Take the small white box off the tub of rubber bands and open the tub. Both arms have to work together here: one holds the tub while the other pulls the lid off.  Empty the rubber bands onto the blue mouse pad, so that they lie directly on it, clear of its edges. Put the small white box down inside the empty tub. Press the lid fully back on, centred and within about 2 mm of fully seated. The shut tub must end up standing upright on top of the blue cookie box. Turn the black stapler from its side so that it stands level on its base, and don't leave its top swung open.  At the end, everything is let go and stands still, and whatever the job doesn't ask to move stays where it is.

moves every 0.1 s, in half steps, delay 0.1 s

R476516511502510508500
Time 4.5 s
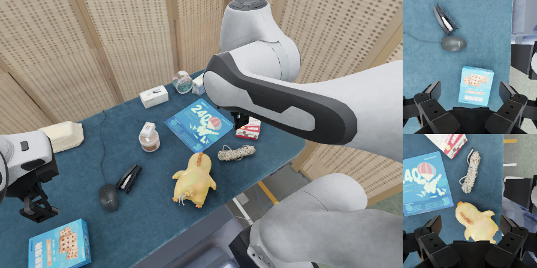C556 R520633350501600503549502413085e576549245 L410633288501600503550502414085e468550182

R451534521504518519500
R413562534505532532500
R390590541502542542500
R372610546497546546500
R367618550494548546500
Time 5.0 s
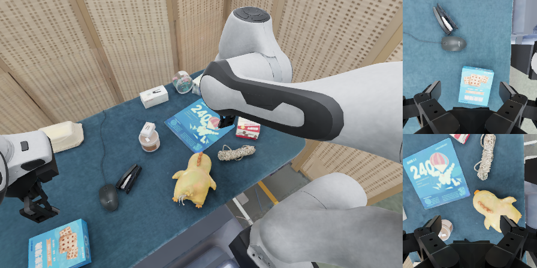C556 R505640356481598510531516406085e574547252 L410633288501600503550502414085e468550182

R366620551489548546493
R367620554488548547493
R380612553486544543493
R395604551487534535500
R428574544491522521500
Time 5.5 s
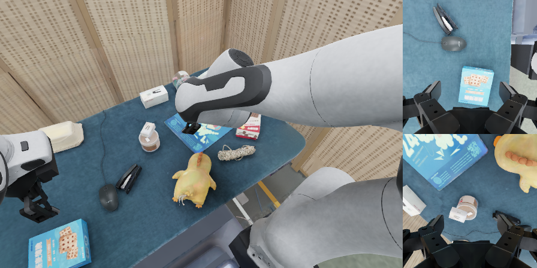C556 R481658363453587515497515401078e563542274 L410633288501600503550502414085e468550182

R431564551492518519500
R451542542496514514500
R440548545497516519500
R423564548494520524500
R403582554492524531500
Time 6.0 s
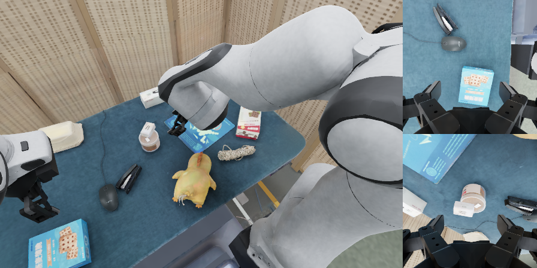C556 R470666369442580518483509402078e548544288 L410633288501600503550502414085e468550182

R402592555491520525500
R408594557491516521500
R428582549494512513500
R443566539498508511500
R466542530501504506500
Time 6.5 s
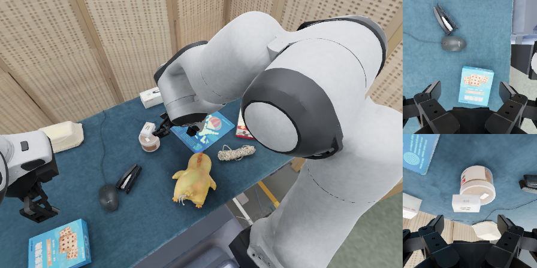C556 R455678375433572519472500404078e533549298 L410633288501600503550502414085e468550182

R480524520
R490512515
R495508511
R496508509
R497510508
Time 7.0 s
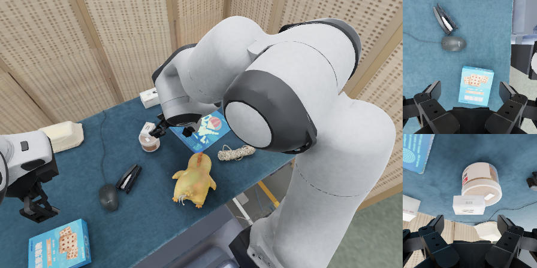C556 R453680377433571520471500404078e529552301 L410633288501600503550502414085e468550182

R498510506
R498510506
R499510504
R498506503
hold
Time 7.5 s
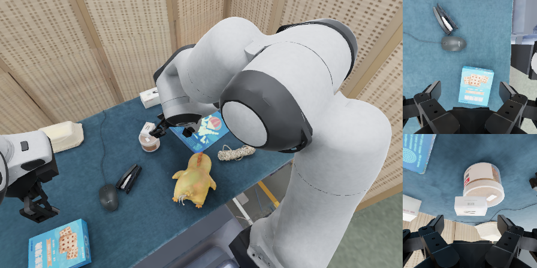C556 R453682378432571521471500404078e528553302 L410633288501600503550502414085e468550182

hold
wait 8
R484512502498498499500
R470526506498494499500
R458538509498492499500
R452550512498492499500
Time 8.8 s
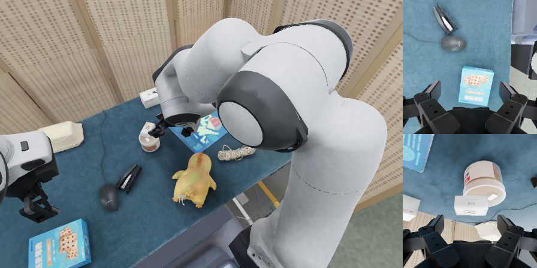C556 R450683378431570519473500404078e525555303 L410633288501600503550502414085e468550182

R456554512499494497500
R464550512
R472538510
R476528508
R484516506
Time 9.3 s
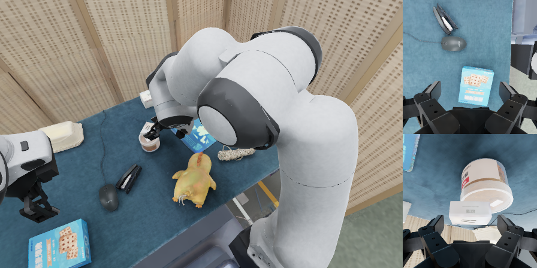C556 R445689380432571518475500403078e520559306 L410633288501600503550502414085e468550182

R488510504
R493506503
R494506501
R494506501
R494506501
R494506501
R496506502
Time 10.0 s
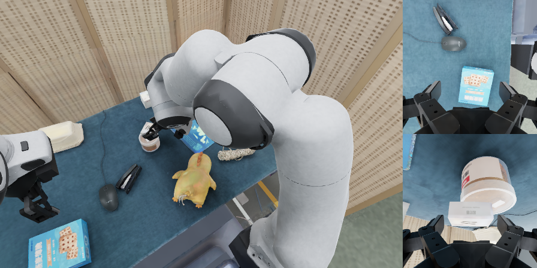C556 R443690380432571518475500403078e519560307 L410633288501600503550502414085e468550182

R499506502
R501504503
hold
hold
R503498502
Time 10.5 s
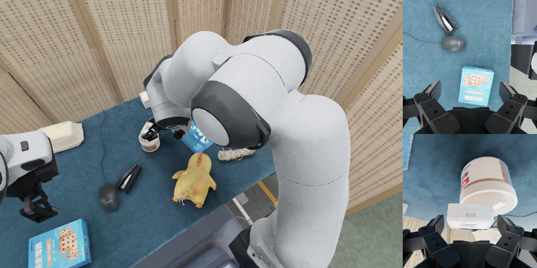C556 R443691380432571518475500403078e518560307 L410633288501600503550502414085e468550182

R503498502
hold
hold
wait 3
R499496497500500500460
R501496498500500500460
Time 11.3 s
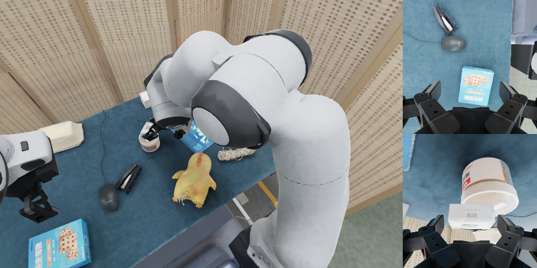C556 R443691380432571518475500403077e518560308 L410633288501600503550502414085e468550182

R501496498500500500460
R501496498500500500471
R501500496500500500480
R501500496500500500480
R502500497500500500480
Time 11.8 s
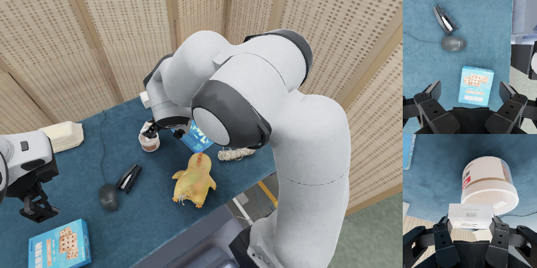C556 R443691381432571518475500403052e518560307 L410633288501600503550502414085e468550182

R502500497
R502500497
hold
R502500497
R502488497
R502476497
R501458498
R501442496
R506436480504494483490
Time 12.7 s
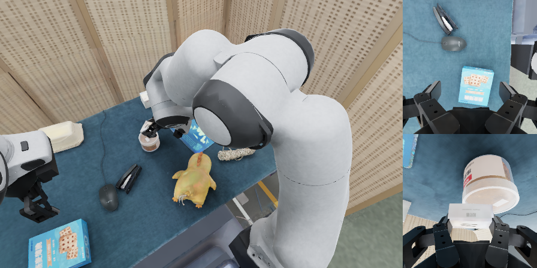C556 R443688382432571520474502403052e519559306 L410633288501600503550502414085e468550182

R514438464508490465490
R515450448512488453490
R513462439515486448490
R514476442512486453490
R513490454508490465490
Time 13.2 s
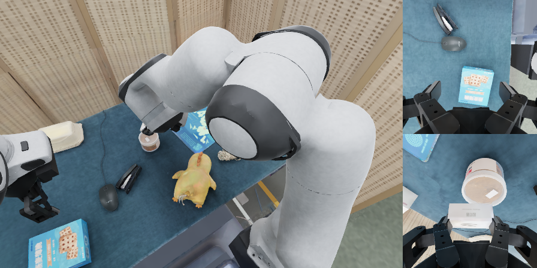C556 R444680375452585522484516403051e522555299 L410633288501600503550502414085e468550182

R520496465507492467490
R523498479505496474490
R525496476506494468490
R523494468508492462490
R524498449509486449490
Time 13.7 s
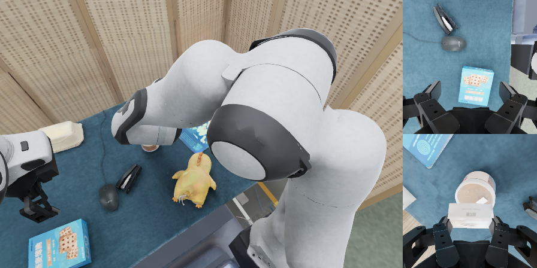C556 R447680371469592525495524403051e521553290 L410633288501600503550502414085e468550182

R525500435510484437490
R528506432510482430490
R528512442512482427490
R530520457514482423490
R526524474517482418490
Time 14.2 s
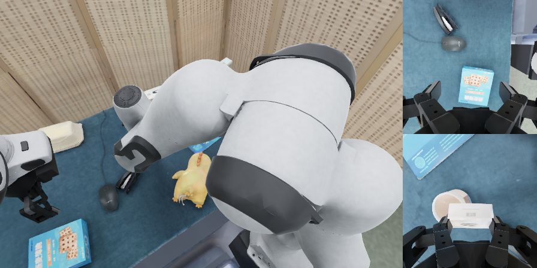C556 R451681354503597523520522404051e518553277 L410633288501600503550502414085e468550182

R525530483518482417490
R525534488518480417490
R520546487517480418490
R519556489514480421490
R516568498511482431490
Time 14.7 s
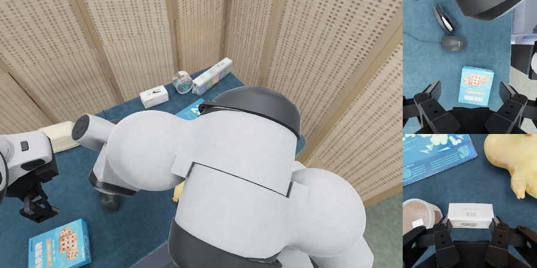C556 R456689343544586526540508409051e505564268 L410633288501600503550502414085e468550182

R511576509511484443490
R507566526510490459490
R504554534511494472490
R499530535509496482490
R496512531508498488490
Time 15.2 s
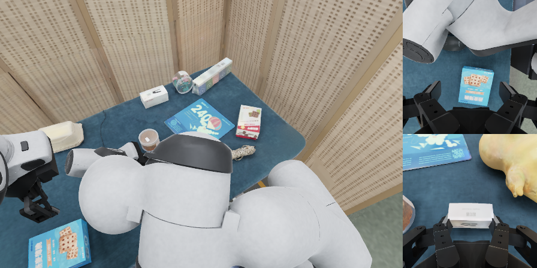C556 R458704341560574531547499412051e493578264 L410633288501600503550502414085e468550182

R495502526508498491490
R496500521507500493490
R497498519507500493490
R497496522507500493490
R497494522509500494490
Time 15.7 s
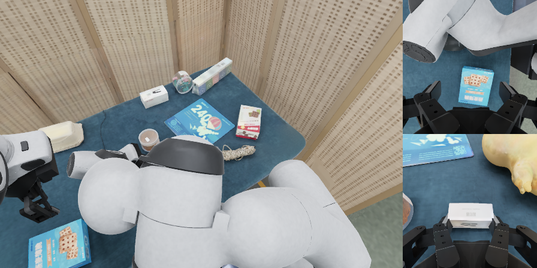C556 R458706341561573531547498412051e491581265 L410633288501600503550502414085e468550182

R497494522509500494490
R497492522509500494490
R497492522509500494490
R499494521509500494490
R498494518508498495490
R500496512507500497490
R499496504
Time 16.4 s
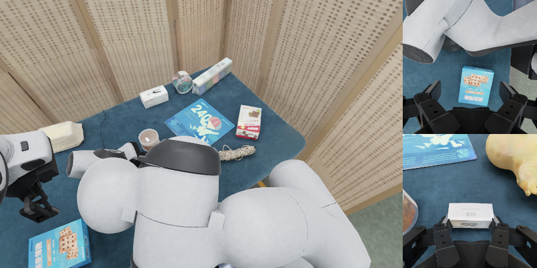C556 R458706344562571533547499412051e490582266 L410633288501600503550502414085e468550182

hold
hold
hold
hold
hold
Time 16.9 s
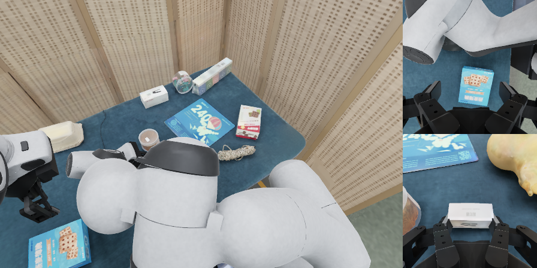C556 R457705344563570534547500412051e489583266 L410633288501600503550502414085e468550182

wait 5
R502498497500500500529
R501498496500500500529
R501498496500500500529
R499496497500500500520
R499496497500500500507
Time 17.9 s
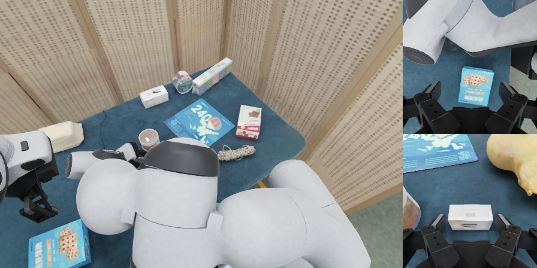C556 R457705344563570534547500412080e490582265 L410633288501600503550502414085e468550182

R498494499
R494470506493500510500
R487444513488500518500
R489426536476500537500
R497416556463498553500
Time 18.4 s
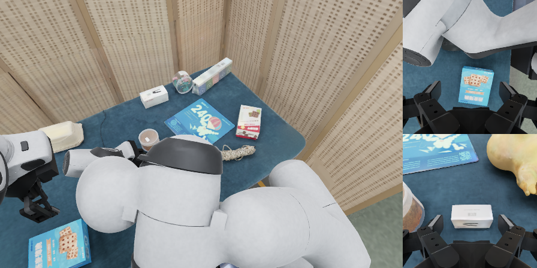C556 R454699346556576532547502412080e495575270 L410633288501600503550502414085e468550182

R514422571453498565500
R524432573449498572500
R527442568446500575500 L511514524500490500500
R523452560449500574500 L522528547500480500500
R515458558452498574500 L540552586498466499500
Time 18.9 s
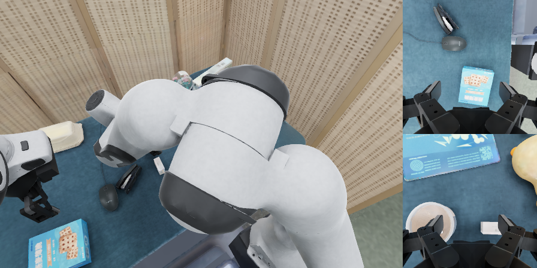C556 R457687362524597509548496412080e509560285 L410633289500600504553504415085e467549185

R511460560456498574500 L555574617497456498500
R510464566459498574505 L562592636493450496500
R511464574462498573505 L565600645494448494500
R512466577462500573505 L564600651493446493500
R508464584460500572500 L563598653495446492500
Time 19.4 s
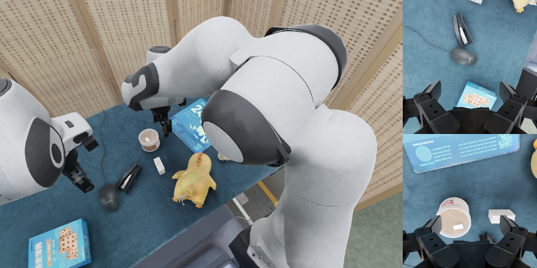C556 R461679374480596481551493414085e524554300 L421646310497600504576505435085e462544202

R502462589463500571500 L563596653495444492500
R499468600465500573500 L559596651495444492500
R498478606466500571500 L555598650494446494500
R497488610466500571500 L549602649496446495500
R497494615468500572500 L547606648498448496500
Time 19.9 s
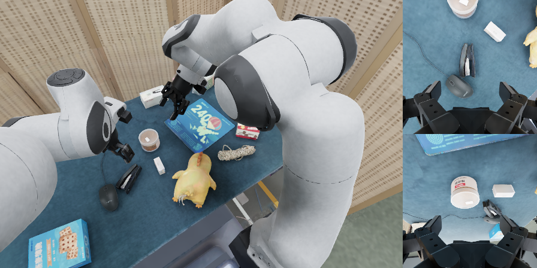C556 R466668387442569457553493416085e530560317 L434662335499600502594502465085e451544230

R497496618468502572500 L548612646498448496500
R497498615471502570500 L550612635497452498500
R498498613472502568500 L550610628497456498500
R497500600478502560500 L540602607497464498500
R495500592481502555500 L528592590498472499500
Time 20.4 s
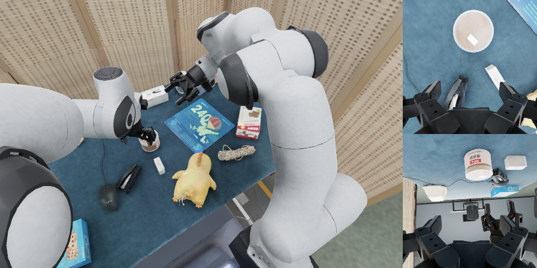C556 R469663402421530446555494417085e535577337 L443680356501600500600499494085e440553255

R493502577489504543500 L512576565499480502500
R492502564492504535500 L503562547501486503500
R490504548496504524500 L498540529501492503500
R488502537499504516500 L496524521502496504500
R488502533501506510500 L495512516
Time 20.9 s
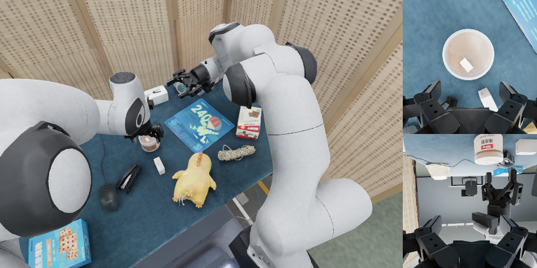C556 R470663408418512443557497418085e539590347 L446691363502600499600498503085e438561266

R488502530502508508500 L496506514
R490504530502508508500 L497506512
R491506528500508507500 L498508511
R495510523500506507500 L499508509
R498510518499504504500 L500508507
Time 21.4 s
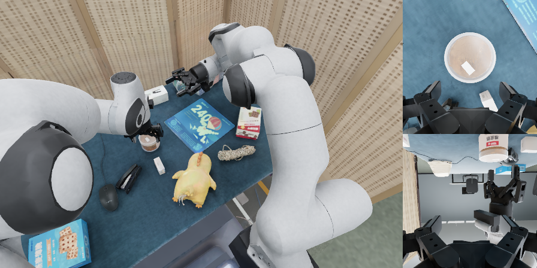C556 R468663411417510445555499416085e539593348 L445691364500600500600500503085e438561267

R500508512 L499506504
R501502506 L498504503
hold
R499492497
R499494497
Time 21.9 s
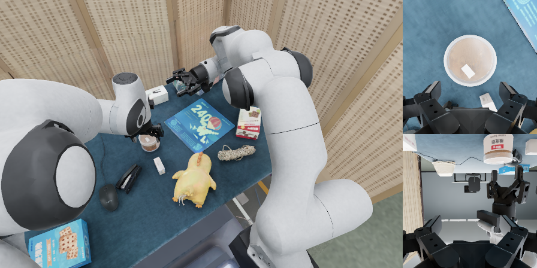C556 R468664413416509446554500416085e540595349 L445692365500600500600500503085e438562268

R501496496
R501498496
R501498496
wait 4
L500516500
L501532503
L501550503
L501564503
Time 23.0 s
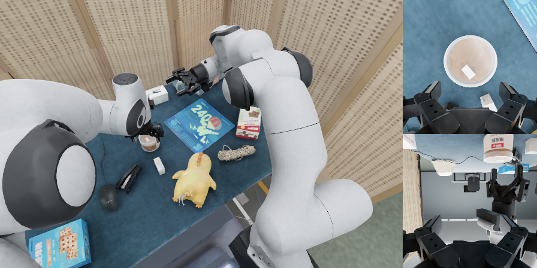C556 R468663413417509446555500416085e540595349 L445694365500600501600500503085e438563269

L499556509
L501542517
L499520528
L499502535
L498494537
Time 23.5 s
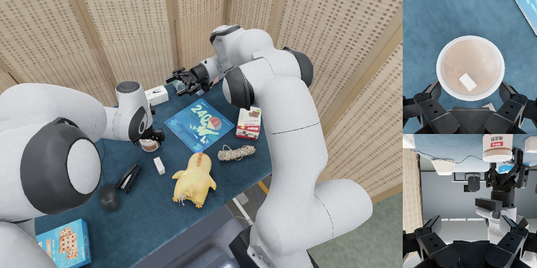C556 R468663412416508446554499416085e540594349 L445701368501600501600499503085e437567273

L499492535
L498492529
L499494528
L498498518
L498502511
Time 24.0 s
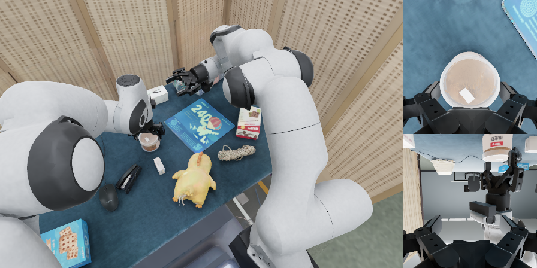C556 R468663412416508446554499416085e540594349 L445698373500600502600500503085e437569275

L499504504
L499506502
L500506500
hold
hold
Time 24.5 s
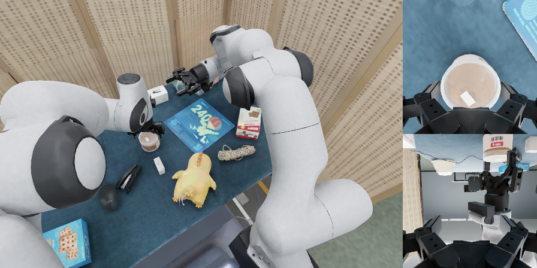C556 R468663412416508446554499416085e540594349 L445699373500600501600500503085e438570275

hold
hold
hold
hold
L501498498498498499472
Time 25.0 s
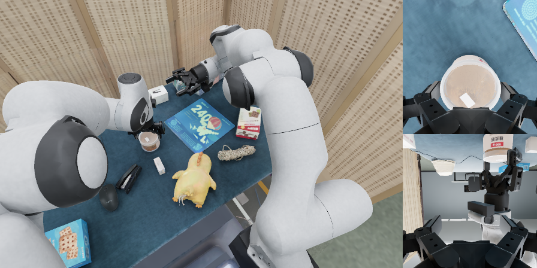C556 R468663412416509446554499416085e540594349 L445699373500600500600500503085e438570276

L501498498498498499472
L501498498498498499474
L501502498501500498476
L503500499501500498476
L503500499501500498476
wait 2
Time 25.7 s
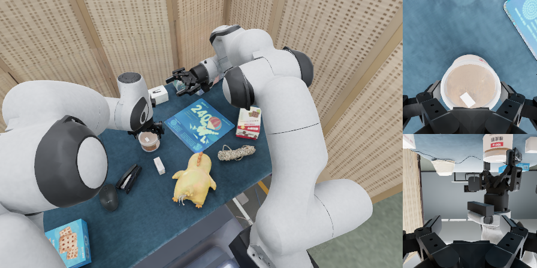C556 R468663412416509446554499416085e540594349 L445699373500600500600500504081e438570276

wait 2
L503468509500508500490
L507434519500516500490
L516394546500540500490
L522358569500560500490
L527348587500576500490
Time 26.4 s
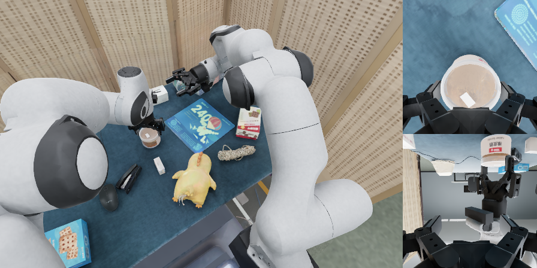C556 R468663412416509446554500416085e540594349 L447691378500600500599500489081e438570276

L527354594500582500490
L524378592498582499490
L519402591497578501490
L514432588497568501490
L510452583499560502490
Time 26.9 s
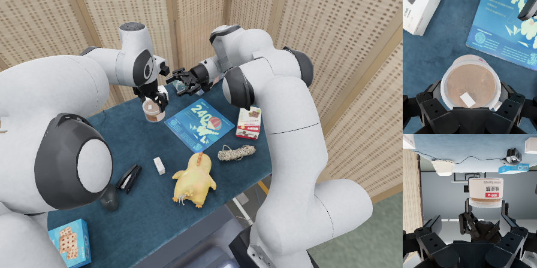C556 R468663412416509446554500416085e540594349 L453666393502600500582499443081e440572278

L505470570499548504490
L499476557499536504490
L492484538499524504490
L489486524499514504490
L484488513499508504490
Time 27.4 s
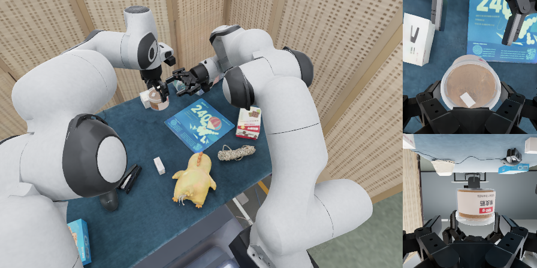C556 R468663412416509446554500416085e540594349 L456663402503600500569498427081e442580284

L483486508499506504490
L485486505500506507490
L485486505500504507490
L489488502
L493492503
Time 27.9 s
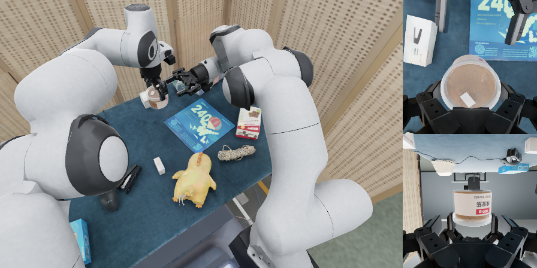C556 R468663412416509446554500416085e540594349 L454661403500600500567500426081e442581284

L496498502
L497502501
L498504499
hold
hold
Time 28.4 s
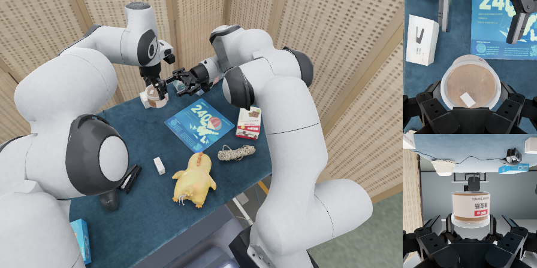C556 R468663412416509446554500416085e539594349 L454662403500600500567500426081e442582285

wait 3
R482508488
R464516474
R449514462
R439512451
R440502449
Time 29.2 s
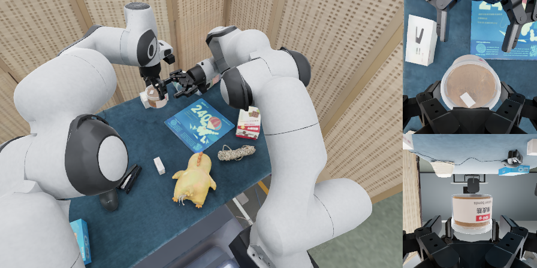C556 R463666409417510445556500417085e537594348 L454661403500600500567500426081e441582285

R445492452
R454486461498506503500
R462484466498508503500
R471486474496508502500
R476486478496508502500
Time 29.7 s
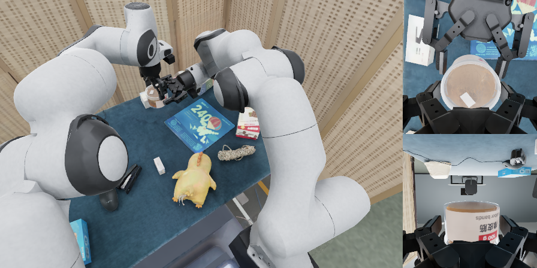C556 R454667403418512443557500418085e533592346 L454661403500600500567500426081e441582285

R484486485495508504500
R488486490495508504500
R493486493497508505500
R493486496497508505500
R493486496495508504500
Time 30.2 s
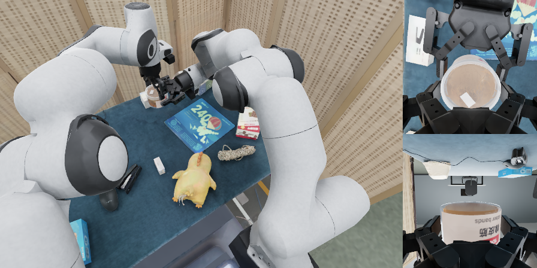C556 R453667402418512443557500418085e533590345 L454661403500600500567500426081e441582285

R494486494495508504500
R493486496495508504500
R495488497495506504500
R498494499
hold
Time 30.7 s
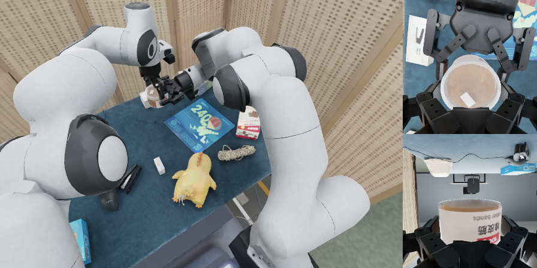C556 R452665401417510446555499416085e533588344 L454661403500600500567500426081e441581285

hold
hold
hold
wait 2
R499500502502500501467
R499500502502500501467
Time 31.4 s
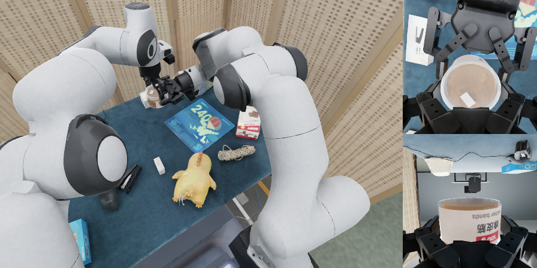C556 R452665401416509446554500416080e533588344 L454661403500600500567500426081e441581284

R499502502500500500468
R498500499500498500476
R498500499500498500476
R498500499500498500476
R500500500
R500500500
R500500500
hold
R500502500 L502486501
L502472501
L502460501
R501504498 L502448501
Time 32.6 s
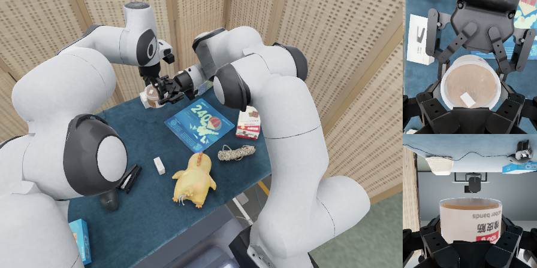C556 R452664401416509446554501416076e533588344 L454660403499600500567501426081e441580284

R503508499 L503444502
R503512499 L503442502
R503508502 L506454502
L508470498
R502494504 L513486499496502495490
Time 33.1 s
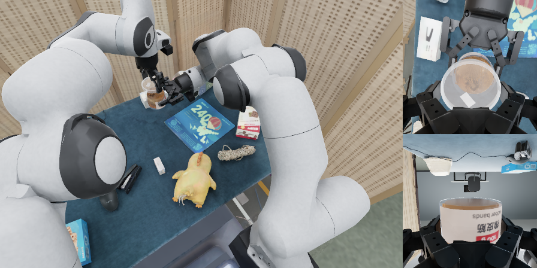C556 R452666401416508446554499416076e533589345 L452650403498600502568503426081e442578283

R501492503 L513498499494502494490
R501492503 L513502499494502494490
R500496500 L513504499494502494490
L513504502494502494490
R502498497 L513504502496502495490
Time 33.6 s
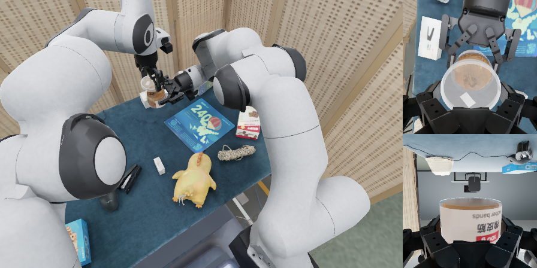C556 R452665402416509446554501416076e533589345 L452650402498600501568502426081e442578282

R502498497 L514504504497502493490
R502498497 L510506507
R502498497 L505508508
R502498497 L500508507
L499504504
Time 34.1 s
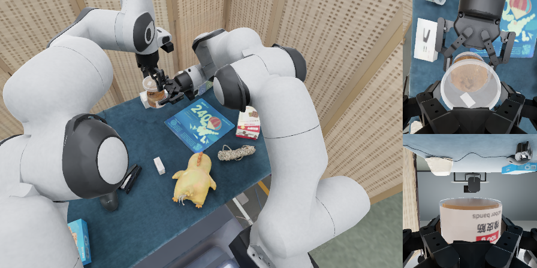C556 R452665401417509446555500416076e533589345 L454650403500600500567500426081e442579283

hold
hold
L501496498
L501496496
L501498496
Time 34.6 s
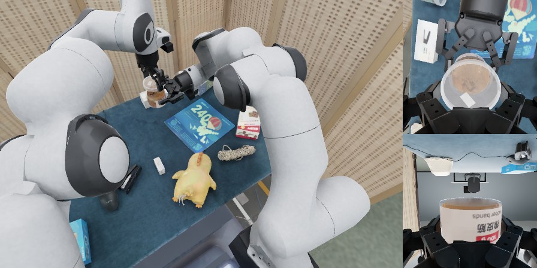C556 R452665401417509446555500416076e533589344 L454650404501600500567500426081e442580284

L498498496
L498498496
L498498496
L498498496
L498498496
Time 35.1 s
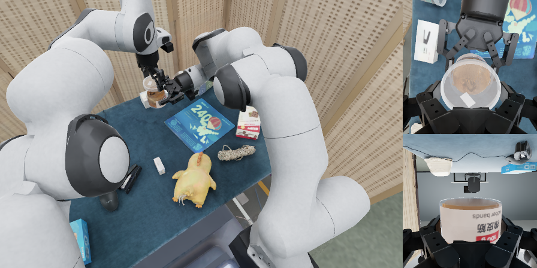C556 R452665401416509446554500416076e533588344 L454650404501600500567500426081e442580283

L498498496
L498498496
L498498496
R500502500487508487490 L476504475499504502490
R503502499476514475490 L452510452499508502490
R516500498458526458490 L415518418500514500490
R527494496446534448490 L386522393502518501490
R546494492436544444490 L370526370502520501490
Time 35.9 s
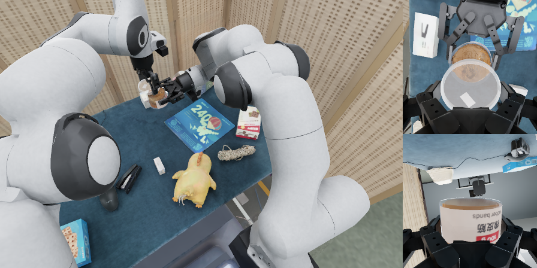C556 R454667402414516452544476414076e534583341 L445652397501600499562499422081e439573278

R558494488432550446490 L368526355502520501490
R571506486429554451490 L375528352502520501490
R579516485426560456490 L383528353502520501490
R583530487424564463490 L387528358502522501490
R583540490425568468490 L389528363504522501490
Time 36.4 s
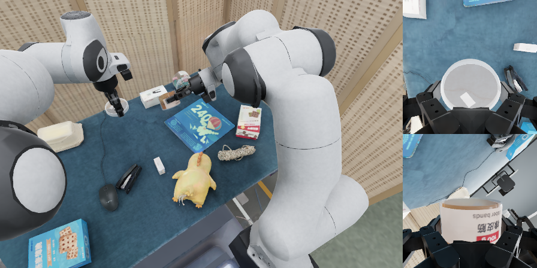C556 R468670400410531469501431428076e537570333 L418657373501600498551498414081e431559261

R582548491424570474490 L387526369504522501490
R581552493424572481490 L383526372506522502490
R574554496424572489490 L379524374505522503490
R569556500423574493490 L380524377505522503490
R560550503423574500490 L382524378505520503490
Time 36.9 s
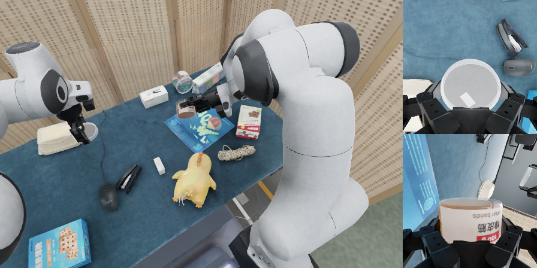C556 R484682397408538492465409476076e540564329 L394663348501600498538498408081e430551248

R552544508423576505490 L382524380504520501490
R537534512425576513490 L387522388504520501490
R523526515424574518490 L390520395505520503490
R509520515427572524490 L406516413505518503490
R501518517427572529490 L423514428505516503490
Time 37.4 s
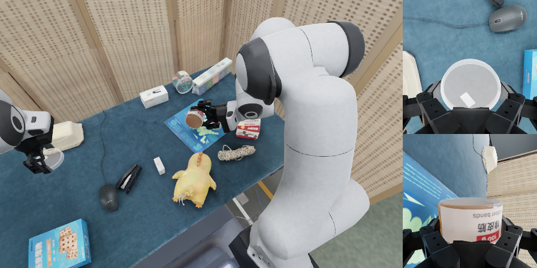C556 R492692396408536519475413543076e542564329 L369668324501600498526498403081e428549240

R498512518429570535490 L445508450505512503490
R500508519429568540490 L460506467505510503490
R501502520431566548490 L479502484505508503490
R504498524432564553490 L491498496505504503490
R504490524436560558490 L498496503
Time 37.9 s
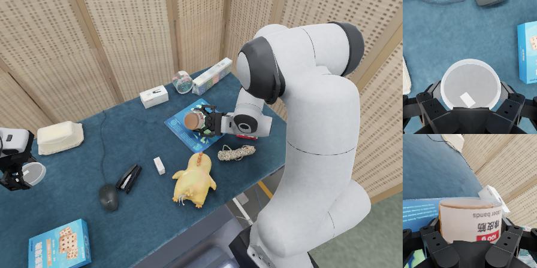C556 R491694396412529538514439578076e543564329 L363670317501600498522498402081e427548238

R505486525439558561490 L498494506
R506486523447550559490 L498494506
R506488523455542554490 L498496506
R506492523465534546490 L501498503
R508496524472530539490
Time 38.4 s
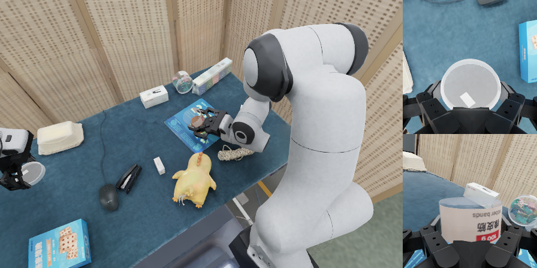C556 R491691396418517554551481584076e545564330 L362670318500600500521500402081e427548237

R508502524483522527490
R506506523491516518490
R505508525497512512490
R505508525499510509490
R505508525499510509490
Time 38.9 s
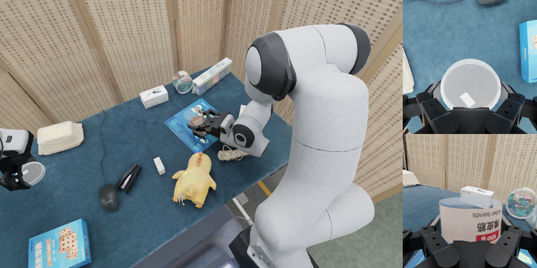C556 R491690396419515556555489583076e546565331 L363670318500600500521500402081e427548237

R504508524500510507490
R503510521501508506490
R501510517501506503490
R497508515
R498504511
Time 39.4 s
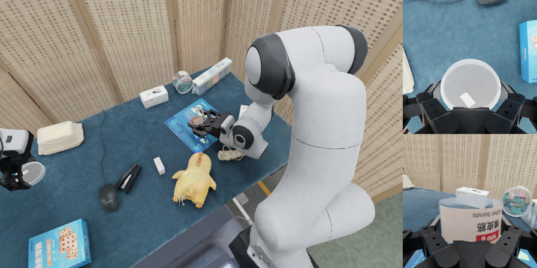C556 R492691398421512560560492580076e547566333 L363670318500600500521500402081e427548237

R497500505
hold
hold
hold
hold
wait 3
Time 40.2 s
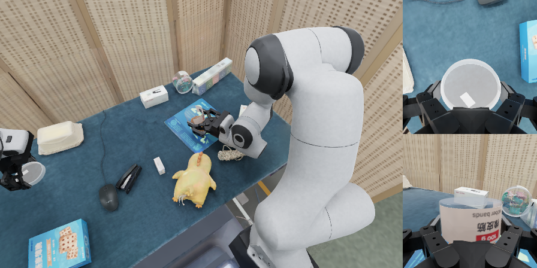C556 R492691399421512560560492580076e547567333 L363670318500600500521500402081e427548237

hold
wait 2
R499474497
R499450497
R482424491515492484490
R466402483530486469490
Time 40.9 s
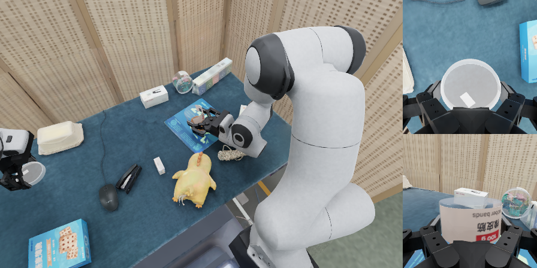C556 R491687400421512560558485580076e546563329 L363670318500600500521500402081e427548237

R440410468551474447490
R417424455567466434490
R405450448578458427490
R402470448583454427490
R406488453588452431490
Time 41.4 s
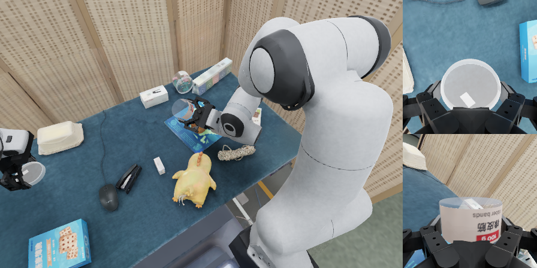C556 R476677394416521550527437572076e543555318 L363670318500600500521500402081e427548237

R407500463590448435490
R407506471592446438490
R403510473593442441490
R400516473594438444490
R399526472594434447490
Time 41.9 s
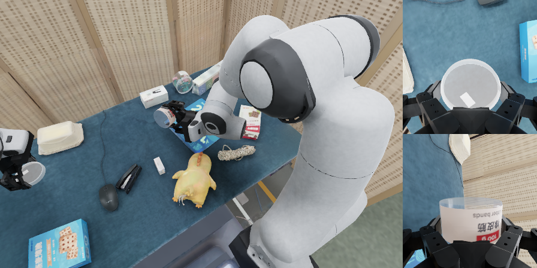C556 R457676385412530536473405515076e536555313 L363670318500600500521500402081e427548237

R398534474595432452490
R398542477596430455490
R400550478597428461490
R400554481598426463490
R400558481600426472490
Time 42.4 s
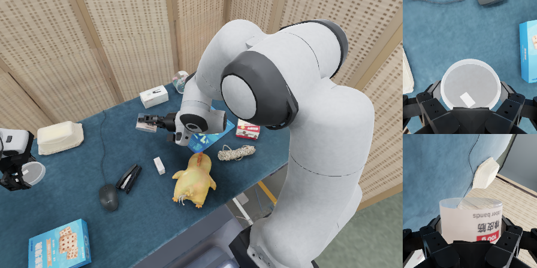C556 R438681377408536518460428442076e527559314 L363670318500600500521500402081e427548237

R401560483600426474490
R406566484597428482490
R409568486594430485490
R421572489580438490490
R431572493571446494490
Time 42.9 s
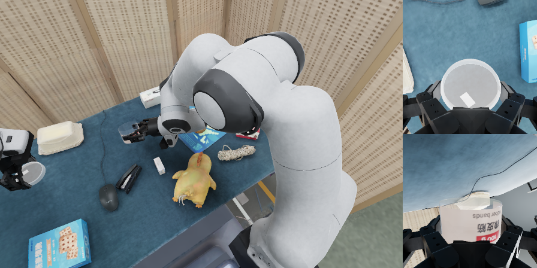C556 R422689372408538504486476404076e518567317 L363670318500600500521500402081e427548237

R449568498552458498490
R465564503537468498490
R483556508521478497490
R492548512511486498490
R505536510505490496490
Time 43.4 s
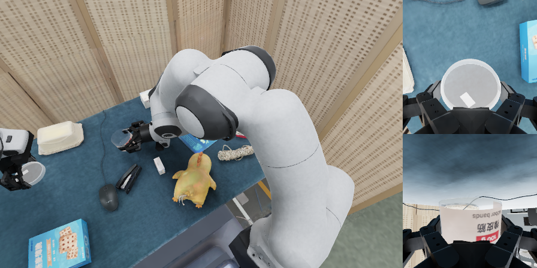C556 R416699370408539499501498400076e511575320 L363669318500600500521500402081e427548237

R515526510503490495490
R522518510503490495490
R528518509503492492490
R535522508503492492490
R539524506502492489490
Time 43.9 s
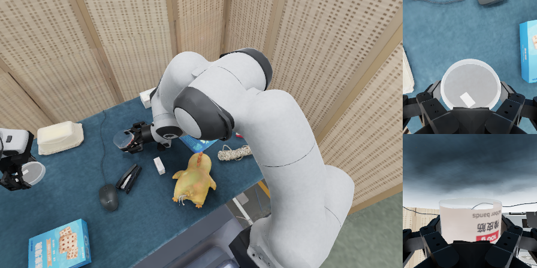C556 R417701371408540498502499400076e510577321 L363670318500600500521500402081e427548237

R538524503501492491490
R535522501501494491490
R533522500501494491490
R532522499501494491490
R532522499501494491490
R532522499501494491490
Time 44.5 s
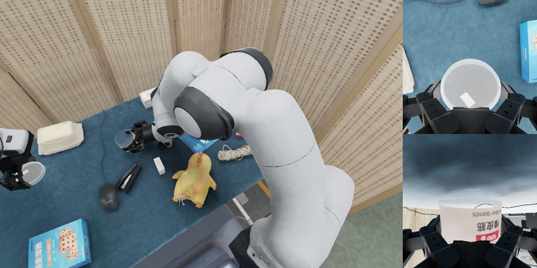C556 R418701372408540498503500400076e510577321 L362670318500600500521500402081e427548237

R529522500500494493490
R523518498500496493490
R518516495499498494490
R513514494
R504508493
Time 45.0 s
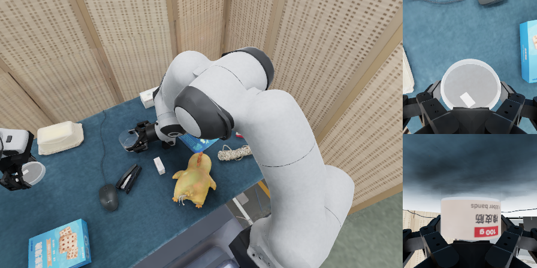C556 R422703373410543497504501400075e510577321 L362670318500600500521500402081e427548237

R497504493
R495504492
R495504492
R495504492
R495504492
R495504492
R495502492
R495502492
R495504492
R495502492
R495502492498498499514
R495502492498498499510
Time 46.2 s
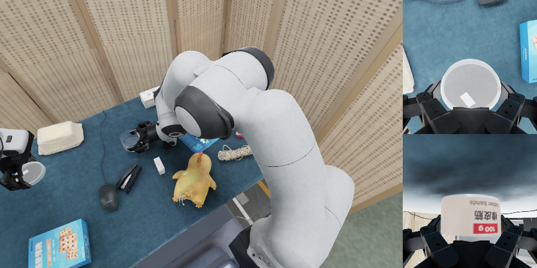C556 R422703373410543496504501400075e510577321 L362670318500600500521500402081e427548237

R495502492498498499510
R494500494497500501506
R484488502
R481480507
R493470510
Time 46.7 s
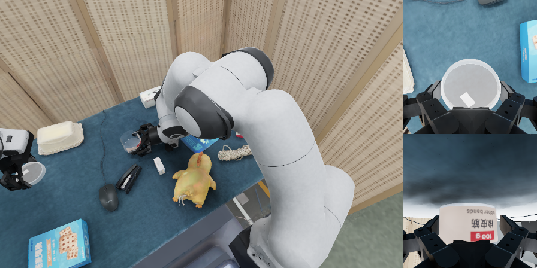C556 R424706370411545495506500400085e511577321 L362670318500600500521500402081e427548237

R506462513
R526450512
R544442509
R561432502509496497500
R572422492520490491500
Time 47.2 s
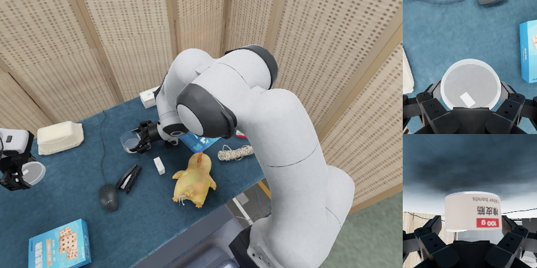C556 R427700373411546495507502400085e514572319 L363670318500600500521500402081e427548237

R576420475539478480500
R574422463557468470500
R569434449567458463500
R560442441571450460500
R556456439569444459500
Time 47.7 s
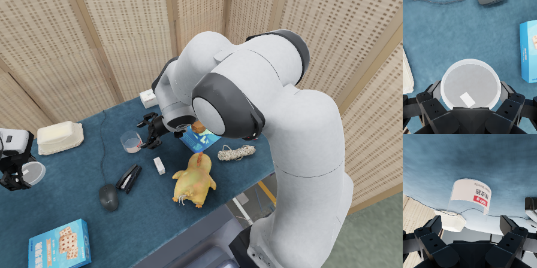C556 R437690369422563496528528408085e520561310 L363670318500600500521500402081e427548237

R554466442567438460500
R555476445562434459461
R554480449558432459461
R554484449553428458462
R554486449549426458478
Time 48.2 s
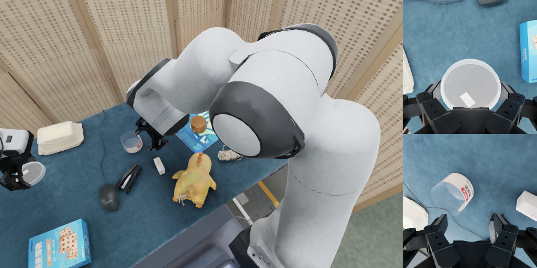C556 R444686360446584497572544446052e524553299 L363670318500600500521500402081e427548237

R553490448542426458494
R553492448536426459500
R553496448529424459500
R553498448526424457500
R549504451519428460500
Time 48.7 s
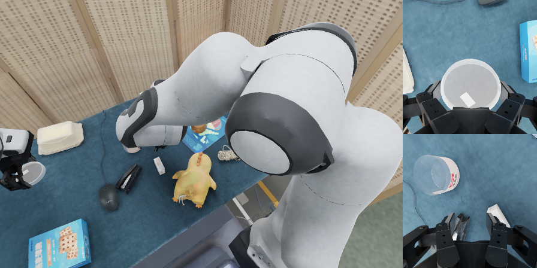C556 R450686352474597500597526502046e527550293 L362670318500600500521500402081e427548237

R546508451513430461500
R542512458507440467500
R539516466504448469500
R532522476501462477500
R527526484499472483500
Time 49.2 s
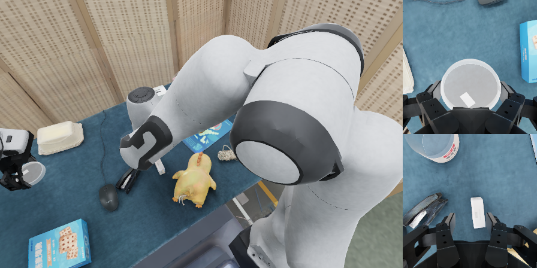C556 R455688344495600501592504540046e527550291 L362670318500600500521500402081e427548237

R520522494498482489500
R517520499498488492500
R515514503499492494500
R512510503499494494500
R511508505498496496500
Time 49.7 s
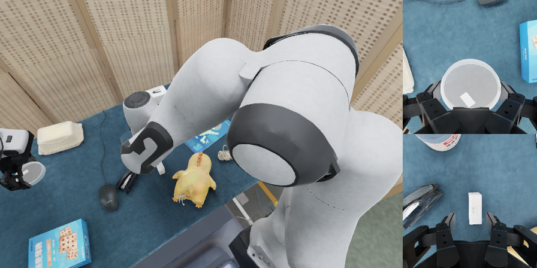C556 R456690343498600501589501545046e526550291 L362670318500600500521500402081e427548237

R509508504498496496500
R509506504
R505506503
hold
hold
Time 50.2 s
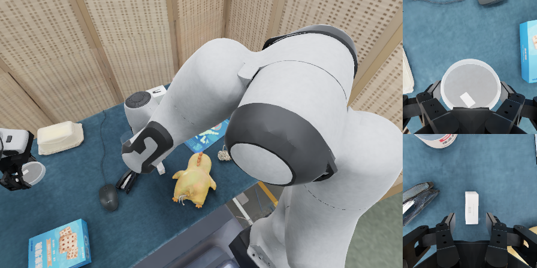C556 R458691344500600500588500547046e526550291 L362670318500600500521500402081e427548237

R496500499
R496498499
hold
hold
hold
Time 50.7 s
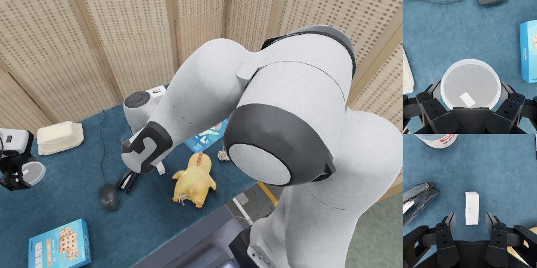C556 R458691344500600500588500547046e525551291 L362670318500600500521500402081e427548237

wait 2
R503518499
R504536501
R504548501
R501554503
R497548501
R494538501
R492526502
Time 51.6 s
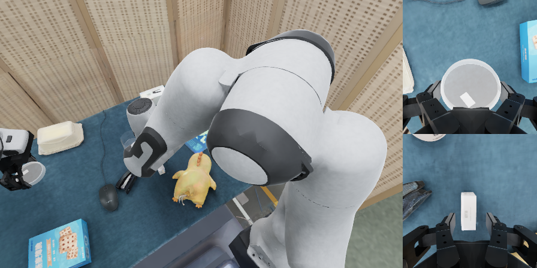C556 R460699344502600500588498547046e521553292 L362670318500600500521500402081e427548237

R491518503
R491510503
R492506502
R492502502
R491502499
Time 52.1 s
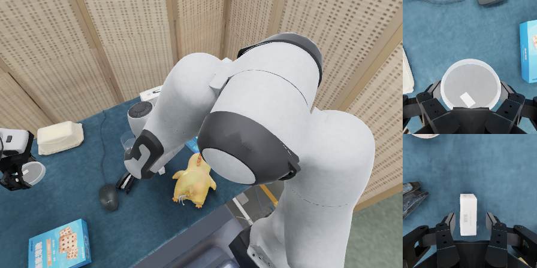C556 R459701344502600500588498547046e518555293 L362670318500600500521500402081e427548237

R491502499
R491502499
R496502499
hold
hold
hold
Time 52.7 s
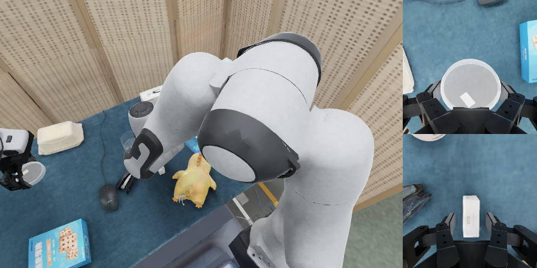C556 R458702344500600500588500547046e518555294 L362670318500600500521500402081e427548237

hold
hold
R501500498500498500460
R503500499500500500460
R503500499500500500460
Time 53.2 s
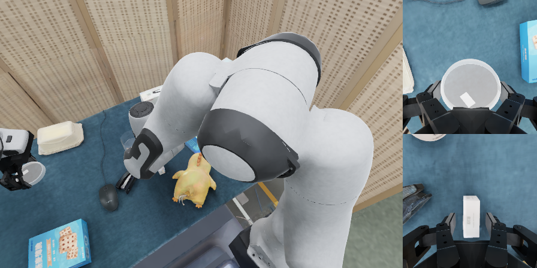C556 R458702344500600500588500547030e518555294 L362670318500600500521500402081e427548237

R503500499500500500470
R503500499500500500483
R503500499500500500482
R503500499500500500482
R503500499500500500482
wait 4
R496472502
R490444508503500502490
R465410528509500504490
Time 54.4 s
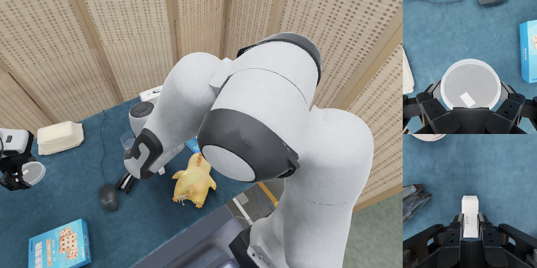C556 R457700345499600501588501547018e520554293 L362670318500600500521500402081e427548237

R443378547515500507490
R416372567521500509490
R399380582525502509490
R392410589528502509490
R390436593529504507490
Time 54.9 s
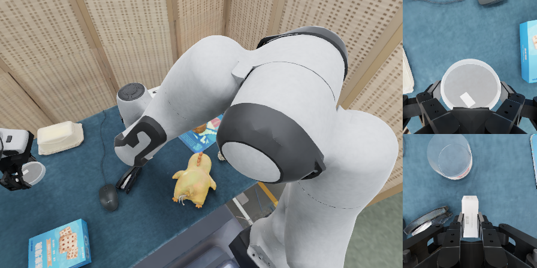C556 R442680357488599513587504549018e522553292 L362670318500600500521500402081e427548237

R397470588528504504490
R401494586528504504490
R421520570522504503490
R437536557519504500490
R458538539514504497490
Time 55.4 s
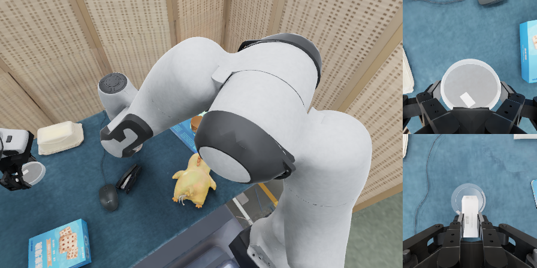C556 R429680367484596523587503549018e516556294 L362670318500600500521500402081e427548237

R471532529511504498490
R479524522508504498490
R482516517508502498490
R483506515506502499490
R484498513506504499490
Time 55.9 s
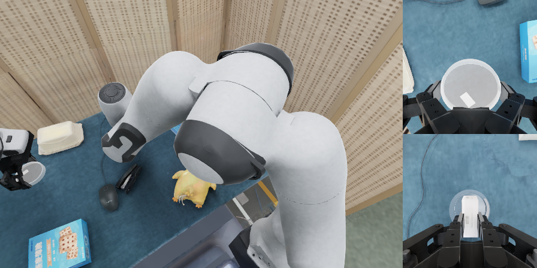C556 R428687369485596525587502549018e511561296 L362670318500600500521500402081e427548237

R482494512506504499490
R482492512506504499490
R482492512506502499490
R484492513506502499490
R486494510
R492498509
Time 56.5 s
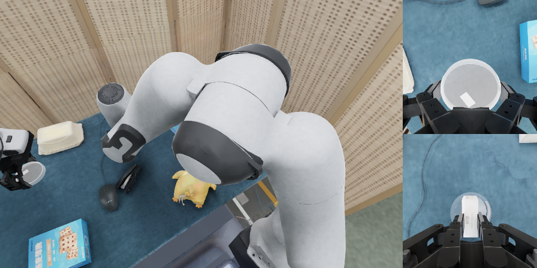C556 R426686370484595527588501548018e510562296 L362670318500600500521500402081e427548237

R497500505
hold
R504500501
R504498501
R504498501
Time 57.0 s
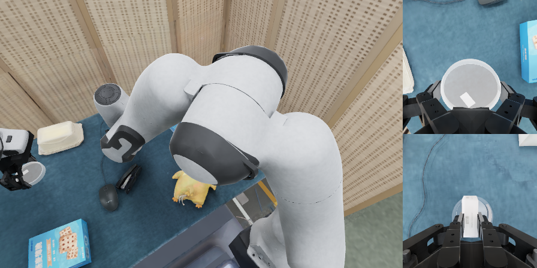C556 R425686370485595527588500548018e509562296 L362670318500600500521500402081e427548237

R503498499
hold
R502498497
R502498497
R502498497
R507502490
R512506482498500499490
R513518480493500496490
R515530481489500495490
R509542489481500492490
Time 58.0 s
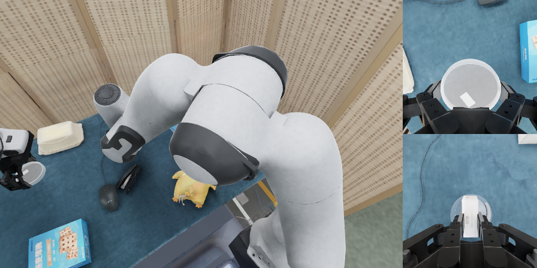C556 R427688369488596525588498547018e509563297 L362670318500600500521500402081e427548237

R502550497475500491490
R494552506472500489490
R485552512470500490490
R478546512473498494490
R474542507474498495490
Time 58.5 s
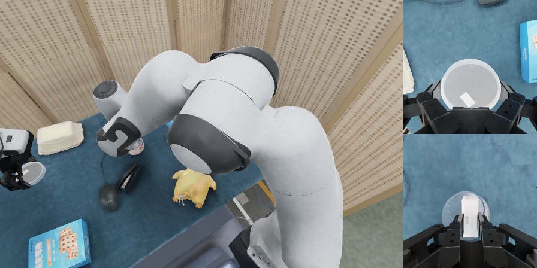C556 R430694370498599513589496546018e507566302 L362670318500600500521500402081e427548237

R476532501481498500490
R476522496486498503490
R478512493488496507490
R480508490490496508490
R483506489491496506490
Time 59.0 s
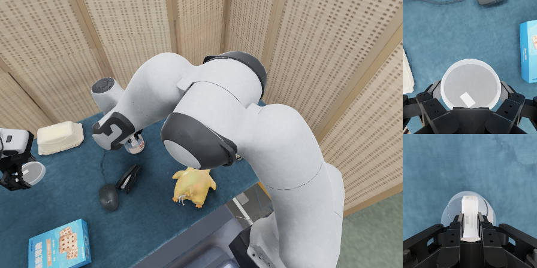C556 R428698371500600509589496546018e505570305 L362670318500600500521500402081e427548237

R485504490491498506490
R487504494492498505490
R492504497495498504490
R496504499
R498504499
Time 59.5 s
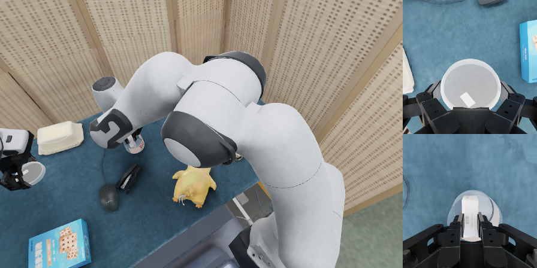C556 R427698370498600505588500547018e505571306 L362670318500600500521500402081e427548237

hold
hold
hold
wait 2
R499498502500500500514
R499498502500500500508
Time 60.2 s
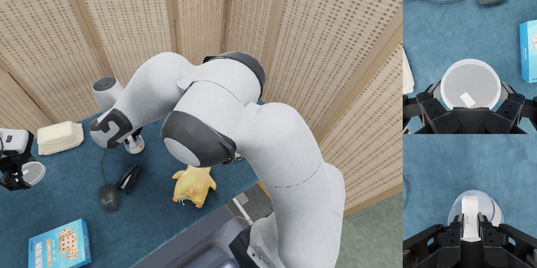C556 R427699370498600505588500548018e505571306 L362670318500600500521500402081e427548237

R500498500500500500508
hold
R503498499
hold
R503484499
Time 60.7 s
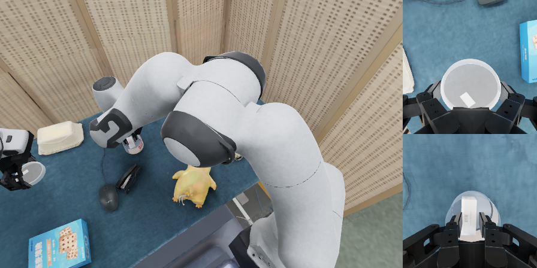C556 R426698370497600505588500548026e505570306 L362670318500600500521500402081e428548238

R503468499
R503448499 L522504521
R506430499 L545508541498500503490
R529420495498508499500 L582516575498500506490
R552416493498516499500 L609524600496502509490
R602426490498536499500 L624534617498502511490
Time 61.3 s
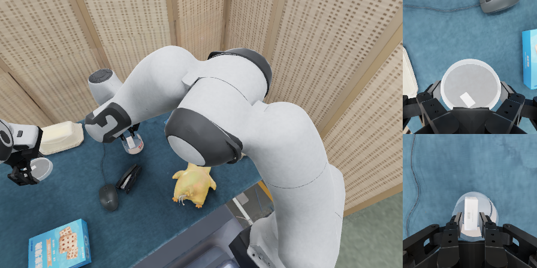C556 R426689371496600504589501547026e509566304 L372670325498600499521499402081e429548240

R645438482497552498500 L627542623500502512490
R679452471495562497500 L621548626501500510490
R693462463494568498500 L614550629501500510490
R694468459496570499540 L610552631499500509490
R692474458497570501540 L611552634499500509490
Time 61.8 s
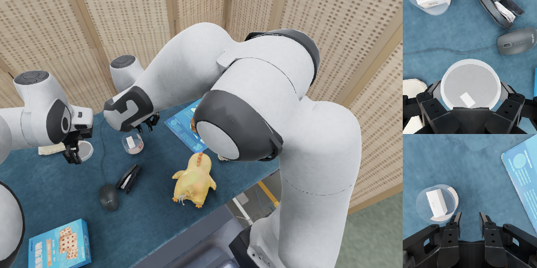C556 R452681372499600502599500512027e522555300 L398674345489599498520500402081e432551249

R680480457497566501539 L608552627499500509490
R671484461500562500526 L604552623497500508490
R647488464500552500513 L587550604498498506490
R628490469501544498500 L573548590
R600492472504534498500 L550544570
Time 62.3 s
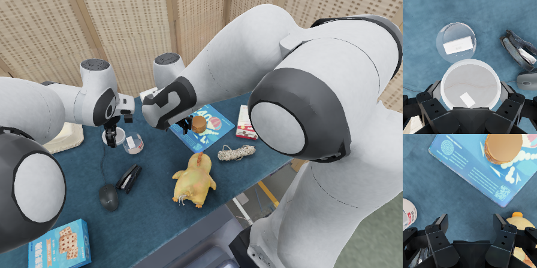C556 R479679368499600499597501475066e538547295 L420680364485599497520500402081e434558261

R577492476504526498500 L533540552498498503490
R550494478504516498500 L512530536
R534496481504508498500 L500524526
R521496485505504496500 L494518520
R519498489505502496500 L491518518
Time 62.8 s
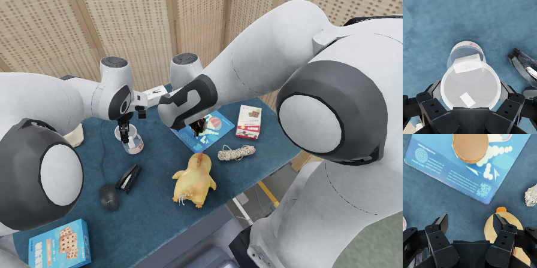C556 R487678367499600498594501465066e544545293 L425682368484599496521500402081e435562267

R519498489505502496500 L492518516
R518498488505502496500 L496518514
R517498489 L501514510
R511496490 L503508507
R507496493
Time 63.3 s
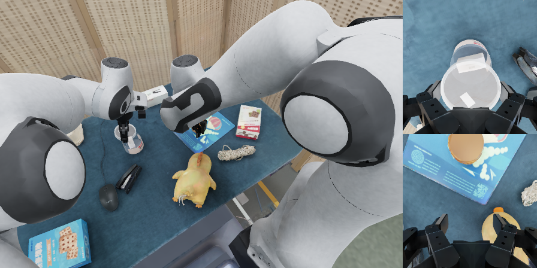C556 R489678366500600500593500464066e546544292 L424685370483599496521499402081e434564269

R504498498 L500496500
L498494499
R499502504 L498494496
R499502504 L499496494
R499502504 L499496494
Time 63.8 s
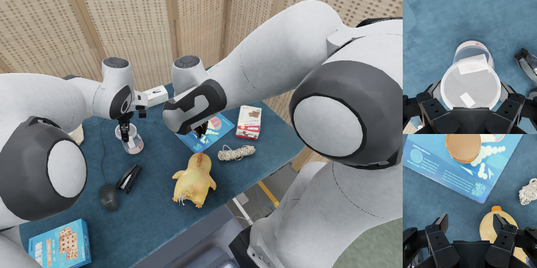C556 R489678365500600500593500464066e547544291 L424685371483598496521500402081e434565270

R498502503 L499496494
R498502503 L501496496
R498502503 L501496496
R498502503 L501496496
R498502503 L501496496
R498502503 L514508497
R498502503 L528520497
R498502503 L537534498
R498502503 L540546500
R498502503 L527554503
R498502503 L510556507
R498502503 L497552508
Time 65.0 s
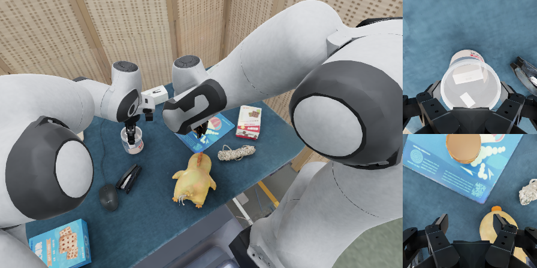C556 R489677365500600500593500464066e547544292 L430690369482598495521498402081e436566271

L492544509
L493536510
L498528511
L502522511
L504520512
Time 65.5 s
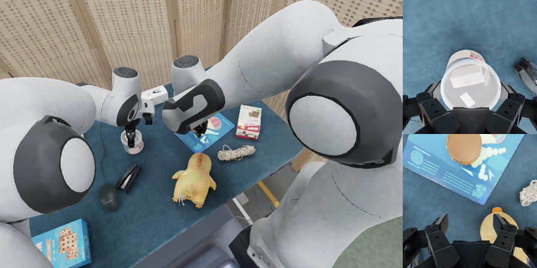C556 R489678366500600500593500464066e546544292 L428693369482598494521498402081e435567273

L504518512
L504518512
L503518509
L501514506
L499508504
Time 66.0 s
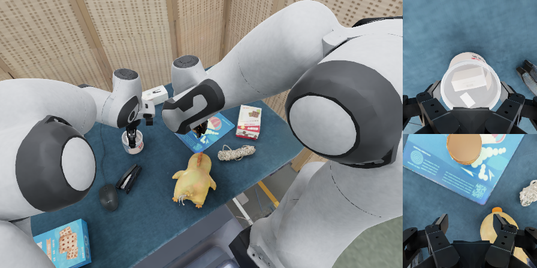C556 R489678366500600500593500464066e546544292 L429695370483598496521499402081e435568273

L499500504
L499496504
L499496504
L501496503
hold
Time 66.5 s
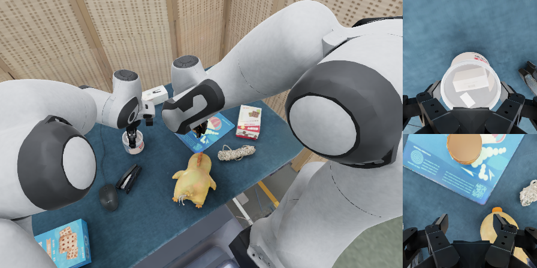C556 R489678366500600500593500464066e546544292 L428695371483598496521500402081e435569274

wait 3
L495502497
L489504495
L482504495
L476504494499500497490
L474506493502502494490
L474508493502502489490
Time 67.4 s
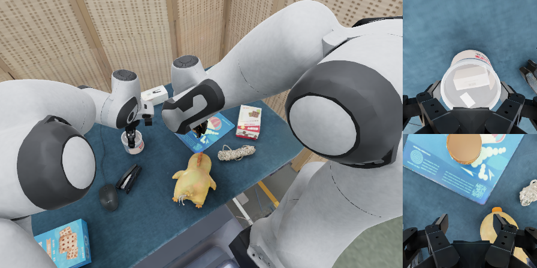C556 R489678366501600500593500464066e546544292 L427695370483598496522500402081e434569274

L477510492502504487490
L484512492504504483490
L491512492503504481490
L497512491504504479490
L498512489504504479490
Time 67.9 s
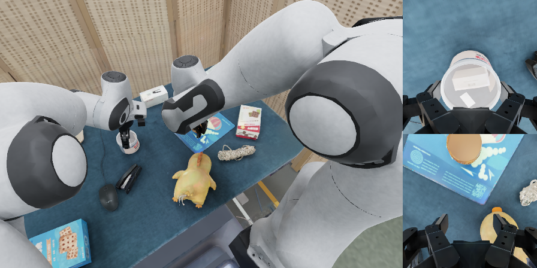C556 R489678366501600500593500464066e546544292 L422697370488599498522500402081e430569273

L496512488504504479490
L499514487504504479490
L499518487504504479490
L502516487502504482490
L504516486502502487490
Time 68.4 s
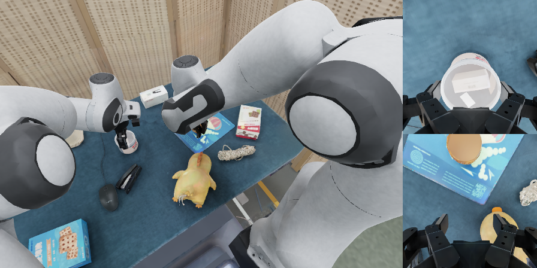C556 R489678366501600500593500464066e546544292 L420698370496600500522501402081e427570272

L506514487499502490490
L506514487501504491490
L506514487501504491490
L506514487501504491490
L506514487500502493490
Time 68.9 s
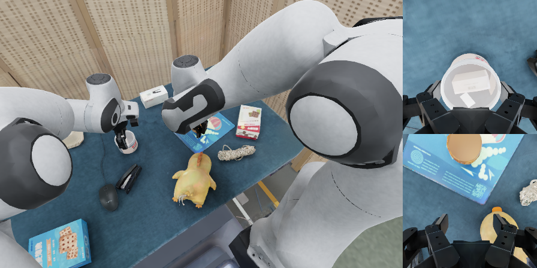C556 R489678365500600500593500464066e547544292 L420699370498600500521501402081e426570272

L506512487
L505504492
L505504492
L505504492
L504504493
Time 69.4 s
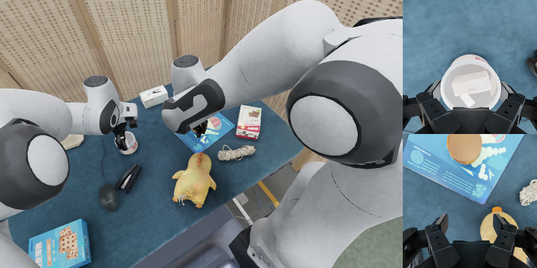C556 R489678365500600500593500464066e547544292 L420699370499600501521501402081e425570272

L504504493
L504504493
L504504493
L504504493
L504504493
L504504493
L503474485
L500444478
L487410444498494499490
L472376410499490502490
R478504483 L452364376499486504490
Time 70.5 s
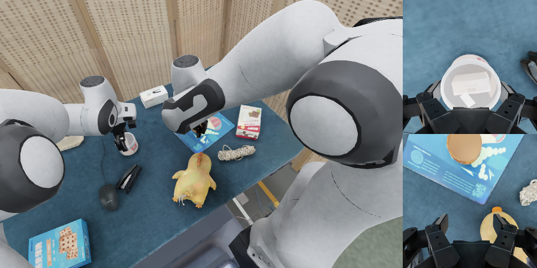C556 R489678365500600500593500464066e546544292 L420695366504600500523499403081e426566266

R452508467 L442366348500484507490
R413514443 L438388328499482509490
R383520424 L440412318499482509490
R362526415 L442432317501482510490
R351532417 L444444323503480509490
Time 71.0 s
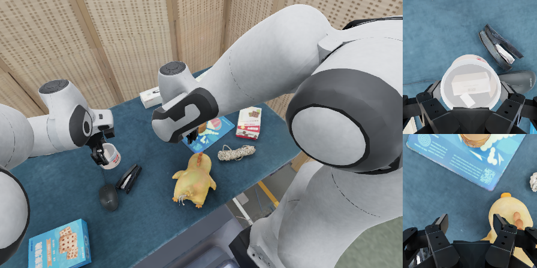C556 R476678354500600500594500465066e543545290 L409681338504600498534497406081e433551247

R348540425 L443454327503480509490
R347546431 L439460329503480509490
R347550434 L437464333505480510490
R344554435 L438468335506480509490
R351554439 L438476338506480509490
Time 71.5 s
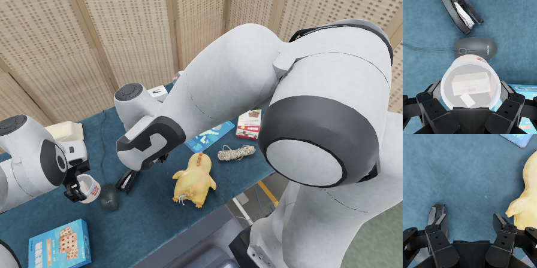C556 R448682335500600500594500466066e530549289 L397680302504600497547496412081e444543229

R359556442 L440482339506480509490
R379556452 L444488351506480509490
R395554463 L446492362505482508490
R420552477 L454498387506486506490
R439550487 L458500406506488506490
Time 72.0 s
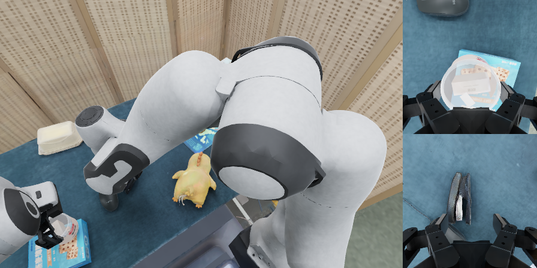C556 R431688325501600501594500466066e518554289 L389684275503600498556496417081e449542220

R457540496 L468502439505492508490
R471530500 L475504462505494508490
R475520503 L481502485503498507490
R477516502 L482500498503500507490
R480514501 L482502505501502506490
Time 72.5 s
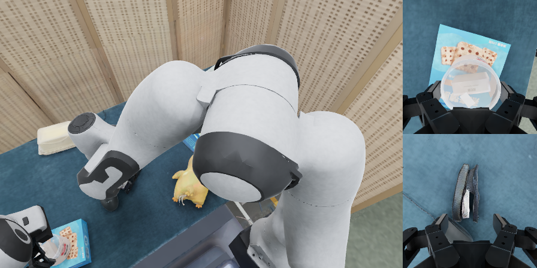C556 R428691325501600501594499466066e514557289 L387687266503600500560498420081e449541219

R480516501 L481506507501502506490
R483516501 L480504509
R486514500 L480500509
R490510501 L480496509
R496504499 L480496509
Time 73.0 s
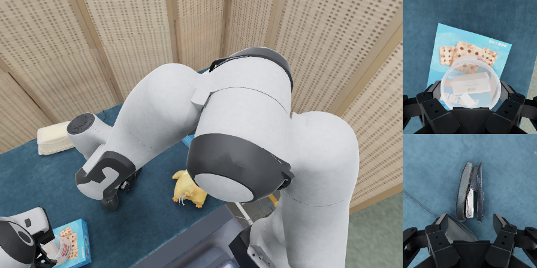C556 R426693325501600500593499464066e512558290 L387689266502600500560499420081e448542219

L480496509
R502494501 L480496509
R503494499 L480496509
R504494501 L480496509
R504496501 L480496509
R504496501 L480496509
R504496501 L480496509
R504496501 L480496509
R506496499 L480496509
R507518504 L488496504499502504514
R509540508 L494496501
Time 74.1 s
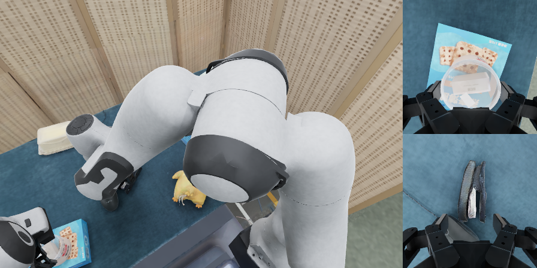C556 R425694325500600500593500464066e511560290 L387689266502600500560499420081e448542219

R511558509 L497494501
R510572507 L498494499
R505572503 L493490503
R502564501 L491488506
R498550499 L491476506
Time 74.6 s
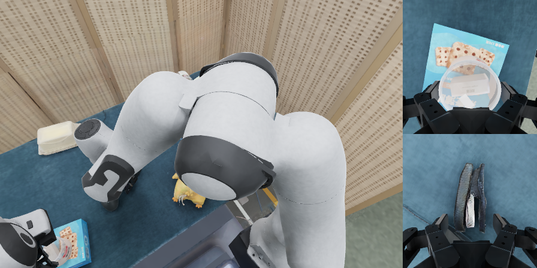C556 R427703326501600501593500462066e508562292 L388690265502600500560498420085e449542219

R496538499 L493466503
R494526501 L496450502
R493518503 L497436501
R493514503 L497426501501502506500
R493514503 L496420502503502507500
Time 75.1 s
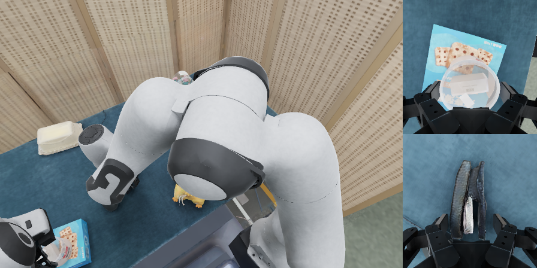C556 R428705326500600501593500463066e506564292 L388686264503600499560497420085e452542217

R493514503 L495434504503502507500
R493512503 L495450504503502507500
R494508501 L497464505
R496502499 L498474503
L498476503
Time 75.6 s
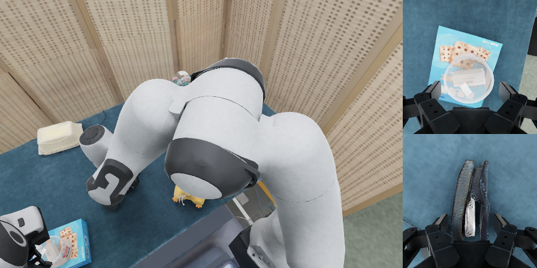C556 R427707326500600500593500464066e505565293 L388681264501600500560499420085e458542212

L498476503
R501496498 L497476505
R503496499 L499480504
R503498499 L499488504
R503498499 L499496502
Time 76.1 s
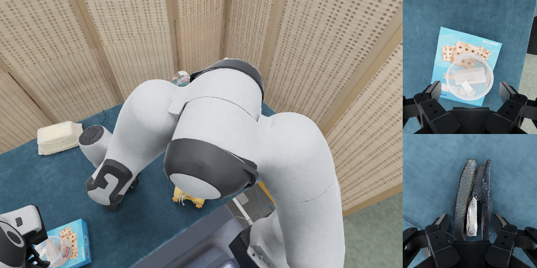C556 R426707326500600500593500464066e505565293 L387678265500600501559500419085e460542210

R503498499
R503498499 L501506498
R503498499 L501506498
R503498499 L500506500
R503498499 L499504502
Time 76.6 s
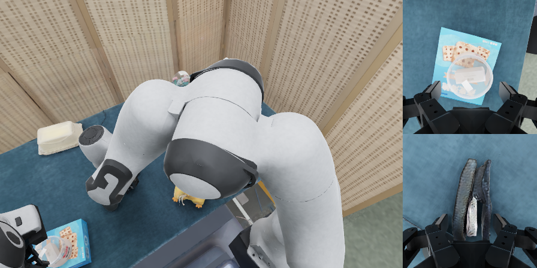C556 R426707326500600500593500464066e505565293 L388678264500600500559500419085e461542210

R503498499 L499504502
R503498499 L499504502
R503498499 L499504502
R503498499 L499504502
R503498499500498500460 L499504502
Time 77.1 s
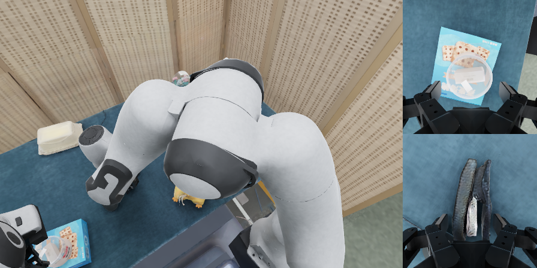C556 R426707326500600500593500464066e505565293 L388678264500600500560500420085e461542210

R503498499500498500460 L499504502
R503498499500500500460 L499504502
R503498499500500500475 L499504502
R503500499500500500477 L499504502
R503498499500500500478 L498502503
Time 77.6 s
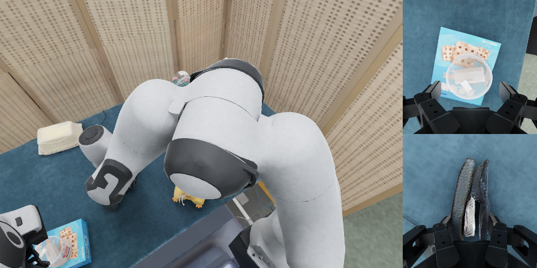C556 R426707326500600500593500464047e505565293 L388678264500600500560500420085e461542210

R503498499500500500478
hold
hold
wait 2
R506470506497492505490 L509482530503486495500
R510442514492486512490 L519468555506472487500
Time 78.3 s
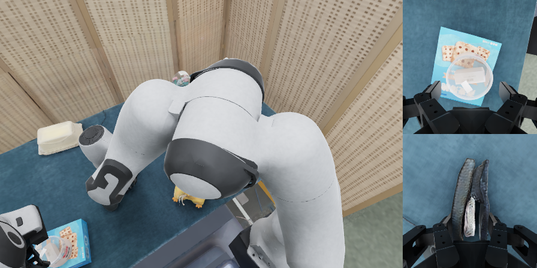C556 R427707326500600500594500465047e507564294 L388678265500600500561500421085e460542210

R518422528487472527490 L541456603511450476500
R525408538482460538490 L557450640514434468500
R535414549483452548490 L565454664512424460500
R538428551484452550490 L570462674509422456500
R530454538492466538490 L548478624506446466500
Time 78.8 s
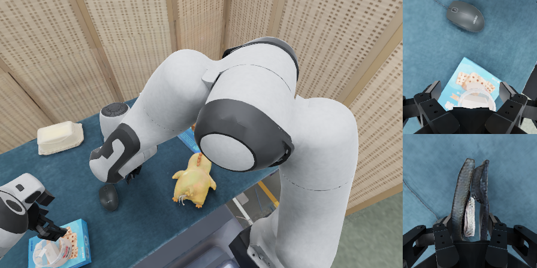C556 R431693333479597485597519488047e518557300 L397670288513599511587494451085e458542212

R525464535495464540490 L548484624503444462500
R516468530496464543490 L553484632502438456500
R507474522499470535490 L542484604502452463500
R513470532498468539490 L549482623499450461470
R517466537497464546490 L558480638498442456470
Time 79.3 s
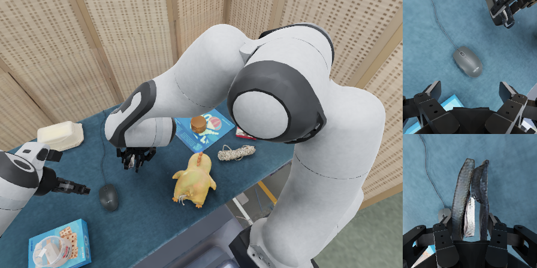C556 R436688339460588475590543508047e530554307 L405668309528594518596475484083e449542222

R518462538497460553490 L569480662496434447472
R520460546499462557490 L576482676494432443487
R515466543501470550490 L577492674491436444500
R507470538499474545490 L575498668490440446500
R495478526500482533490 L565508645492452454500
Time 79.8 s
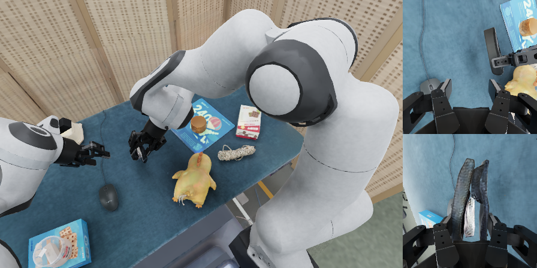C556 R443681347440571462566570528047e538554313 L421668339546584529579446530055e439546237

R486484517499486528490 L557512625495462461500
R478492512498492518490 L542514594499474473500
R475496510497496512490 L531514570502484482500
R475500510497498508490 L516502546505490489500
R475500510496500507490 L506488530506494494500
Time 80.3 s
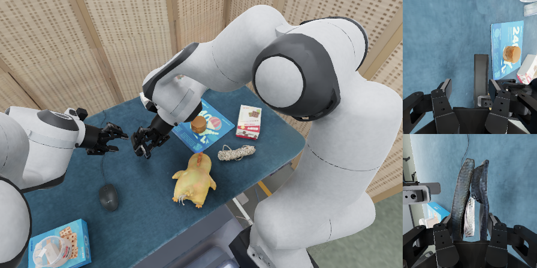C556 R444680347437567460559575532047e540554315 L429674352553579531566438543055e433550247

R476502511497500505490 L500478522508496495500
R476502511497500505490 L498474518508496498500
R479502510497500505490 L499474516508496498500
R485504509 L499474516507496497500
R494504506 L501476513507498497500
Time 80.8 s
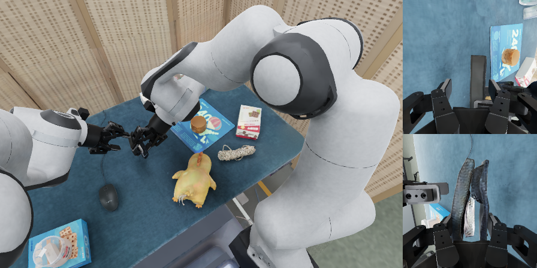C556 R441680349436565459557576531047e540555316 L428673354554578533565437543055e432551249

L501482506
L501488498
R502496497 L502492494
R502496497 L500494493
R502496497 L501496491
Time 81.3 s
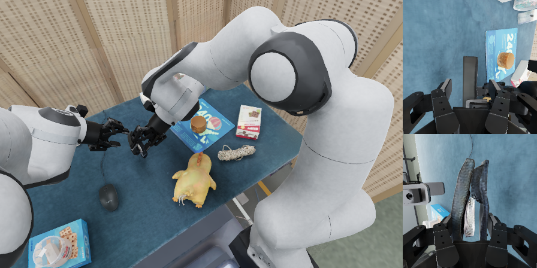C556 R441680349435564458556577530047e540556318 L428671356554577535564436543055e432551249

R504496498 L501498491
R504496501 L501500491
R504496501 L499502490
R504496501 L498502492
R506496499 L499500494
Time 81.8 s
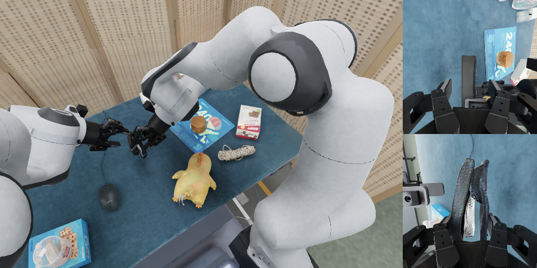C556 R441680349435564458556577530047e540556318 L429671355554576535564436542055e433551248

R506498499
R504500498
R505502496
R505502496
R505504496
R505502496
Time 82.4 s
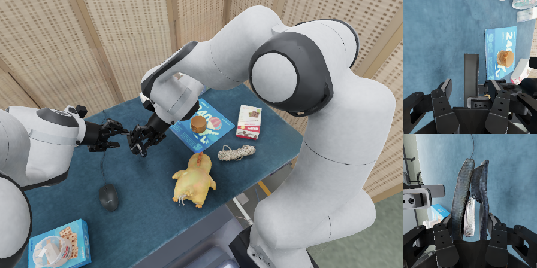C556 R441680349435564459556577531047e540556317 L428671354554576535564436542055e433550248

R504502498
hold
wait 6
L510518514
L520534528
L528548535
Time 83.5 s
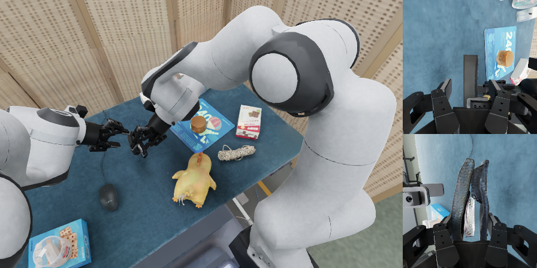C556 R441680349435564459556577531047e540556317 L430671355555576535564435542055e433551249

L532562540
L527564539
L522558540
L514548538
L508538536
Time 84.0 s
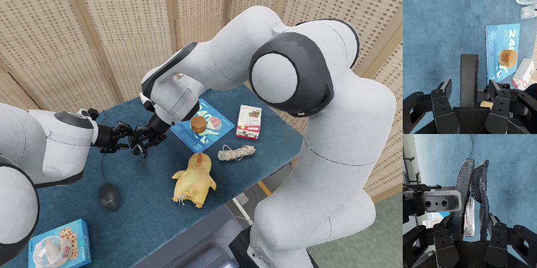C556 R441680349435564459557577531047e540556317 L435678357555576534564436543055e431553252

L503528533
L500522529
L497518527
L498516525
L498516525
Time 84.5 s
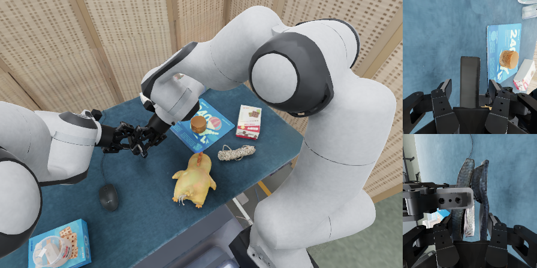C556 R441680349435564459557577531047e540556317 L436680358555576534563435543055e430555255

L496516524
L499516521
L497514515
L497510508
L496502502
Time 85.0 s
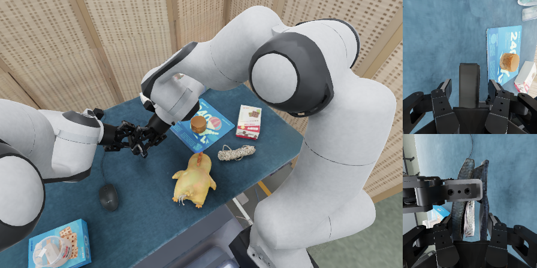C556 R441680349435564459557577531047e540556317 L436682361554576535564435542055e430556257

L496498499
L497494498
L499494494
L502494494
L502494494
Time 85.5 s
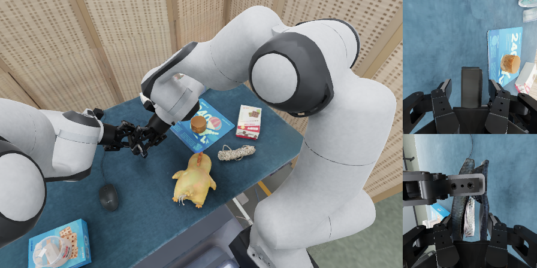C556 R441680349436564459557576531047e540556317 L436683362554576535564436542055e429557257

L502494494
L502494494
L502494494
L502494494
L502494494500500500460
L502496494500500500460
L503498492500500500460
L503500492500500500465
L503500495500502500477
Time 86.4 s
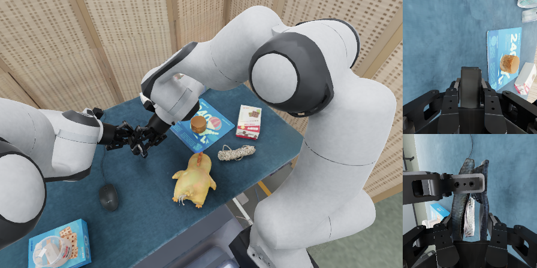C556 R441680349436564459557576531047e540556317 L435682362554576536564435542026e430556257

L503500495500502500476
L503500495500502500476
L503500495
L503500495
L505500496
L505500496
R501500503500502500520 L505500496
R501500503500502500520 L505500496
R501500503500502500520 L505502496
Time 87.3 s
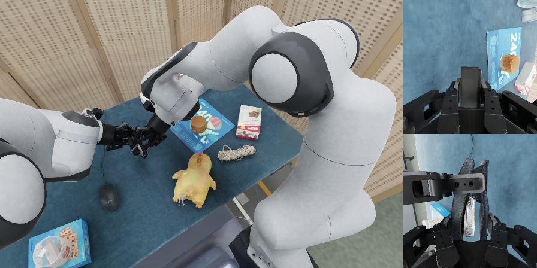C556 R441680349436564458557576531054e540556317 L436682361554576535564435541026e430556257

R501500503500502500512 L501500498
R503502499 L493496510
R505502496 L490494515
R513492502 L490496515
R523484508 L490498515
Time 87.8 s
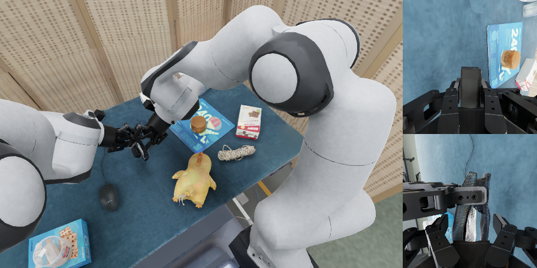C556 R441679350435564459557576531066e540555317 L437682359555576534565436540026e430556256

R536470514 L491500513
R546458518 L492502512
R582442520 L494514491491496513490
R613432521 L494528472485496526490
R650430514 L499548442474496547490
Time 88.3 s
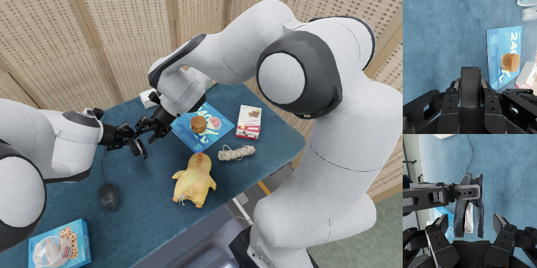C556 R449672356434563460556577530066e544552312 L435682361550579535567439543026e432555257

R675430506 L507560416467498562490
R680438495 L509564401465498568490
R675446485 L509560398467498569490
R650458478503494499500 L503558407472498561490
R628468476503494499500 L499556418477498554490
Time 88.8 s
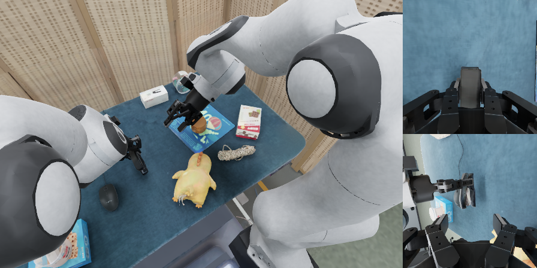C556 R480660360434564460558577528066e552545299 L435696347513598515583481553026e441554258

R593478477504492501500 L497552438485498538490
R569486478503492502500 L495550456490500527490
R542494480503492502500 L493542474495502516490
R522500481502492501500 L490538486496502509490
R512502482502492501500 L489534491498502506490
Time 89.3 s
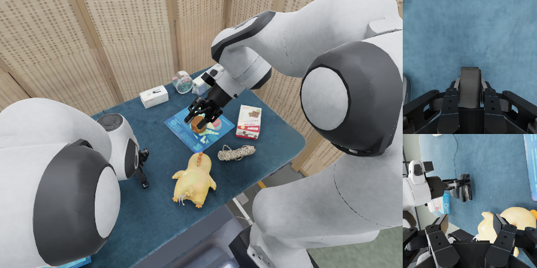C556 R493656360435565460559576528066e554543291 L436702340497600508584498555026e449555260

R508502481501492503500 L492530495
R506502483502492504500 L493524496
R508502484503492502500 L495520497
R508502488502494501500 L495516497
R505500492 L497516498
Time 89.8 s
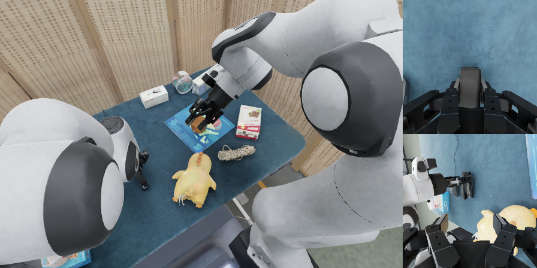C556 R493657358436564459557576530066e554543291 L435704339496600508583499555026e449556262

R503498495 L497516498
L497516498
L497514498
L497510498
L500506500
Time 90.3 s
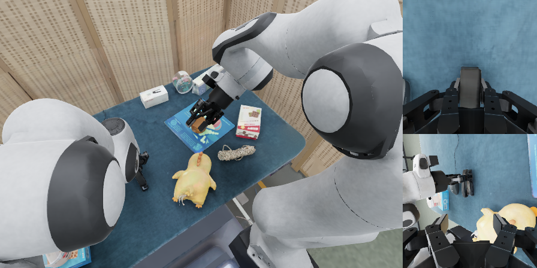C556 R493657357436564459557576530066e554543290 L435706339495600508584500554026e449557262

hold
hold
hold
hold
L500500500500500500524
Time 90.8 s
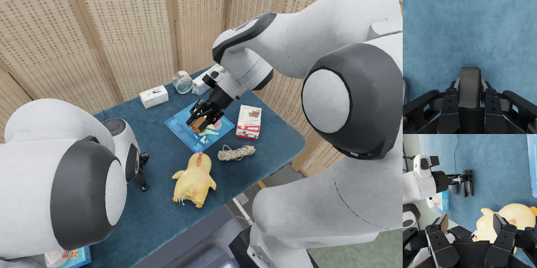C556 R494657357436564459557576530066e554543290 L435706339495600508584500554026e450557263

L500500500500500500524
L500500500500500500524
L500500500500500500516
L500498500
hold
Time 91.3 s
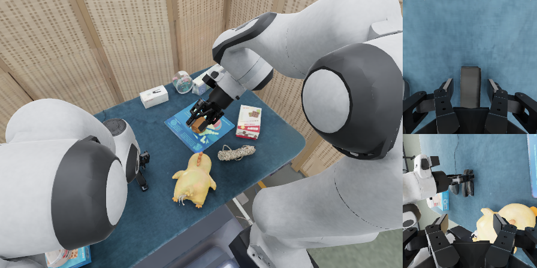C556 R494657357436564459557576530066e554543290 L435706339495600508584500554050e450557262

L499472502
L499448502
L501416496
L503388485
L509368453
L512360422
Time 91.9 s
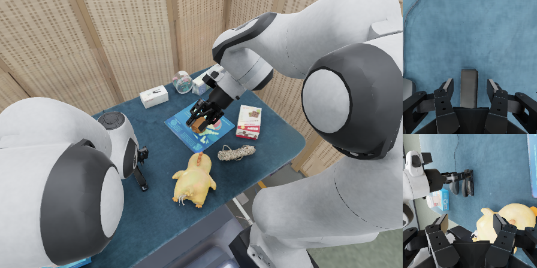C556 R494657357436564459557576530066e554543290 L434696341493599509584501554050e450553255

L517372401
L519388391
L518412402
L517430415
L513456437
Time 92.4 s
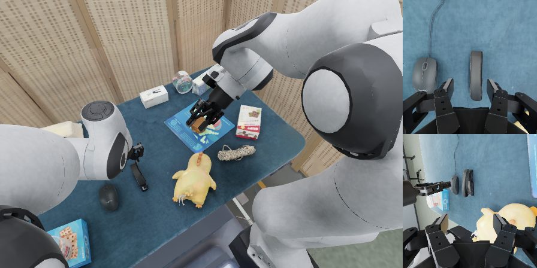C556 R494657357436564459557576530066e554543290 L436677330493599509584501554050e448544236

L509474453
L506488466
L504492472
L503492473
L503490478
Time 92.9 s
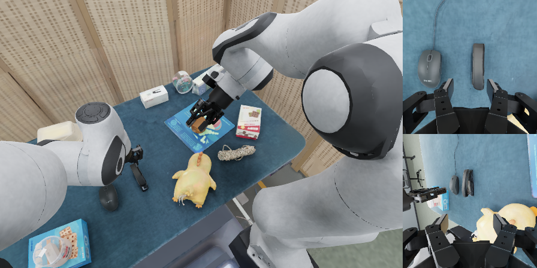C556 R494657357436564459557576530066e554543290 L437675326494600508584501554050e447543228

L502488482
L501490491
L499494494
hold
L496504502
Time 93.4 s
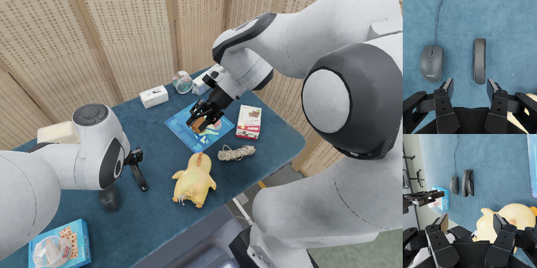C556 R494657357436564459557576530066e554543290 L437674324495600508584500554050e447542225

L496506502
L495504504
L497504505
L497504505
L499504504
L499504504
L499504504
L499504504
L499504504
L499504504
L499504504
L499502504
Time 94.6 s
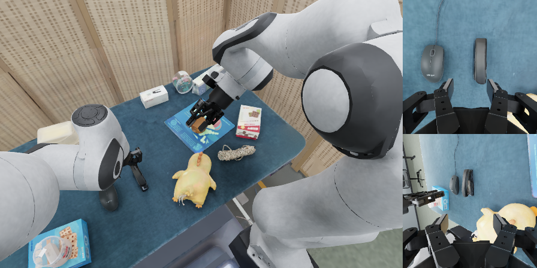C556 R494657357436564458557576530066e554543290 L437674323495600508584500554050e447542225

L500500507
L500500507
L501500506
hold
hold
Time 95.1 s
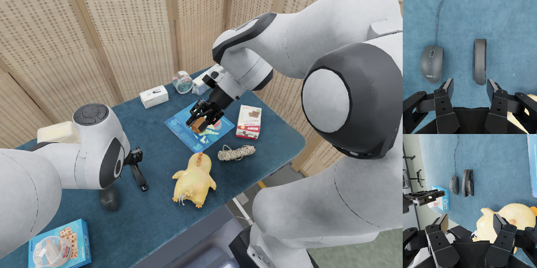C556 R494657357436564458557576530066e554543290 L437674324494600508584500554050e447542226

done
